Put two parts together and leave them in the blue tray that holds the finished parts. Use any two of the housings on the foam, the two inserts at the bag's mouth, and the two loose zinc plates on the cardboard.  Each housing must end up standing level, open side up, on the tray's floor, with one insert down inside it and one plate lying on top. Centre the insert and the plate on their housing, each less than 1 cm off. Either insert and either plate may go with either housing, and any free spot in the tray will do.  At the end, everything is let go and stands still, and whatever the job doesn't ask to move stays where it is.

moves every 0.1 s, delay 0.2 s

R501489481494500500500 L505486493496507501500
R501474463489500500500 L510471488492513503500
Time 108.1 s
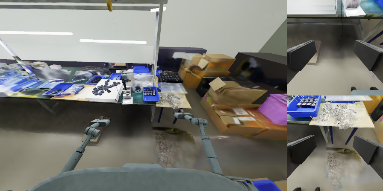C540 R603689399501565576600499500088e608651252 L399699382499566575600502500088e392654236 E500541

R502467460489500500500 L510466487491514504500
R502467461490500500500 L510462489492515503500
R503470460489500500500 L510463488491515503500
R502469460489500500500 L510464489491515503500
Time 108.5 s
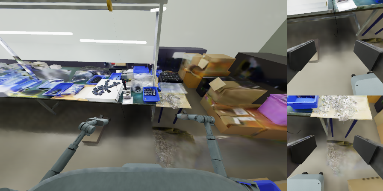C540 R604679380501579561600499500088e611651252 L403687374510577563598504479088e379650243 E500541

R503470461489500500500 L511463490492515503500
R503469461489500501500 L511464489492515503500
R502469461489501501500 L510464489492514503500
R503470460489501500500 L511463489492514503500
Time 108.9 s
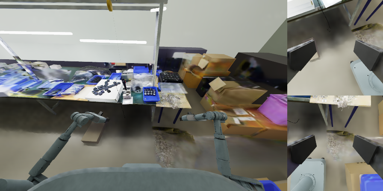C540 R606668360500590544600500500088e614649256 L408673367519586547590504456088e367643257 E500541

R503470461489500500500 L510464489491515503500
R503470461489500500500 L511464489491515503500
R501482480494500500500 L507477496497508501500
R499494500 L501491503
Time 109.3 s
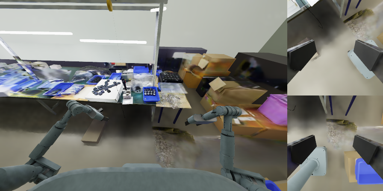C540 R607656341500597525600500500088e617647263 L413659361524593528578499437088e362636271 E500541

R499498503 L499498501
R499498503 L500498501
R498499503 L500499501
L500499502
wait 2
B504501500
B509503500
B514505500
B517507500
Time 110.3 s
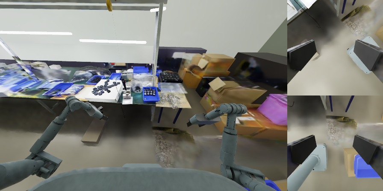C540 R607654340500597525600500500088e618645267 L413657362524593529577500436088e361633276 E500541

B518508500
B518508500
B518508500
B518508500
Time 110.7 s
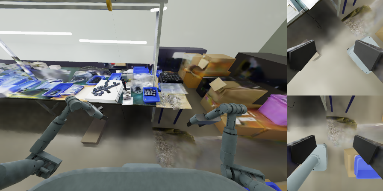C541 R602658341500597525600500500088e613649267 L408661362524593529577500436088e356637275 E500541

B518508500
B519508499
B519508499
B519508500
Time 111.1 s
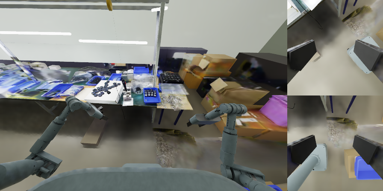C540 R608653339500597525600500499088e617643266 L414655363525593528576500435088e361631277 E500541

B518508500
B518508500
B518508500
B518508500
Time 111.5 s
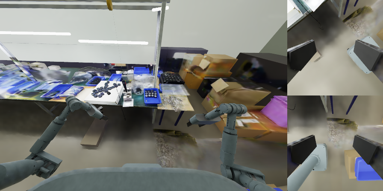C541 R608655338500597525600500500088e618646265 L413658360524593529577500436088e361634274 E500541

B518508500
B518508500
B518508500
B518508500
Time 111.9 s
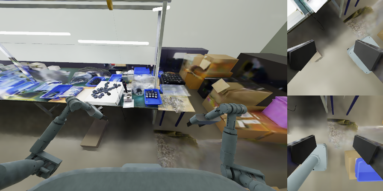C540 R609654340500597525600500500088e619645266 L415657361524593529576500436088e362633275 E500541

B519508500
B519508500
B519508500
B518508500
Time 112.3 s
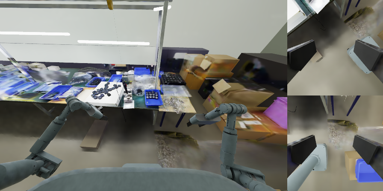C541 R608658340500597525600500500088e619648266 L414660362524593529576500436088e362636276 E500541

B518508500
B518508500
B518508500
B518508500
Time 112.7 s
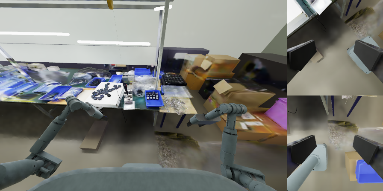C541 R607655338500597525600500499088e616646264 L413658361525593528576500435088e360634275 E500541

B518508500
B518508500
B518508500
B519508500
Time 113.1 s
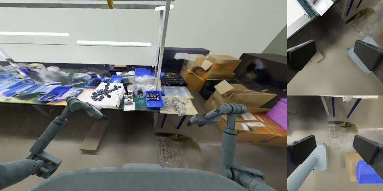C541 R603661338500597525600500500088e614652264 L409663359524593529577500436088e357640273 E500541

B519508500
B519508500
B518508500
B518508500
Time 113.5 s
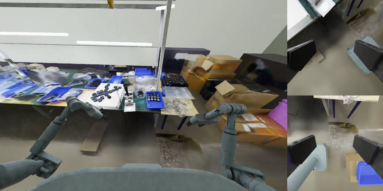C540 R605654342500597525600500501088e616645268 L410656361524593529577500437088e359633274 E500541

B518507500
B518507500
B518508500
B518508500
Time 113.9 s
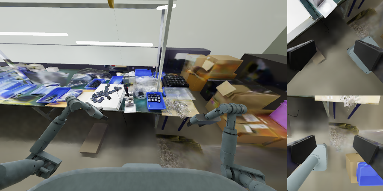C540 R607655340500597525600500499088e617645266 L413657363524593529576500435088e360633277 E500541

B518508500
B518508500
B519508500
B519508500
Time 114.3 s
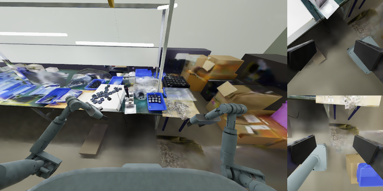C540 R606654338500597525600500500088e616645264 L412656359524593529577500436088e359633273 E500541

B519508500
B518508500
B518508500
B518508500
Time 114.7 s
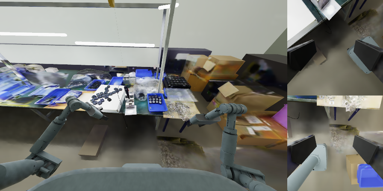C540 R610652341500597525600500500088e620643267 L415655362524593529577500436088e363631276 E500541

B518508500
B518508500
B518508500
B518508500
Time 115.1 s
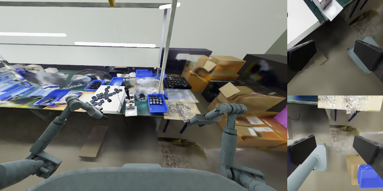C540 R606656339500597525600500500088e616647265 L412658361524593529576500436088e360635275 E500541

B518508500
B519508500
B519508500
B519508500
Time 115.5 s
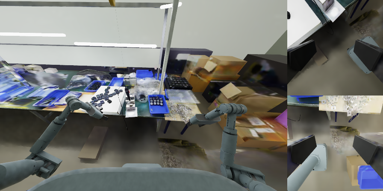C540 R606655340500597525600500500088e616646266 L412658361524593529577500436088e359634275 E500541

B518508500
B518508500
B518508500
B518508500
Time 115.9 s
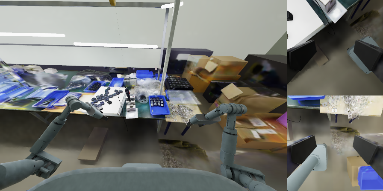C541 R607654343500597525600500500088e618645269 L413656364524593529577500436088e361633278 E500541

B518508500
B518508500
B518508500
B518508500
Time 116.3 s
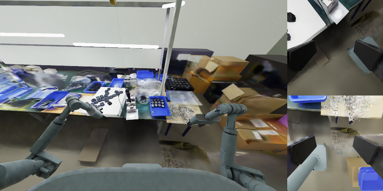C540 R602653340500597525600500500088e612644267 L407655362524593529577500436088e355632275 E500541

B519508500
B519508500
B519508500
B518508500
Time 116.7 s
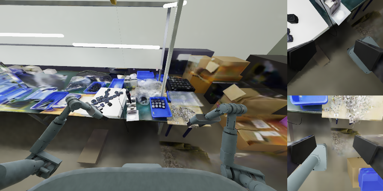C541 R604654339500597525600500499088e614645265 L411657362525593528576500435088e358633276 E500541

B518508500
B518508500
B518508500
B518508500
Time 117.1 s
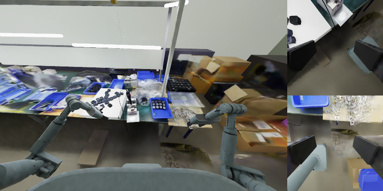C540 R607653335500597525600500499088e616644261 L413655358525593528576500435088e360632273 E500541

B518508500
B518508500
B518508500
B519508500
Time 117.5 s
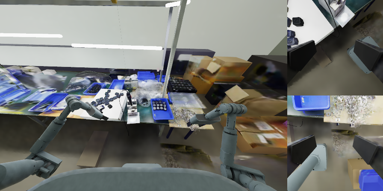C541 R605658339500597525600500500088e615649265 L411661360524593529577500436088e359637274 E500541

B519508500
B519508500
B518508500
B518508500
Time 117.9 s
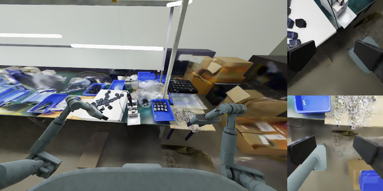C540 R607650338501597525600500497088e615641263 L414652364525593528575500434088e359629279 E500541

B518508500
B518508500
B518508500
B518508500
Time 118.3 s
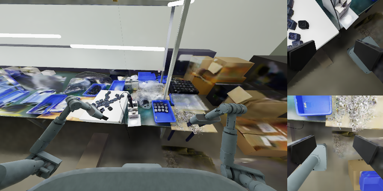C540 R607658340500597525600500500088e618649266 L413660361524593529577500436088e361637274 E500541

B518507500
B519507500
B519508500
B519508500
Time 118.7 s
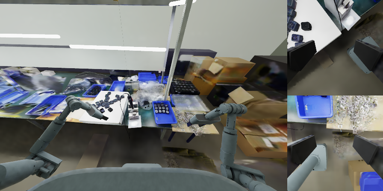C540 R606656339500597525600500500088e616647265 L412658360524593529577500436088e359635274 E500541

B518508500
B518508500
B518508500
B518508500
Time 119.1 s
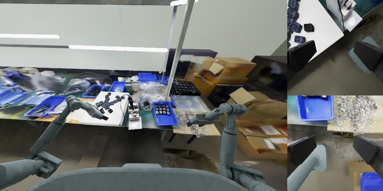C540 R605654339500597525600500499088e615645266 L411656362524593529576500435088e358633276 E500541

B518508500
B518508500
B518508500
B518508500
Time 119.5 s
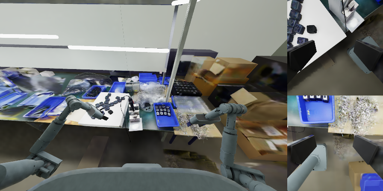C540 R604655339500597525600500500088e615646265 L410657360524593529577500436088e358634274 E500541

B519508500
B519508500
B519508500
B518508500
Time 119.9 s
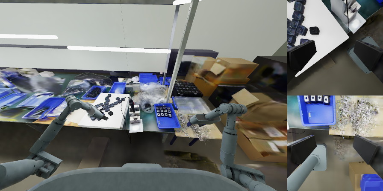C540 R606654339500597525600500499088e616645265 L412656361524593529576500435088e359633276 E500541

B518508500
B518508500
B518508500
B518508500
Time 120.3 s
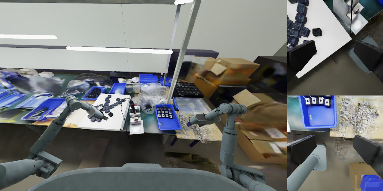C540 R608653340500597525600500499088e618644266 L414656363525593528576500435088e361632277 E500541

B518508500
B518508500
B518508500
B519508500
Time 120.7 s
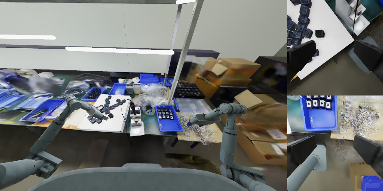C540 R604656341500597525600500500088e614647267 L410658362524593529577500436088e357635276 E500541

B519508500
B519508500
B518508500
B518508500
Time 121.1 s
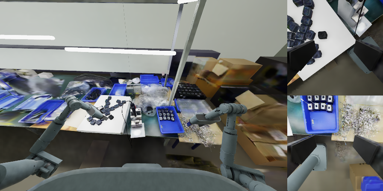C540 R608655338500597525600500499088e619646264 L414657360524593529576500436088e362634274 E500541

B518508500
B518508500
B518508500
B518508500
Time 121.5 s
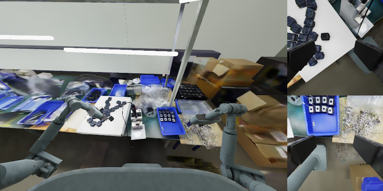C541 R604658339500597525600500499088e614649265 L410661362525593528576500435088e358637276 E500541

B518508500
B518508500
B519508500
B519508500
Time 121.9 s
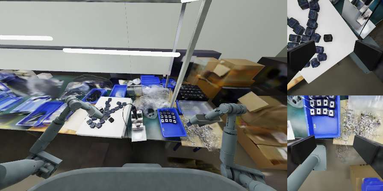C541 R606655337500597525600500499088e616646263 L412657359524593529576500436088e360634273 E500541

B519508500
B518508500
B518508500
B518508500
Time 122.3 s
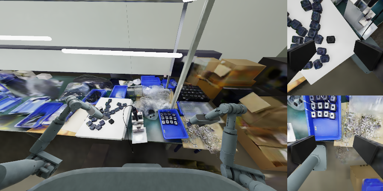C540 R606659338500597525600500499088e616650264 L412661361524593529576500435088e359638275 E500541

B518508500
B518508500
B518508500
B518508500
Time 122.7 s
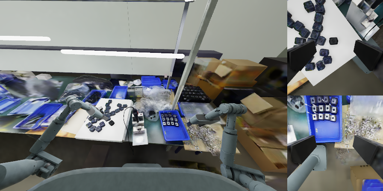C540 R607657340500597525600500499088e616647266 L413659363524593529576500435088e360635277 E500541

B519508500
B519508500
B519508500
B518508500
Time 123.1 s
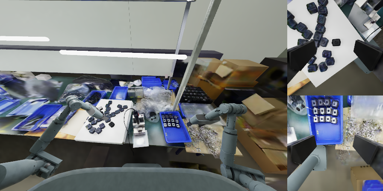C540 R609656341500597525600500499088e618646267 L415658364525593529576500435088e362634278 E500541

B518508500
B513506500
B509504500
B505502500
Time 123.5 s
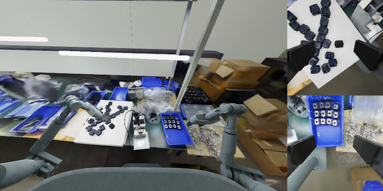C540 R607654340500597525600500499088e618645266 L413656362524593529576500436088e361633275 E500541

hold
hold
hold
hold
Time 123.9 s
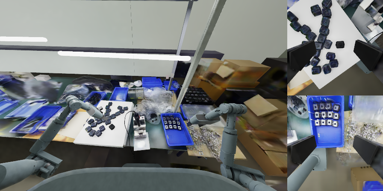C540 R607654339500597525600500499088e618645265 L413656361524593529576500436088e363633275 E500541

L502508501498499501500e505501503
L506532502492498504500e516504508
L511556501486497508500e530508514
L516567497484496511500e539509516
L518565492484497513500e540507516
L516552489487499512500e535504514
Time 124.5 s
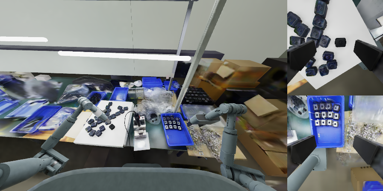C540 R607654339500597525600500499088e618645265 L417677361512598513579498439088e371635279 E500541

L511531492492500508500e523502508
L505512497497500503500e509501503
L501502500
hold
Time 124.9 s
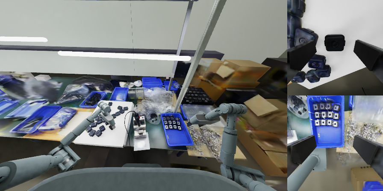C540 R607654339500597525600500499088e618645265 L422692357500600500580500440088e382637283 E500541

hold
hold
R501499500501500500478 L500504499500500500483
R500500500500500500478 L499506499500500500483
R500500500500500500493 L499506500500500500494
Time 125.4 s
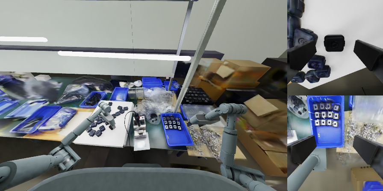C540 R607654339500597525600500499073e618645265 L422692358500600500580500440077e382637283 E500541

L499507499
L499506499
L499506499
L499505499
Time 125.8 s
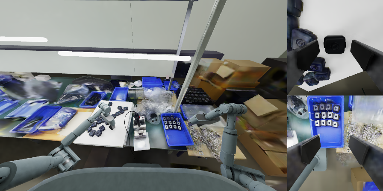C540 R608654339500597525600500499067e618645265 L421695358500600500580500440072e382637283 E500541

L499504499
L500504499
L500504499
L499504499
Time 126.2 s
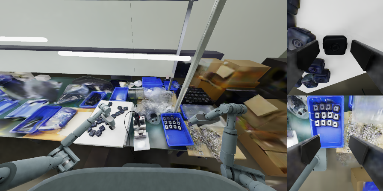C540 R607654339500597525600500499067e618645265 L421697357500600500580500441072e382638282 E500541

L499504499
Re506499500 L499504499
Re506498500 L500504499
L500504499
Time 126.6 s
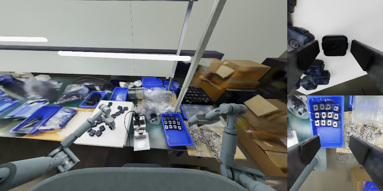C540 R607654339500597525600500499067e618645265 L421698357500600500580500441072e382638281 E500541

L499504499
L499504499
L500503500
L500502500
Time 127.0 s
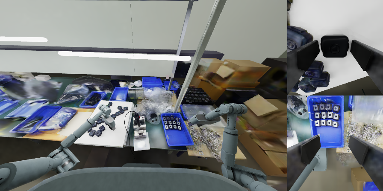C540 R608654339500597525600500499067e619645265 L421700357500600500580500441072e382638281 E500541

hold
hold
hold
L500500500500500500469
L500500500500499500469
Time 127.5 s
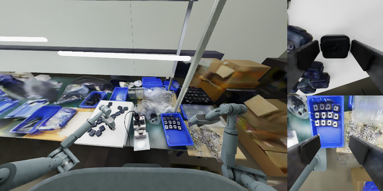C540 R608654339500597525600500499067e619645265 L421700357500600500580500441072e382638281 E500541

L500500499500500500485
L500500500500500500493
L499500500500499500493
L500500500500500500493
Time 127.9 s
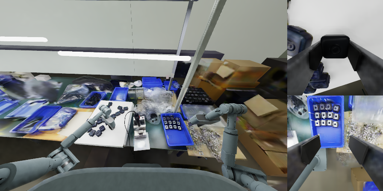C540 R608654339500597525600500499067e619645265 L421700357500600500580500441048e382638281 E500541

L500492500
L500485500
L499468501500500499490
L499453500501501498490
L494464499505504492504
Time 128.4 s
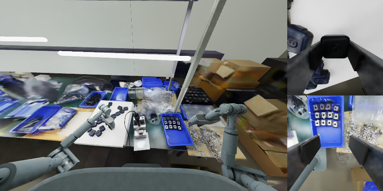C540 R608654339500597525600500499067e619645265 L420694356500600499580499440048e380638280 E500541

L490479497507506487500
L485487494507506486490
L485491492507507486490
L485491492507507486504
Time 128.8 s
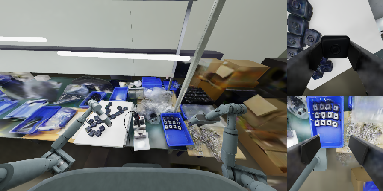C540 R608654339500597525600500499067e619645265 L417681355517598508574492433048e373638275 E500541

L485491492507506486500
L485491492507506486490
L485491492507507486490
L485492492507507486504
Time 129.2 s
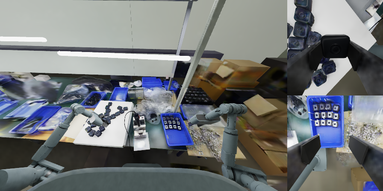C540 R608654339500597525600500499067e619645265 L412677352540590515563484424048e363639262 E500541

L485492493507506486500
L491496496503503493490
L496500499
L500499500500500500504
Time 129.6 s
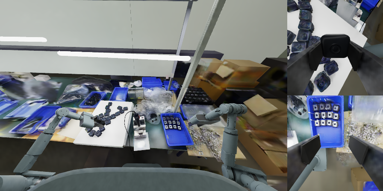C540 R607654339500597525600500499067e619645265 L407674350557580519553481417048e358639253 E500541

hold
L500500500500500500490
L510500494500502497490e506504497
L540499479501508489504e523515489
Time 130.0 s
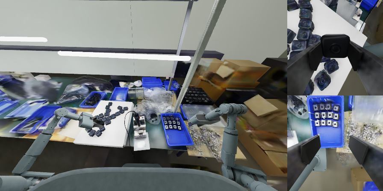C540 R608654339500597525600500499067e619645265 L407674350557580518553481417048e360641252 E500541

L573495460504516480500e545525479
L594483445507519473490e564530468
L602468437510519467490e579528461
L594453437514517464504e585520457
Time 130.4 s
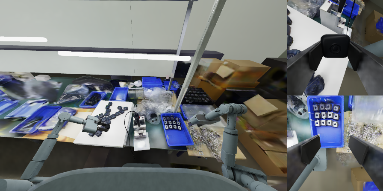C540 R608654339500597525600500499067e619645265 L435670334579561508528475407048e376647244 E500541

L577445444516511465500e584510458
L557445455516506469490e575501462
L539452468513502475490e560495471
L521470482508500485504e537495483
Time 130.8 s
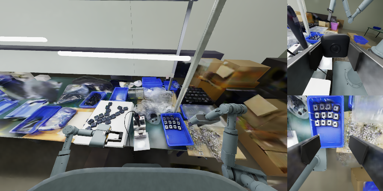C540 R608654339500597525600500499067e619645265 L468648310599513499500493400048e406653229 E500541

L506490494502499495500e513498493
L501498499500500499490
hold
L500500500500500500504
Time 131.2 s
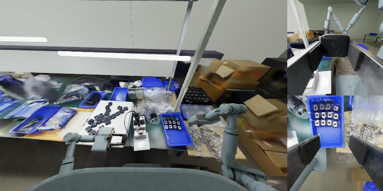C540 R608654339500597525600500499067e619645265 L474640305600500499499500400048e419652223 E500541

hold
R496502501500499501500e499500500 L500500500500500500490
R485506503500496503500e498502497
R470511504501492505500e496503494 L500500500500500500504
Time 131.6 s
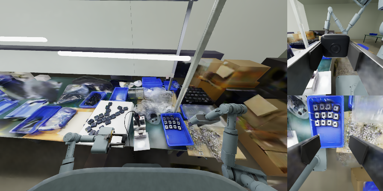C540 R607654339500597526600501500067e619645264 L474640305600500499499500400048e419652223 E500541

R454515504502488508500e494505490
R439518501501485512500e493507487 L500500500500500500490
R426519496501483515500e491507485
R414518490501483519500e490508482 L500500500500500500504
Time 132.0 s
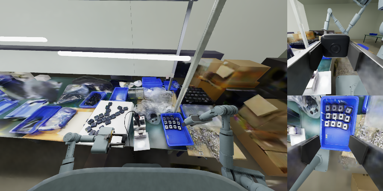C540 R588660342483595527598513517067e617647260 L474640305600500499499500400048e419652223 E500541

R405514481499484523500e489508480
R401507472497485526500e489508479 L500500500500500500490
R401499465495488528500e488508478
R405491460492491530500e488507476 L500500500500500500504
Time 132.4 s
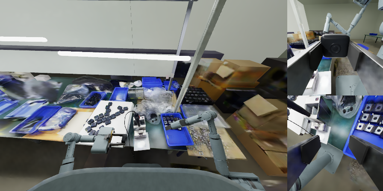C540 R547665335446582518580544540067e612650253 L474640305600500499499500400048e419652223 E500541

R411482457490493531500e488506476
R421475458488496530500e489505477 L500500500500500500490
R433472463486499528500e489504477
R443470468484500526500e489504479 L500500500500500500504
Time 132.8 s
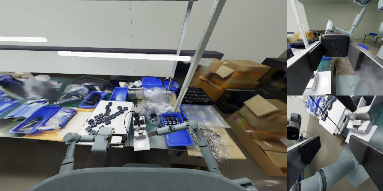C540 R508657318413549502546580538067e607653243 L474640305600500499499500400048e419652223 E500541

R454472476484502523500e490503481
R464476483484503520500e492502482 L500500500500500500490
R473480488485504516500e493501484
R481487492487503512500e495501486 L500500500500500500504
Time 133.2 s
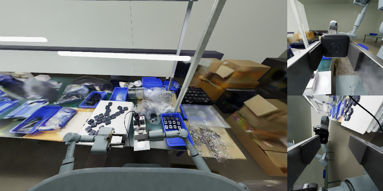C540 R487645307401515497514598516067e603654235 L474640305600500499499500400048e419652223 E500541

R487491494490502509500e496500491
R493496497495502505500e498500494 L500500500500500500490
R498499498e499500498
L500500500500500500504
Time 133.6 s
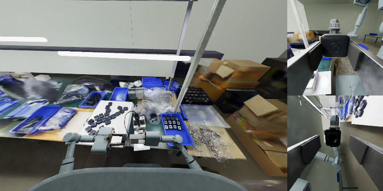C540 R481640305400500500500600500067e602654230 L474640305600500499499500400048e419652223 E500541

hold
L500500500500500500490
hold
R490499500e493500504 L500500500500500500504
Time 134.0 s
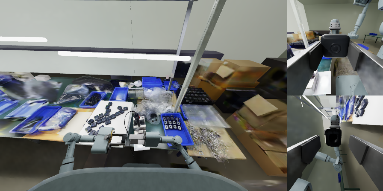C540 R480640305400500500500600500067e601654230 L474640305600500499499500400048e419652223 E500541

R471497500e480501508
R467496499e478501508 L500500500500500500490
R483497499e488500505
R497499500 L500499500500500500504
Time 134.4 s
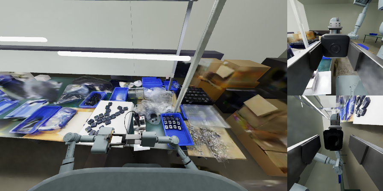C540 R471639305400499500499600500067e597655231 L474640305600500499499500400048e419652223 E500541

hold
L500500500500500500490
hold
R500501500500500500470 L500500500500500500504
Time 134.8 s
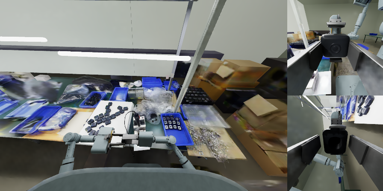C540 R470639304400499500499600500067e595655231 L474640305600500499499500400048e419652223 E500541

R500501500500500500470
R500500500500500500487 L500500500500500500490
R500500500500500500494
R500500500500500500494 L500500500500500500504
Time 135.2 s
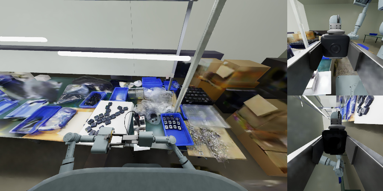C540 R470639305400500500500600500044e595655231 L474640305600500499499500400048e419652223 E500541

R500500500500500500494
R500500500500500500504 L500500500500500500537
L500500500500500500537
L500500500500500500521
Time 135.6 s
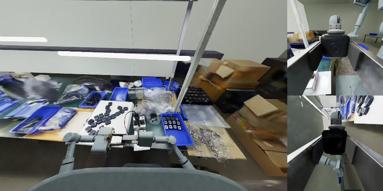C540 R470639305400500500500600500044e595655231 L474640305600500499499500400063e419652223 E500541

hold
hold
hold
hold
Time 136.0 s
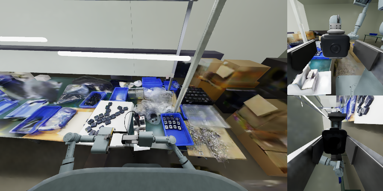C540 R470639305400500500500600500044e597655233 L474640305600500499499500400084e419652223 E500541

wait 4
R503509499501498497500e505500505
R513534498504495488500e517499517
R532565503507492476500e533497530
R558591513509490465500e546492542
R591605530509491457500e556485550
R628604548508495451500e562477551
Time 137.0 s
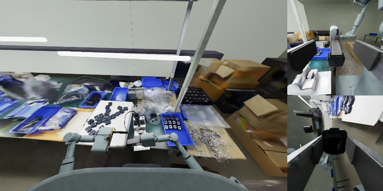C540 R484665306406533490532594510044e608652243 L474640305600500499499500400084e419652223 E500541

R584556534505498471500e537484529
R597541540504501471500e536480526
R656549557504505456500e552468534
R606525542503506472500e535478520
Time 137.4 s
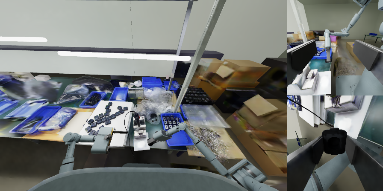C540 R528698320440579489577561520044e628645259 L473640305600500499499500400084e419652223 E500541

R601506538503508476500e531477517
R637502540502510467500e538470519
R628490537502511471500e534471515
R575487522502508483500e520482508
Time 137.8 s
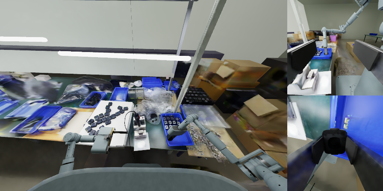C540 R586706341485599498598515509044e642635267 L474640305600500499499500400084e419652223 E500541

R528494509502503494500e508493503
R505499502
hold
hold
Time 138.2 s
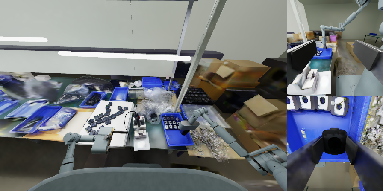C540 R605702345500600500600500503044e649629270 L474640305600500499499500400084e419652223 E500541

hold
R500520500e496505497
R501557497e489513491
R503564492e488514489
R502532492e494507494
R501506495
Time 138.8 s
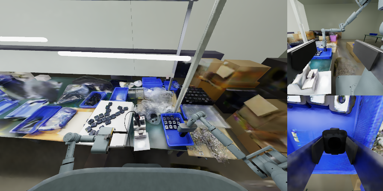C540 R606721343500600500600500503044e648631268 L474640305600500499499500400084e419652223 E500541

hold
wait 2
R500502500
R500503500
R500503500
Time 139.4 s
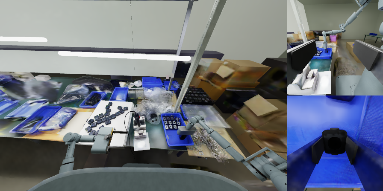C540 R606722343500600500600500503044e647633267 L474640305600500499499500400084e419652223 E500541

R500503500
R500504500
R500500500
R500500500
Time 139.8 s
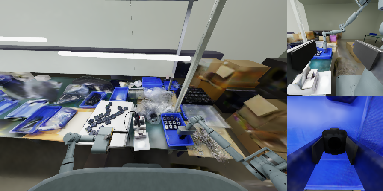C540 R606723344500600500600500503044e646633267 L474640305600500499499500400084e419652223 E500541

hold
R500500499
R500499499
hold
R500500500500500500518
R500500500500500500518
R501500499500500500506
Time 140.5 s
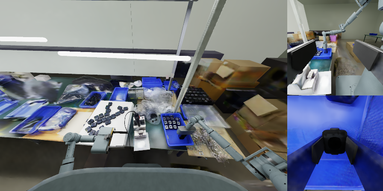C540 R606723344500600500600500503054e646633267 L474640305600500499499500400084e419652223 E500541

hold
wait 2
R500495500
R500491500
R499474501
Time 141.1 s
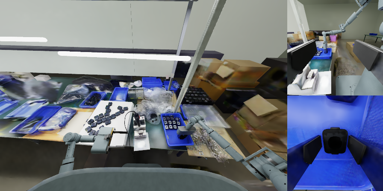C540 R605723344500600500600500503061e647633267 L474640305600500499499500400084e419652223 E500541

R498459500500500501500
R487462498500500508500
R477471494500500515500
R486485496500500509500
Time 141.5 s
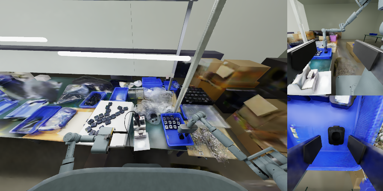C540 R603709343495600499600505503061e649631267 L474640305600500499499500400084e419652223 E500541

R499497499
hold
hold
L500504501502500502500e498500502
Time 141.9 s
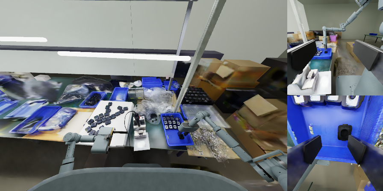C540 R599705342487599499599513503061e651630265 L474640305600500499499500400084e418652224 E500541

L498515501506503508500e493502507
L494528502512506515500e486503516
L487539505517508521500e480503522
L478547508519511525500e475503527
L466550514521514529500e472502532
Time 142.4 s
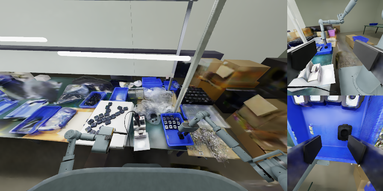C540 R599705342487599499599513503061e651630265 L471652305597522493490515402084e413653229 E500541

L455547519521515531500e470499535
L445541523520516530500e470497534
L440532525518516529500e472495532
L440522526516514527500e475494529
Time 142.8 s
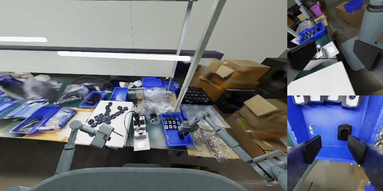C540 R599705342487599499599513503061e651630265 L452673313575565486456533416084e402653242 E500541

L446513523513512523500e478494524
L457506518508509517500e483494518
L475501511504505510500e490496512
L491500505502501504500e497499504
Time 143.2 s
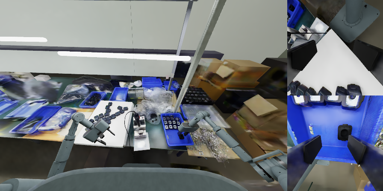C540 R599705342487599499599513503061e651630265 L429680322546588490431528433084e393651252 E500541

hold
hold
hold
hold
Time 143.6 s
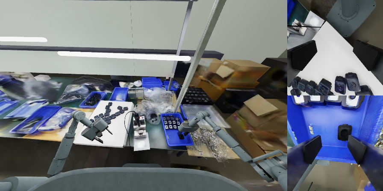C540 R599705342487599499599513503061e651630265 L426680323542590490429526434084e391650256 E500541

L500502506500501500500e500499504
L497508521502503503500e499496516
L492515540504504508500e498492528
L487520554504506511500e498487540
L481520562505508514500e497482547
L474517565506509516500e497478548
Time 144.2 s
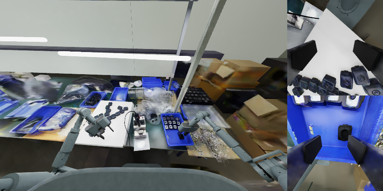C540 R599705342487599499599513503061e651630265 L423686338532594492423522440084e390647265 E500541

L470513562505509517500e498476545
L469508554504508516500e498477540
L473503542504507513500e498481530
L482499525502504508500e499488517
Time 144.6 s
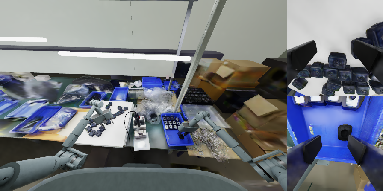C540 R599705342487599499599513503061e651630265 L411693365508600498412506453084e390639282 E500541

L494498509501501503500e500495507
L499499502
hold
hold
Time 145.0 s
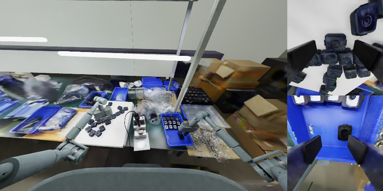C540 R599705342487599499599513503061e651630265 L407692372500600500410500456084e389635289 E500541

hold
hold
R500500500500500500505 L500504500499500500490
R500500500500500500505 L500506499500500500490
L500506499
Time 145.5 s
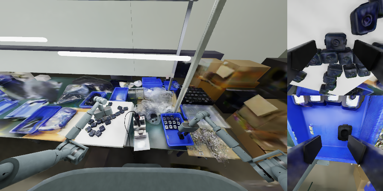C540 R599705342487599499599513503064e651630265 L406693372500600500410500456078e389635288 E500541

L500506499
L500506499
L500505499
L500505499
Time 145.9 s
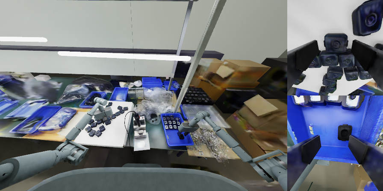C540 R599705342487599499599513503066e651630265 L407695371500600500410500456076e389635288 E500541

L500505499
L500504499
L499503500
L500503500
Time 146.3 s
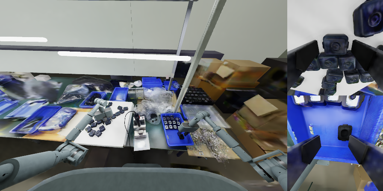C540 R599705342487599499599513503066e651630265 L407697371500600500410500456076e389636287 E500541

L500504499
L500504499
L500504499
L500504500
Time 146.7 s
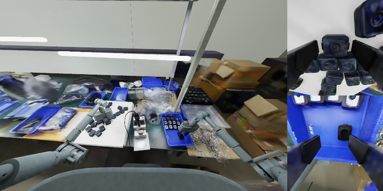C540 R599705342487599499599513503066e651630265 L407699371500600500410500456076e389636286 E500541

L499504499
L499503499
L500502499
hold
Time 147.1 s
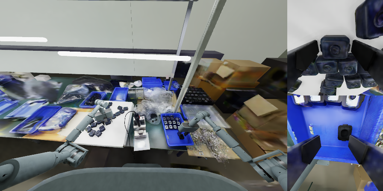C540 R599705342487599499599513503066e651630265 L406700371500600500410500456076e389636286 E500541

hold
hold
L500500501500500500465
L500500500500500500465
L500500500500500500482
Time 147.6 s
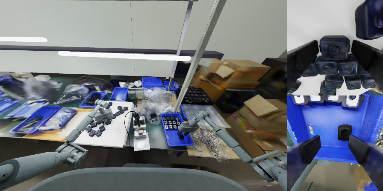C540 R599705342487599499599513503066e651630265 L406701370500600500410500456059e389636286 E500541

L500501500499500500493
L500500500500500500493
L500499501500500500493
L500494500
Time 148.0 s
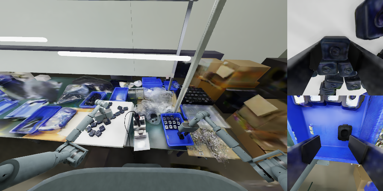C540 R599705342487599499599513503066e651630265 L406701371500600500410500456048e389636286 E500541

L500486501
L500474500
L500463500
L493461492500498498490
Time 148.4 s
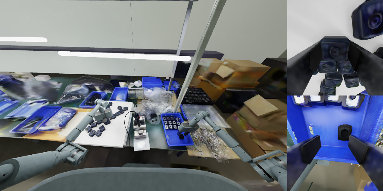C540 R599705342487599499599513503066e651630265 L406695369499600498410499457048e388636287 E500541

L486463484498497496490
L479469477497496494504
L476472474497496493500
L474474473497496494490
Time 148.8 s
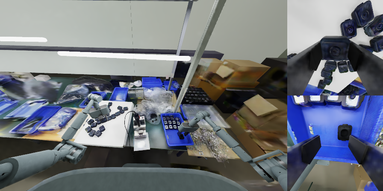C540 R599705342487599499599513503066e651630265 L401679364505600496412503453048e385635287 E500541

L475475471496495494490
L486485485498497496490
L496497498
hold
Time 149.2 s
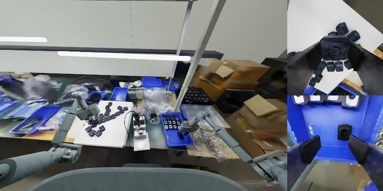C540 R599705342487599499599513503066e651630265 L391669353514599492415507448048e381635284 E500541

hold
L506502498500500498490e502502498
L523507492499497493490e507507492
L544513483497494487490e515514483
L562516474495491481490e522520475
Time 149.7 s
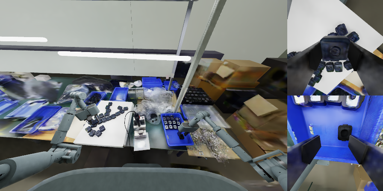C540 R599705342487599499599513503066e651630265 L396671351519598491416511446048e383637281 E500541

L576513466492488476490e528523467
L584505459489486472490e532524460
L587494454486485469504e536523454
L584482452483484468500e538520450
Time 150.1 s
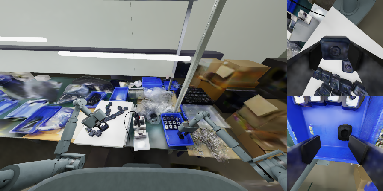C540 R599705342487599499599513503066e651630265 L427675338553584487435531430048e393645268 E500541

L576470453480483468490e539515447
L564461456478483469490e539510446
L551455460478485471504e538506447
L537453467479487473500e535501452
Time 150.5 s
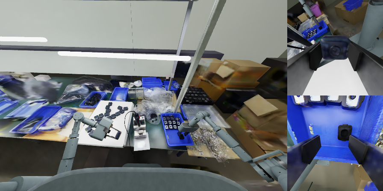C540 R599705342487599499599513503066e651630265 L461663318589544488473529408048e409652247 E500541

L525456474481489476490e530498458
L515462480484492481490e525496466
L508472486488494486504e518496476
L503484493493497492500e511497485
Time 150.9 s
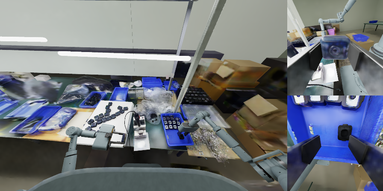C540 R599705342487599499599513503066e651630265 L473643307600508496496506400048e421652230 E500541

L501495497497499497490e504499496
hold
L500499500500500500504
hold
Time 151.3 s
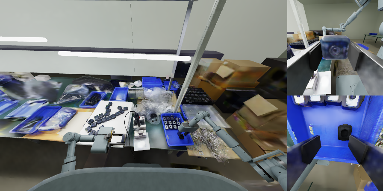C540 R599705342487599499599513503066e651630265 L474639305600500499499500400048e425651225 E500541

L500500500500500500490
hold
R485501496500499503500e496504497 L500500500500500500504
R445503485499496512500e482515493
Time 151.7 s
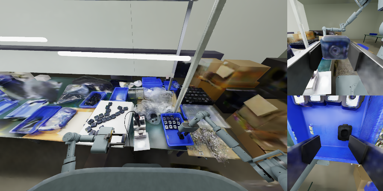C540 R599705342487599499599513503066e649632265 L474639305600500499499500400048e425651225 E500541

R396500469497492523500e465528487 L500500500500500500490
R358487454497490533500e448537478
R339466442496491540500e435541466 L500500500500500500504
R405475464497495524500e458523478
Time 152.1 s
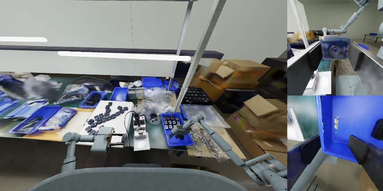C540 R559703330457590494589544512066e638639260 L474639305600500499499500400048e425651225 E500541

R408460462496498527500e454521471 L500500500500500500490
R377424454495501542500e431525452
R382402455494504546500e420520442 L500500500500500500504
R413400470493508542500e424509443
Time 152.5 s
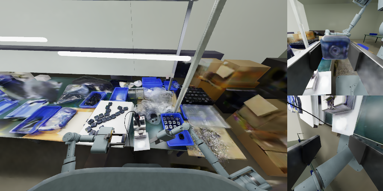C540 R508681311418556487554583512066e614650245 L474639305600500499499500400048e425651225 E500541

R443411485493509535500e434500449 L500500500500500500490
R468433495494509526500e450495461
R485462500496507515500e471495475 L500500500500500500504
R496486500499502506500e489498491
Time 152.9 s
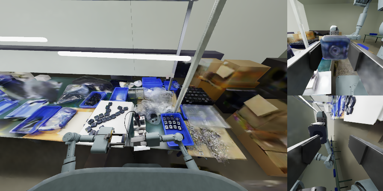C540 R481644305400505498505600501066e588654226 L474639305600500499499500400048e425651225 E500541

R500498500 L500500500500500500490
hold
L500500500500500500504
hold
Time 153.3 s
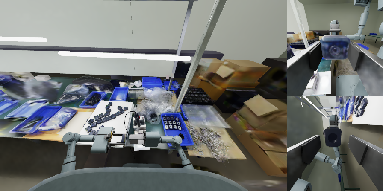C540 R480640305400500500500600500066e582653222 L474639305600500499499500400048e425651225 E500541

R490499500e490498499 L500500500500500500490
R471496500e472495499
R468494499e470494499 L500500500500500500504
R483496499e485497499
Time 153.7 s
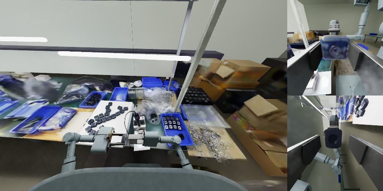C540 R475640305400500500500600500066e579652222 L474639305600500499499500400048e425651225 E500541

R496498500 L500500500500500500490
hold
L500500500500500500504
hold
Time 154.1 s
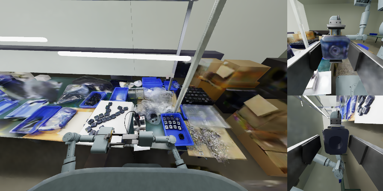C540 R470638304400499500499600500066e573651222 L474639305600500499499500400048e425651225 E500541

R500502500500500500471 L500500500500500500490
R500503500500500500471
R500502500500500500487 L500500500500500500504
R500500500500500500494e505501501
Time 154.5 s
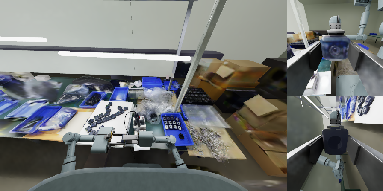C540 R470639304400500500500600500044e573651222 L474639305600500499499500400048e425651225 E500541

R500500500500500500494e505501501 L500500500500500500490
R500501500500500500494
R500500500500500500504 L500500500500500500538
L500500500500500500538
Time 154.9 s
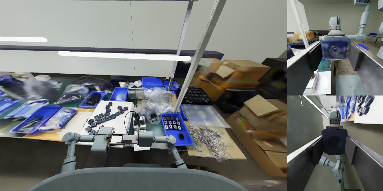C540 R470639304400500500500600500044e574651222 L474639305600500499499500400048e425651225 E500541

L500500500500500500522
hold
hold
hold
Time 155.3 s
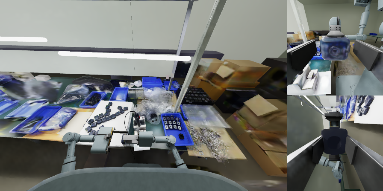C540 R470639305400500500500600500044e575652223 L474639305600500499499500400085e425651225 E500541

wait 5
R502508498500499497500e504501503
R507530496502494488500e516505515
R519559496505490476500e531507532
R541584504507489466500e544507543
R570599518507489457500e553502553
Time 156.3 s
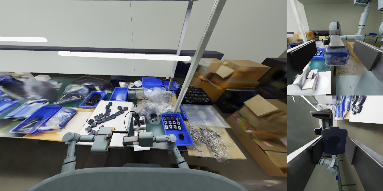C540 R474653303402519492518598504043e582652230 L474639305600500499499500400085e425651225 E500541

R602601536507493451500e559495559
R632587557507499449500e563487560
R652565566506504450500e562480555
R591528542505504472500e535486531
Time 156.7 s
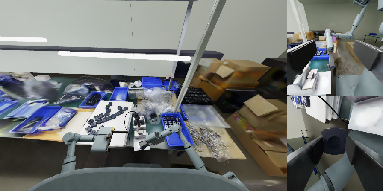C540 R516695316440579487577562516043e604652250 L474639305600500499499500400085e425651225 E500541

R588511540505506475500e530485525
R621509547504510466500e539478531
R613497546505511471500e536478527
R568492528504507483500e522486515
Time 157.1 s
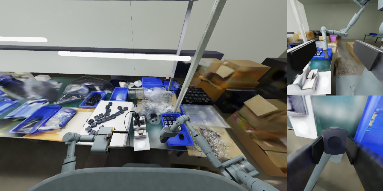C540 R566705337486599497599515508043e621645265 L474639305600500499499500400085e425651225 E500541

R525496510501503494500e508494506
R504499502
hold
hold
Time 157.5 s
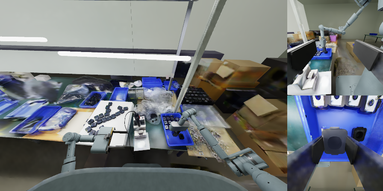C540 R583703343500600500600500502043e628640270 L474639305600500499499500400085e425651225 E500541

hold
R499518501e497503496
R499552501e493508490
R500558497e492508488
R501529495e496504494
R500506498
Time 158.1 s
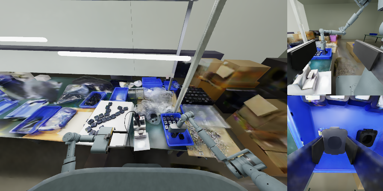C540 R583720343500600499600500502043e627642269 L474639305600500499499500400085e425651225 E500541

hold
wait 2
R500502500
R500503500
R500503500
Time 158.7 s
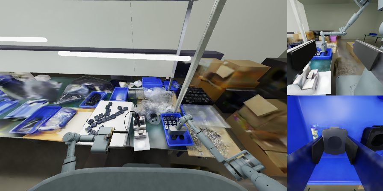C540 R583722342500600499600500502043e626643267 L474639305600500499499500400085e425651225 E500541

R500503500
R500504500
R500504500
R500503499
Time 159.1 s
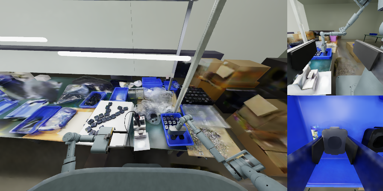C540 R583723343500600499600500502043e626643267 L474639305600500499499500400085e425651225 E500541

R500500500
hold
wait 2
R500500500500500500518
R500500500500500500518
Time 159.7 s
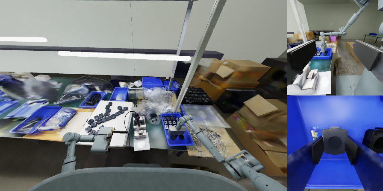C540 R583723343500600499600500502043e626643267 L474639305600500499499500400085e425651225 E500541

R500500500500500500506
hold
hold
hold
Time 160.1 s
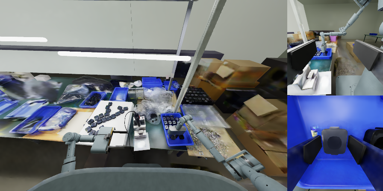C540 R583723343500600499600500502061e626643267 L474639305600500499499500400085e425651225 E500541

R500495499
R500490500
R500469501
R500450501
R499468503
R500493503
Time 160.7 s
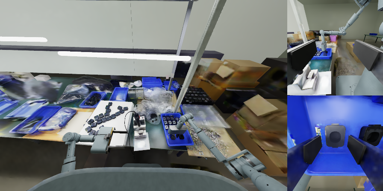C540 R582711342500600499600500502061e627642268 L474639305600500499499500400085e425651225 E500541

hold
hold
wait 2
R489487515505499500470
R478473530510498501470
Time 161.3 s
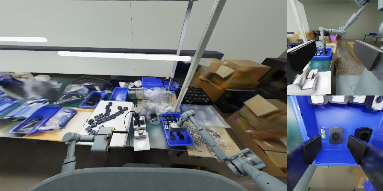C540 R582708344499600500600501502061e627641271 L474639305600500499499500400085e425651225 E500541

R473469536511497501487
R472470537511498501500
R471469538512498501500
R472470537512497501500
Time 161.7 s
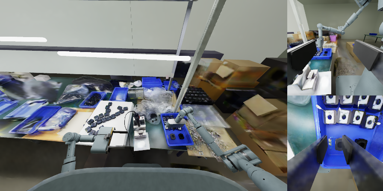C540 R573697357499599514600500505032e623639276 L474639305600500499499500400085e425651225 E500541

R472470537511497501500
R472470537511497501500
R471469537512497501500
R473469537511498501500
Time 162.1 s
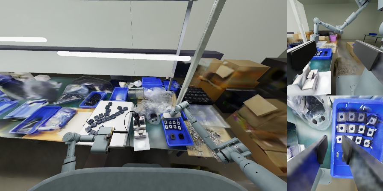C540 R561684374497595532600500509032e617636284 L474639305600500499499500400085e425651225 E500541

R484483521506499501500
R496496504
hold
hold
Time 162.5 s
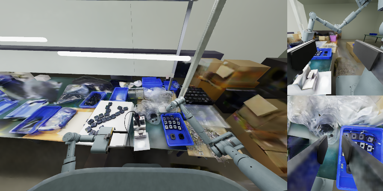C540 R553676384494591542599501512032e612634289 L473639305600500499499500400085e425651225 E500541

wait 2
R498505503e498500500
R494518509e492502500
R491536515e487503499
R487549517499500501500e482504498
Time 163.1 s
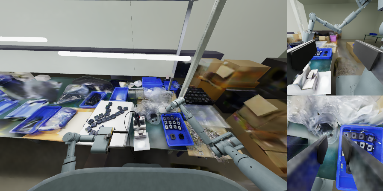C540 R553679386495591542599500511032e610634289 L474639305600500499499500400085e425651225 E500541

R488557516e479505497
R490560512e479505496
R492556506e481504496
R496546502500500499500e485503497
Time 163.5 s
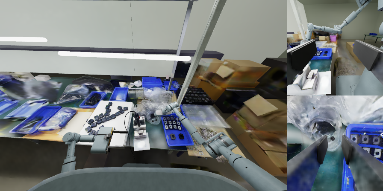C540 R548703393494591541599502511032e603636288 L474639305600500499499500400085e425651225 E500541

R497527500e491502498
R499510499e496500500
hold
hold
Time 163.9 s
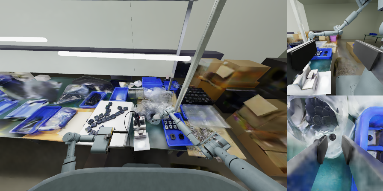C540 R547716393495591541599501510032e599637287 L474639305600500499499500400085e425651225 E500541

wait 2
R499502502
R498505504
R498505504
R498504504
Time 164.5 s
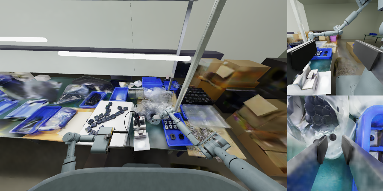C540 R547717394495591541599501511032e598637288 L474639305600500499499500400085e425651225 E500541

R498504504
R499504503
R499504503
R499503503
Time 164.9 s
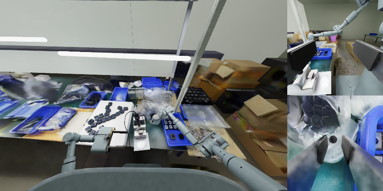C540 R546719396495591541599500511032e596636289 L474639305600500499499500400085e425651225 E500541

R499503502
R499503503
R499503503
R499503502
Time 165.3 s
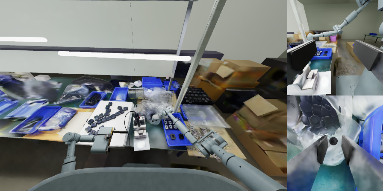C540 R546721397495591541599500511032e594635290 L474639305600500499499500400085e425651225 E500541

R499503502
R499503503
R499503503
R499503502
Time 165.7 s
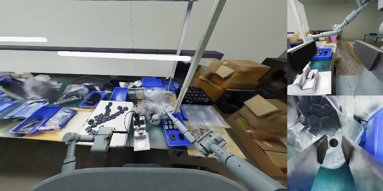C540 R546722398495591541599500511032e593634291 L474639305600500499499500400085e425651225 E500541

R499503502
Re494500499
Re495501498
hold
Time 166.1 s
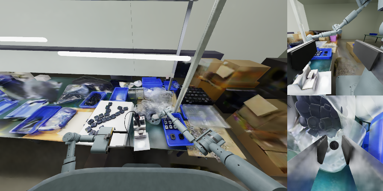C540 R545722399495591542599500511032e592634292 L474639305600500499499500400085e425651225 E500541

hold
hold
R500500500500500500482
R500500500500500500482
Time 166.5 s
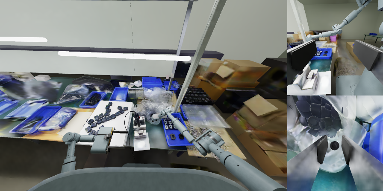C540 R545723399495591541599500511032e591634291 L474639305600500499499500400085e425651225 E500541

R500500500500500500494
R500500500500500500494
R500500500500500500494
R501494497500500500504
R501487494
R503471487
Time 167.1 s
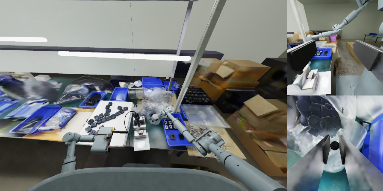C540 R544722399495591542599500512021e593635290 L474639305600500499499500400085e425651225 E500541

R508459479
R518459476
R531467472
R534470471
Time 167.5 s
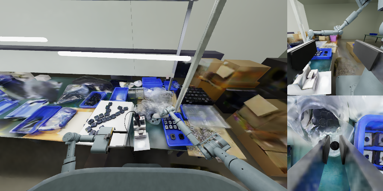C540 R548706390494591542599501512021e602638285 L473639305600500499499500400085e425651225 E500541

R537472470
R537471471
R535470471
R536471470
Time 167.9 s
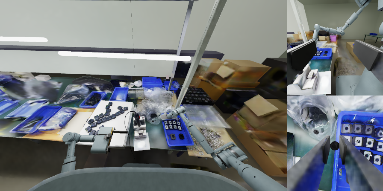C540 R563694377495591542599500512021e617641275 L474639305600500499499500400085e425651225 E500541

R536471470
R520483484
R507496497
hold
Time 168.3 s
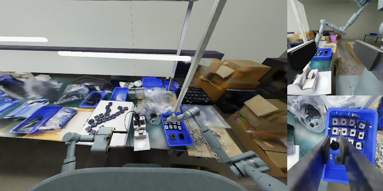C540 R577683366496591542599500511021e629641268 L474639305600500499499500400085e425651225 E500541

hold
hold
R506508495e505501492
R524526482e519504470
R544543465499501501500e534503445
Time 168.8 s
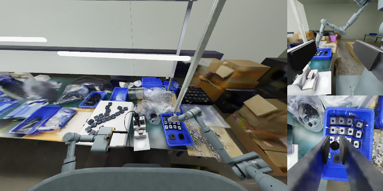C540 R576684366495590542599501511021e633641263 L473639305600500499499500400085e425651225 E500541

R557550451e542497430
R560546445499500499500e543489428
R554536447e537483438
R534521464499500498500e523487461
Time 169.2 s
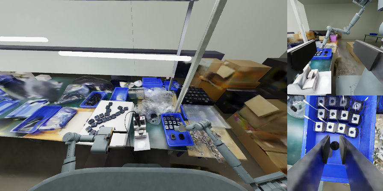C540 R598703348494591542599501511021e645640243 L474639305600500499499500400085e425651225 E500541

R515509485e509494485
R503502497
hold
hold
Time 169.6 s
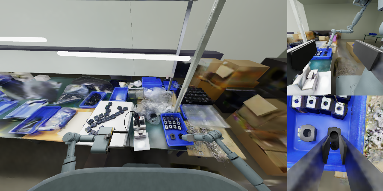C540 R607708339496591541599500511021e652637230 L474639305600500499499500400085e425651225 E500541

hold
R499504504e497502504
R497512513e492506510
R497513515e491506511
R498506507e495503506
hold
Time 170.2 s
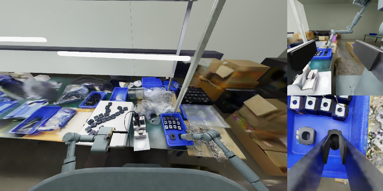C540 R606711343495591541599500511021e651638232 L474639305600500499499500400085e425651225 E500541

hold
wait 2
R500505504e497502503
R500514511e492505507
R499516511e491506508
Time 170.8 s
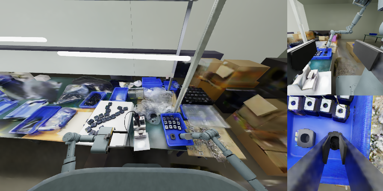C540 R606712344496591541599500511021e649639233 L474639305600500499499500400085e425651225 E500541

R499508505e495503504
hold
hold
hold
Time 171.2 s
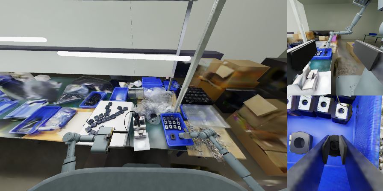C540 R605716347495591542599500511021e647640235 L474639305600500499499500400085e425651225 E500541

hold
R499500500500500500514
R499500500500500500511
hold
hold
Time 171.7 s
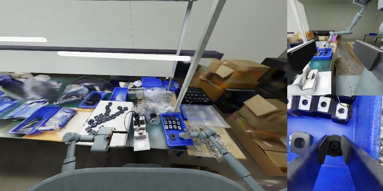C540 R605716347495591542599500511032e647640235 L474639305600500499499500400085e425651225 E500541

hold
hold
R500497500
R500494500
R490478507
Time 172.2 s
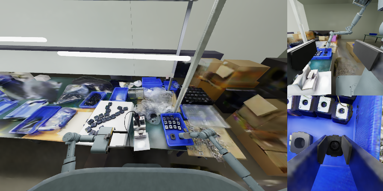C540 R605716347495591542599500511032e647640236 L474639305600500499499500400085e425651225 E500541

R479463513
R468463520
R460467525
R458468526
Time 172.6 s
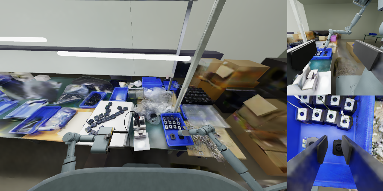C540 R598705351496591541599500511032e643641243 L474639305600500499499500400085e425651225 E500541

R456468525
R458469524
R458469525
R457468525
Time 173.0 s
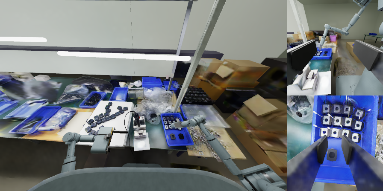C540 R580691361496591541599500511032e631643259 L474639305600500499499500400085e425651225 E500541

R457468524
R458468525
R458468525
R458468524
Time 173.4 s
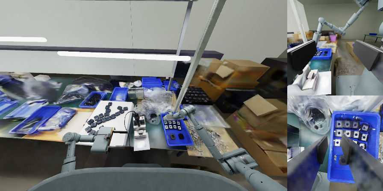C540 R562678372495591541599500511032e616641276 L474639305600500499499500400085e425651225 E500541

R458468524
R475480515
R492494504
hold
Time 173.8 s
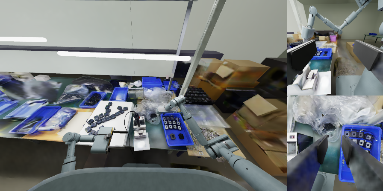C540 R546666381494590542599501512032e604636288 L473639305600500499499500400085e425651225 E500541

hold
hold
R498506502e499501499
R492523509e494502497
R485544516499500501500e487504495
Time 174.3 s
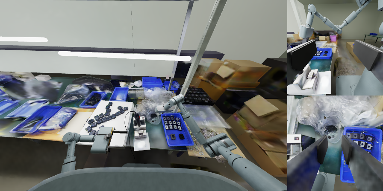C540 R547668381495591542599500511032e602635289 L474639305600500499499500400085e425651225 E500541

R481562517e482506493
R481573513e480506492
R482574507e480506491
R486569501e481505492
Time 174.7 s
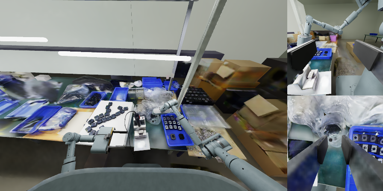C540 R540692389494591542599501511032e596637287 L474639305600500499499500400085e425651225 E500541

R490555497500500499500e485504493
R495535496e491502496
R498514497e496501498
R500503498
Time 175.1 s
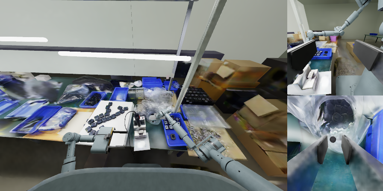C540 R536716388495591541599500511032e590639284 L474639305600500499499500400085e425651225 E500541

hold
hold
hold
hold
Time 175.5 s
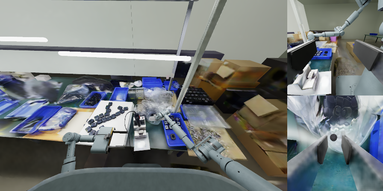C540 R535716388495591541599500511032e589639284 L474639305600500499499500400085e425651225 E500541

R500503502
R499505504
R499505504
R499505504
R499504504
R499503503
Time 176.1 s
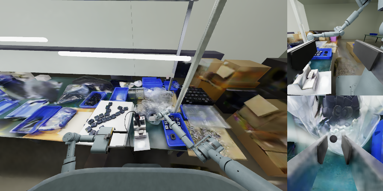C540 R535719390496591541599500510032e588638285 L474639305600500499499500400085e425651225 E500541

R499503503
R499504503
R499503502
R499503502
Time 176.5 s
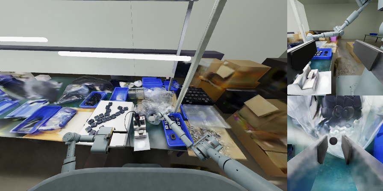C540 R535720391496591541599500510032e587637286 L474639305600500499499500400085e425651225 E500541

R499503503
R499503503
R499503502
R499503502
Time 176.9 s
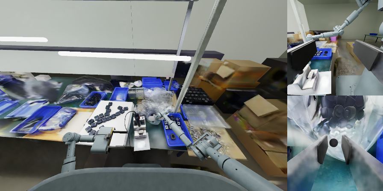C540 R535722392496591541599500510032e586637287 L474639305600500499499500400085e425651225 E500541

R499503502
R499503502
R500502502
hold
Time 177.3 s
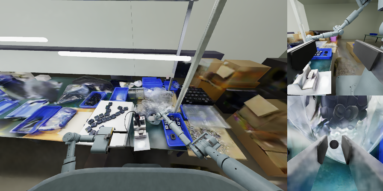C540 R534723393496591541599500510032e585636288 L474639305600500499499500400085e425651225 E500541

hold
hold
hold
R500500500500499500482
R500500500500500500482
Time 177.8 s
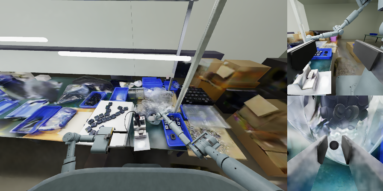C540 R534723393496591541599500510032e584636288 L474639305600500499499500400085e425651225 E500541

R500500500500500500494
R500500500500500500494
R500500500500500500494
R500495497500500500504
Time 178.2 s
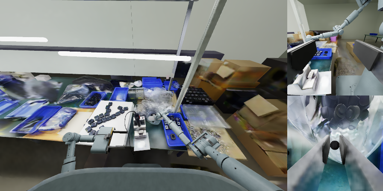C540 R534723393495591541599500511021e585636288 L474639305600500499499500400085e425651225 E500541

R501489495
R502476488
R504464482
R514465477
R523468474
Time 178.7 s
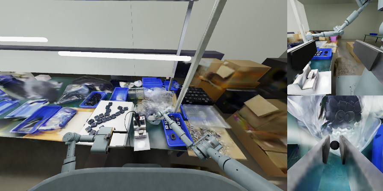C540 R534713389495591541599500511021e590639284 L474639305600500499499500400085e425651225 E500541

R528471472
R530473471
R530473471
R530473471
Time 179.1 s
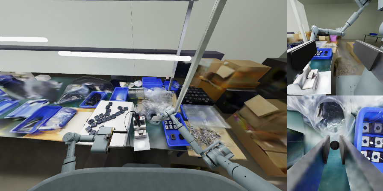C540 R545699377495591542599500511021e602643276 L474639305600500499499500400085e425651225 E500541

R529473472
R529473472
R517485484
R505496497
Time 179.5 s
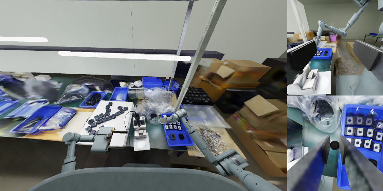C540 R558688364495591542599500511021e613645269 L474639305600500499499500400085e425651225 E500541

hold
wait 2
R507508494e507502491
R527527478e526505468
R547544459e545504443
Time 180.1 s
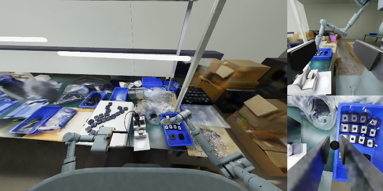C540 R560688362495590542599500511021e620646262 L473639305600500499499500400085e425651225 E500541

R556549445e553498430
R553542443e549491434
R534526459e531491456
R516511482e513495482
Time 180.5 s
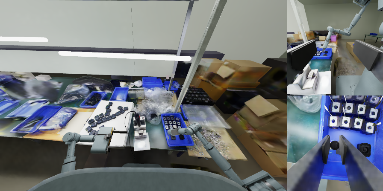C540 R581706342495591542599500511021e634646243 L474639305600500499499500400085e425651225 E500541

R504502496
hold
hold
hold
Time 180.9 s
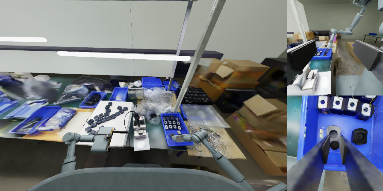C540 R584709337496591541599500511021e640644236 L474639305600500499499500400085e425651225 E500541

R498504506e497501504
R495511514e491504511
R495512515e490504511
R497506507e495502506
R499501502
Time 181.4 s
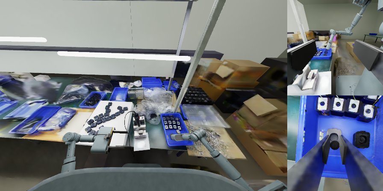C540 R583712342495591541599500511021e639645237 L474639305600500499499500400085e425651225 E500541

hold
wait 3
R499505504e497501502
R498515511e492503506
R499517512e492503507
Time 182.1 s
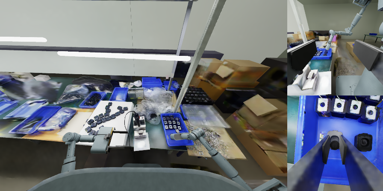C540 R583713343495591541599500511021e637645239 L474639305600500499499500400085e425651225 E500541

R499508505e496501504
hold
hold
hold
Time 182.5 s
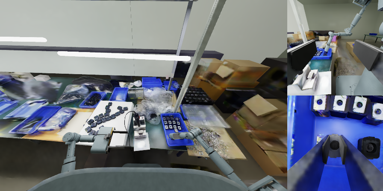C540 R583717346495591541599500511021e635646241 L474639305600500499499500400085e425651225 E500541

hold
R500500501500500500527
R500500501500500500527
R500500500500500500512
hold
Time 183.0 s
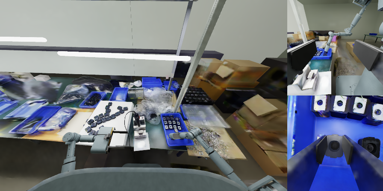C540 R583717346495591541599500511048e635646241 L474639305600500499499500400085e425651225 E500541

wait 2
R500497500
R500494500
R507479496498500500500
R515464492497500500500
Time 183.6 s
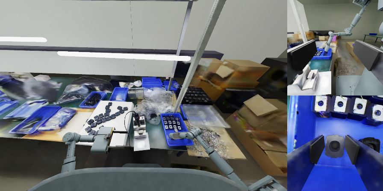C540 R582716346495591541599500511047e637645241 L474639305600500499499500400085e425651225 E500541

R527464487495501499500
R536469481493502499500
R539471479492503499500
R541471481492503499500
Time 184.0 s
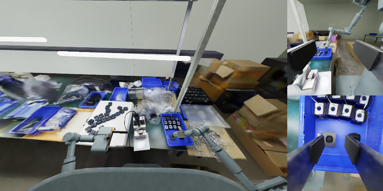C540 R592702339496594533600501509047e643641242 L474639305600500499499500400085e425651225 E500541

R539471480491502500500
R540471480492502499500
R540471480492502499500
R540471479491502499500
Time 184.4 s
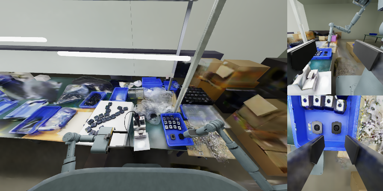C540 R609690330498598520600501506047e654634241 L474639305600500499499500400085e425651225 E500541

R539471481492502499500
R540471480492502499500
R540471479492503499500
R539471479492503499500
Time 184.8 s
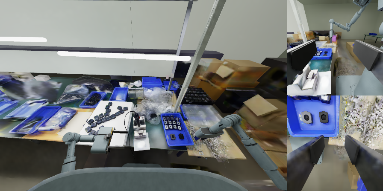C540 R626677320499600507600501503047e663626241 L474639305600500499499500400085e425651225 E500541

R523484489496501499500
R506496500
hold
hold
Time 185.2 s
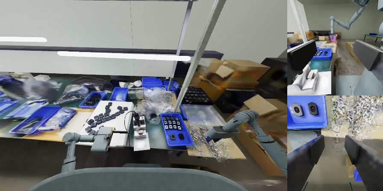C540 R636669315501600500600499500047e668621239 L474639305600500499499500400085e425651225 E500541

R500512502500500501500e496505496
R501543504501500502500e487516485
R504576499e477525471
R508595485e472528462
R510591472498499500500e472523461
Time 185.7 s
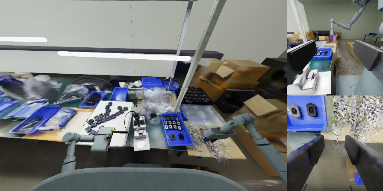C540 R638687317499600502600501501047e664626234 L474639305600500499499500400085e425651225 E500541

R508561473497498499500e481514472
R503525483e492505489
R499504496
R500500500
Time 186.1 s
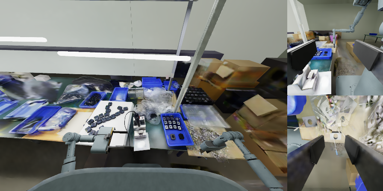C540 R640714307499600498600501503047e656633222 L474639305600500499499500400085e425651225 E500541

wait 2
R501511501e497503500
R503531502500501500500e491507500
R502534500e490507500
R500517497e495504499
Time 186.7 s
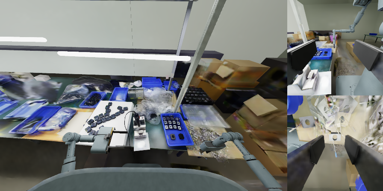C540 R642719308500600500600500502047e654634222 L474639305600500499499500400085e425651225 E500541

R500504499
hold
hold
hold
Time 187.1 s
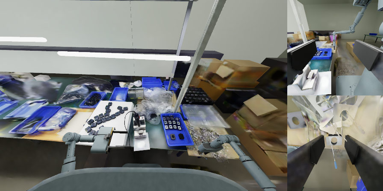C540 R642724308500600499600500502047e652635222 L474639305600500499499500400085e425651225 E500541

R500502500
R500503500
R500503499
R500503500
R500504500
R500504500
R500503500
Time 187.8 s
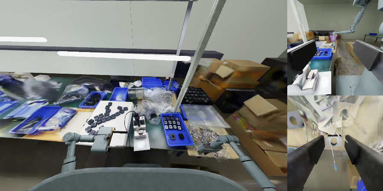C540 R642725308500600499600500502047e652636222 L474639305600500499499500400085e425651225 E500541

R500503500
R500500500
R500500500
R500500500
R500499499
R500499499
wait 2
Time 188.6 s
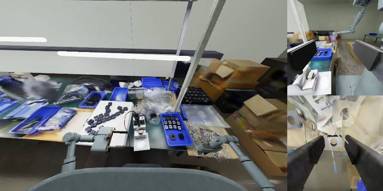C540 R642726308500600499600500502047e652636222 L474639305600500499499500400085e425651225 E500541

hold
R500500500500500500486
R500500500500500500486
R500499500500500500494
R500500500500500500494
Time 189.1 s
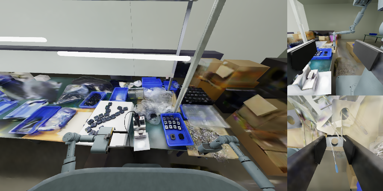C540 R642726308500600499600500502039e652636222 L474639305600500499499500400085e425651225 E500541

R500500500500500500494
R499500501500500500504
R500500501
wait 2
R500494500
R499487500
R499471502
R498458502
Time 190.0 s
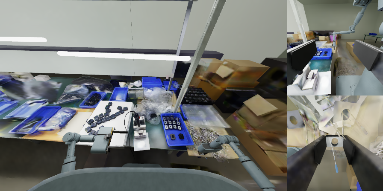C540 R641723308500600499600500502039e653635222 L474639305600500499499500400085e425651225 E500541

R485460510
R473466516
R465469520
R462471521
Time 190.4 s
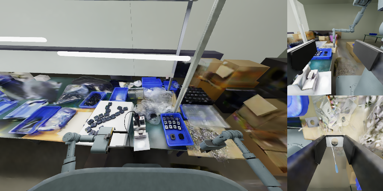C540 R635707311500600499600500502039e653635227 L474639305600500499499500400085e425651225 E500541

R461472522
R461472522
R461472522
R461472521
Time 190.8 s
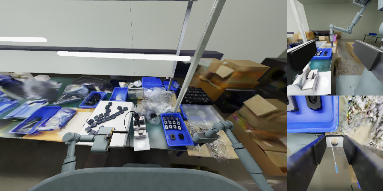C540 R619695319500600499600500502039e646639240 L474639305600500499499500400085e425651225 E500541

R461472522
R461472522
R477483513
R494495505
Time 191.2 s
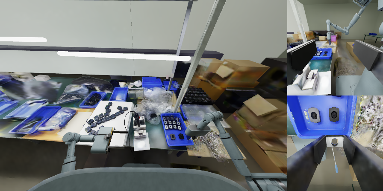C540 R603683327500600499600500502039e638641254 L474639305600500499499500400085e425651225 E500541

hold
hold
R495509504e495502500
R483532514500501501500e483508500
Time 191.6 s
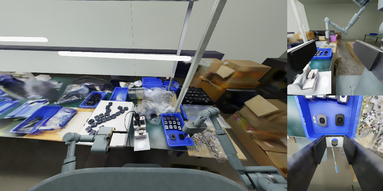C540 R601681329499600500600501502039e633642259 L474639305600500499499500400085e425651225 E500541

R469556520e470512500
R462568517e463514499
R464563511500499499500e465512498
R476543503e477507499
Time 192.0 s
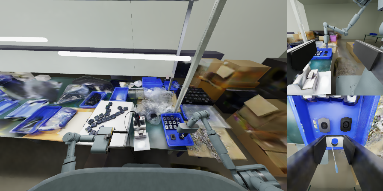C540 R591702337499600500600501501039e626645259 L474639305600500499499500400085e425651225 E500541

R490516499e491502500
R498503500
hold
hold
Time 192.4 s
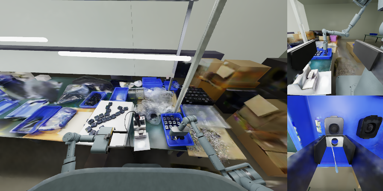C540 R584714337500600500600500502039e618648259 L474639305600500499499500400085e425651225 E500541

hold
R499505507e498498507
R497514519e497495518
R498515521e497494519
R500507510e498497510
R500501502
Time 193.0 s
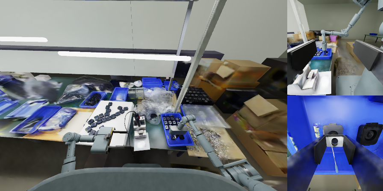C540 R584718343500600500600500501039e618647262 L474639305600500499499500400085e425651225 E500541

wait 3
R499500499
R498500497
R498500497
R498500496
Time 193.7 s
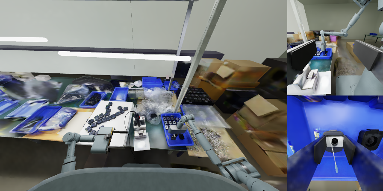C540 R584718344500600500600500502039e617646263 L474639305600500499499500400085e425651225 E500541

R499500497
hold
hold
hold
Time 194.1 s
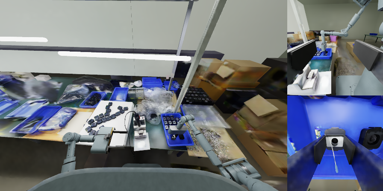C540 R583718343500600500600500502039e617647263 L474639305600500499499500400085e425651225 E500541

R500500500500500500514
R500500500500500500511
hold
hold
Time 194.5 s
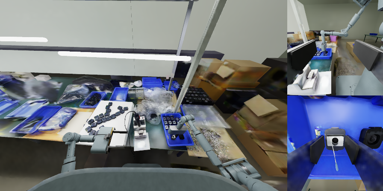C540 R583718343500600500600500502050e617647262 L474639305600500499499500400085e425651225 E500541

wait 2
R500497500
R500494500
R500472501
R500450501
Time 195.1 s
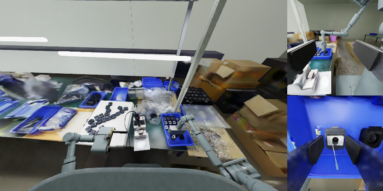C540 R583717342500600500600500502050e618646263 L474639305600500499499500400085e425651225 E500541

R510448496
R519452490
R529461482
R536467477
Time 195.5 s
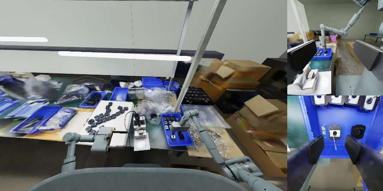C540 R586696339500600500600500502050e623644264 L474639305600500499499500400085e425651225 E500541

R539470474500499500500
R540470474
R541470474
R540471474
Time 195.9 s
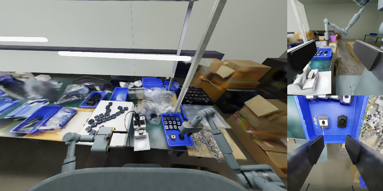C540 R602682328499600500600501503050e635642258 L474639305600500499499500400085e425651225 E500541

R523484485
R507496497
hold
hold
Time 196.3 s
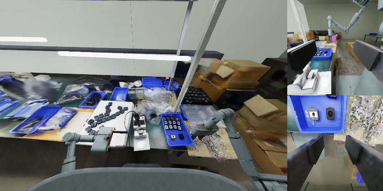C540 R613674321500600499600500502050e643639252 L474639305600500499499500400085e425651225 E500541

hold
R502509499e500501494
R505531496500498501500e500505478
R510555489500497501500e501507461
R516571479499497500500e501506450
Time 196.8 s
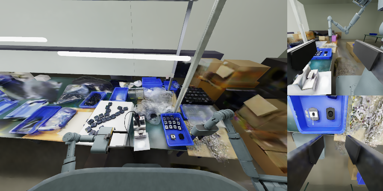C540 R613680321499600501600501505050e643640247 L473639305600500499499500400085e425651225 E500541

R520575470498497500500e501504447
R520563469499497499500e501500454
R514540476e500499470
R506515489e500500489
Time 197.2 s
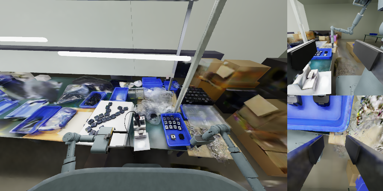C540 R620710312499600500600501509050e643642230 L474639305600500499499500400085e425651225 E500541

R501503497
hold
hold
hold
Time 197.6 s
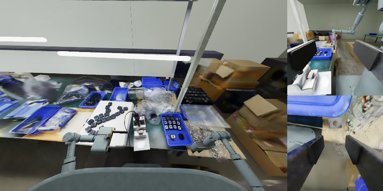C540 R622714308500600499600501510050e643642225 L474639305600500499499500400085e425651225 E500541

R500510503500499500500e497502503
R499531508500497500500e492505506
R498534508e491506507
R499517503e495503504
R499503500
hold
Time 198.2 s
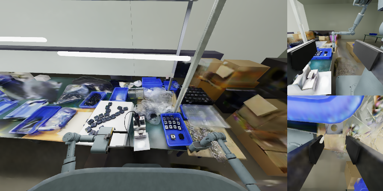C540 R622724311500600499599500512050e641643226 L474639305600500499499500400085e425651225 E500541

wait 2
R500501501
R500502503
R499502504
R499501503
R500502502
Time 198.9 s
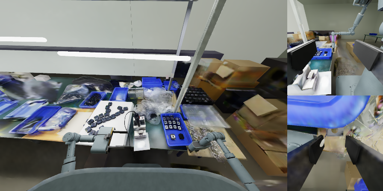C540 R622724312500600500599500512050e640643227 L474639305600500499499500400085e425651225 E500541

R500503501
R500503500
R500503500
R500503500
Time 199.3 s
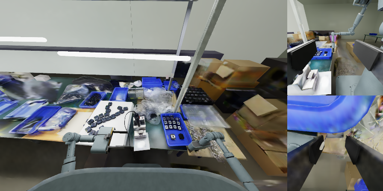C540 R622725313500600500599500512050e640644227 L474639305600500499499500400085e425651225 E500541

R500503500
R500504500
R500500500
R500500500
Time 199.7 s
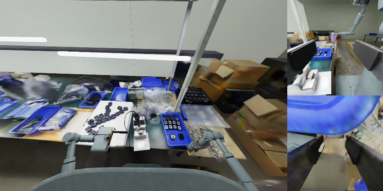C540 R622726313500600499599501512050e640644227 L474639305600500499499500400085e425651225 E500541

R500501500
R500499500
R500498500
hold
R500500500500500500483
R500500500500500500483
R500500500500500500495
R500500500500500500495
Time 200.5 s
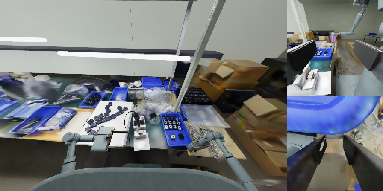C540 R622726313500600500599500512038e640644227 L474639305600500499499500400085e425651225 E500541

R500500500500500500495
R500500500500500500505
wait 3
R500498495
R500496489
R501497492
R501497492
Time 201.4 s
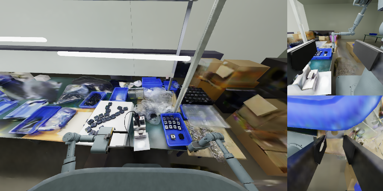C540 R621725311500600500599500513038e640643226 L474639305600500499499500400085e425651225 E500541

R501495489
R501497492
R500476497
R500453499
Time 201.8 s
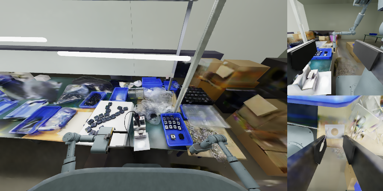C540 R622724307500600500599500513038e642642223 L474639305600500499499500400085e425651225 E500541

R499446505
R497446509
R489454523501503500500
R481463536501504500500
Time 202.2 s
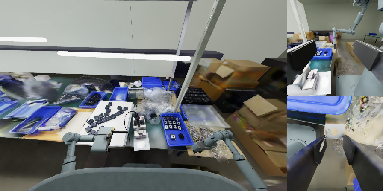C540 R621703307500600499599500512038e644641228 L474639305600500499499500400085e425651225 E500541

R476467541501504500500
R475468542501504500500
R474467544501504500500
R474468545501504500500
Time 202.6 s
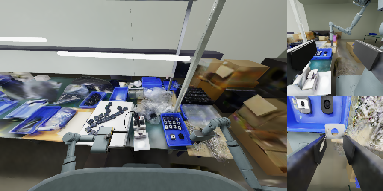C540 R612687323500600499600500505038e638642247 L474639305600500499499500400085e425651225 E500541

R485481527
R495494508
hold
hold
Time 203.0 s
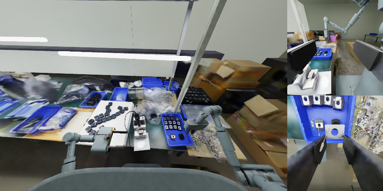C540 R605679334500600500600500502038e632642262 L473639305600500499499500400085e425651225 E500541

R500510501e499502496
R499533504500501501500e495506487
R499558504e490511479
R500572498e488512474
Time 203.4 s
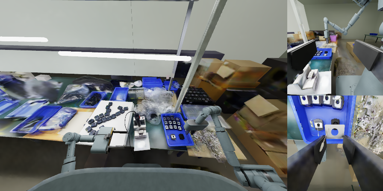C540 R606685335500600500600500501038e631643259 L474639305600500499499500400085e425651225 E500541

R501568492e490510475
R501546491e493506483
R501518495e497502494
R500503499
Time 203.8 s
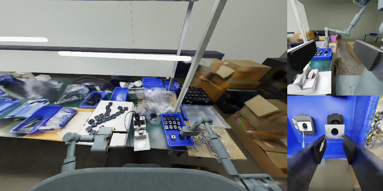C540 R606712333499600499600501500038e627647251 L474639305600500499499500400085e425651225 E500541

hold
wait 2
R500505507e498500505
R501514518e494499515
R501515519e493498516
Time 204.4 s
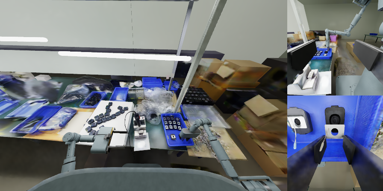C540 R606714334499600499600501501038e626647251 L474639305600500499499500400085e425651225 E500541

R499506509e496499508
R499500502
hold
hold
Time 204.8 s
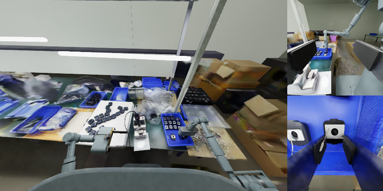C540 R606718339499600500600501500038e625647254 L474639305600500499499500400085e425651225 E500541

hold
R500500500500499499519
R500500500500500499519
R500500500500500500506
hold
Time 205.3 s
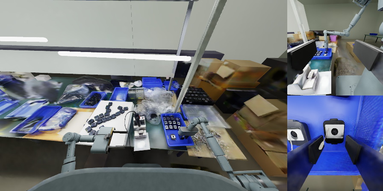C540 R606718339500600500600500501057e625647254 L474639305600500499499500400085e425651225 E500541

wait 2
R500497500
R500495501
R500476501
R499457500
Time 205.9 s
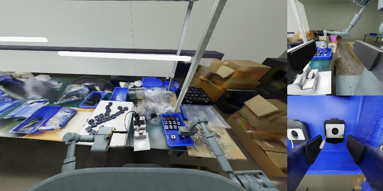C540 R606717339500600499600500501057e625647255 L474639305600500499499500400085e425651225 E500541

R491452506
R483453509
R475456511
R470459513
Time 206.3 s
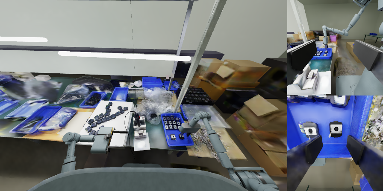C540 R603698340500600499600500501057e624645261 L474639305600500499499500400085e425651225 E500541

R482477509
R495495504
hold
hold
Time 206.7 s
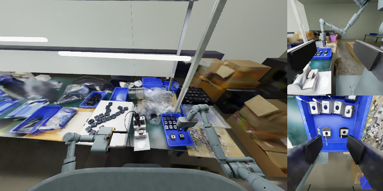C540 R594687344499600500600501502057e620643268 L474639305600500499499500400085e425651225 E500541

hold
hold
hold
hold
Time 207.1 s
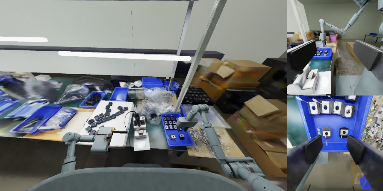C540 R595687344499600500600501502057e620643268 L474639305600500499499500400085e425651225 E500541

hold
hold
hold
hold
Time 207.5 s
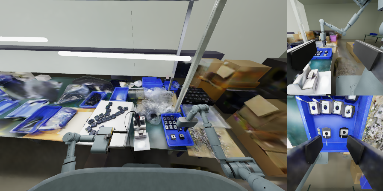C540 R594687344500600500600500502057e620643268 L474639305600500499499500400085e425651225 E500541

hold
hold
hold
hold
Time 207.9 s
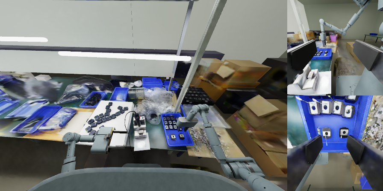C540 R594687344500600500600500502057e620643268 L474639305600500499499500400085e425651225 E500541

done
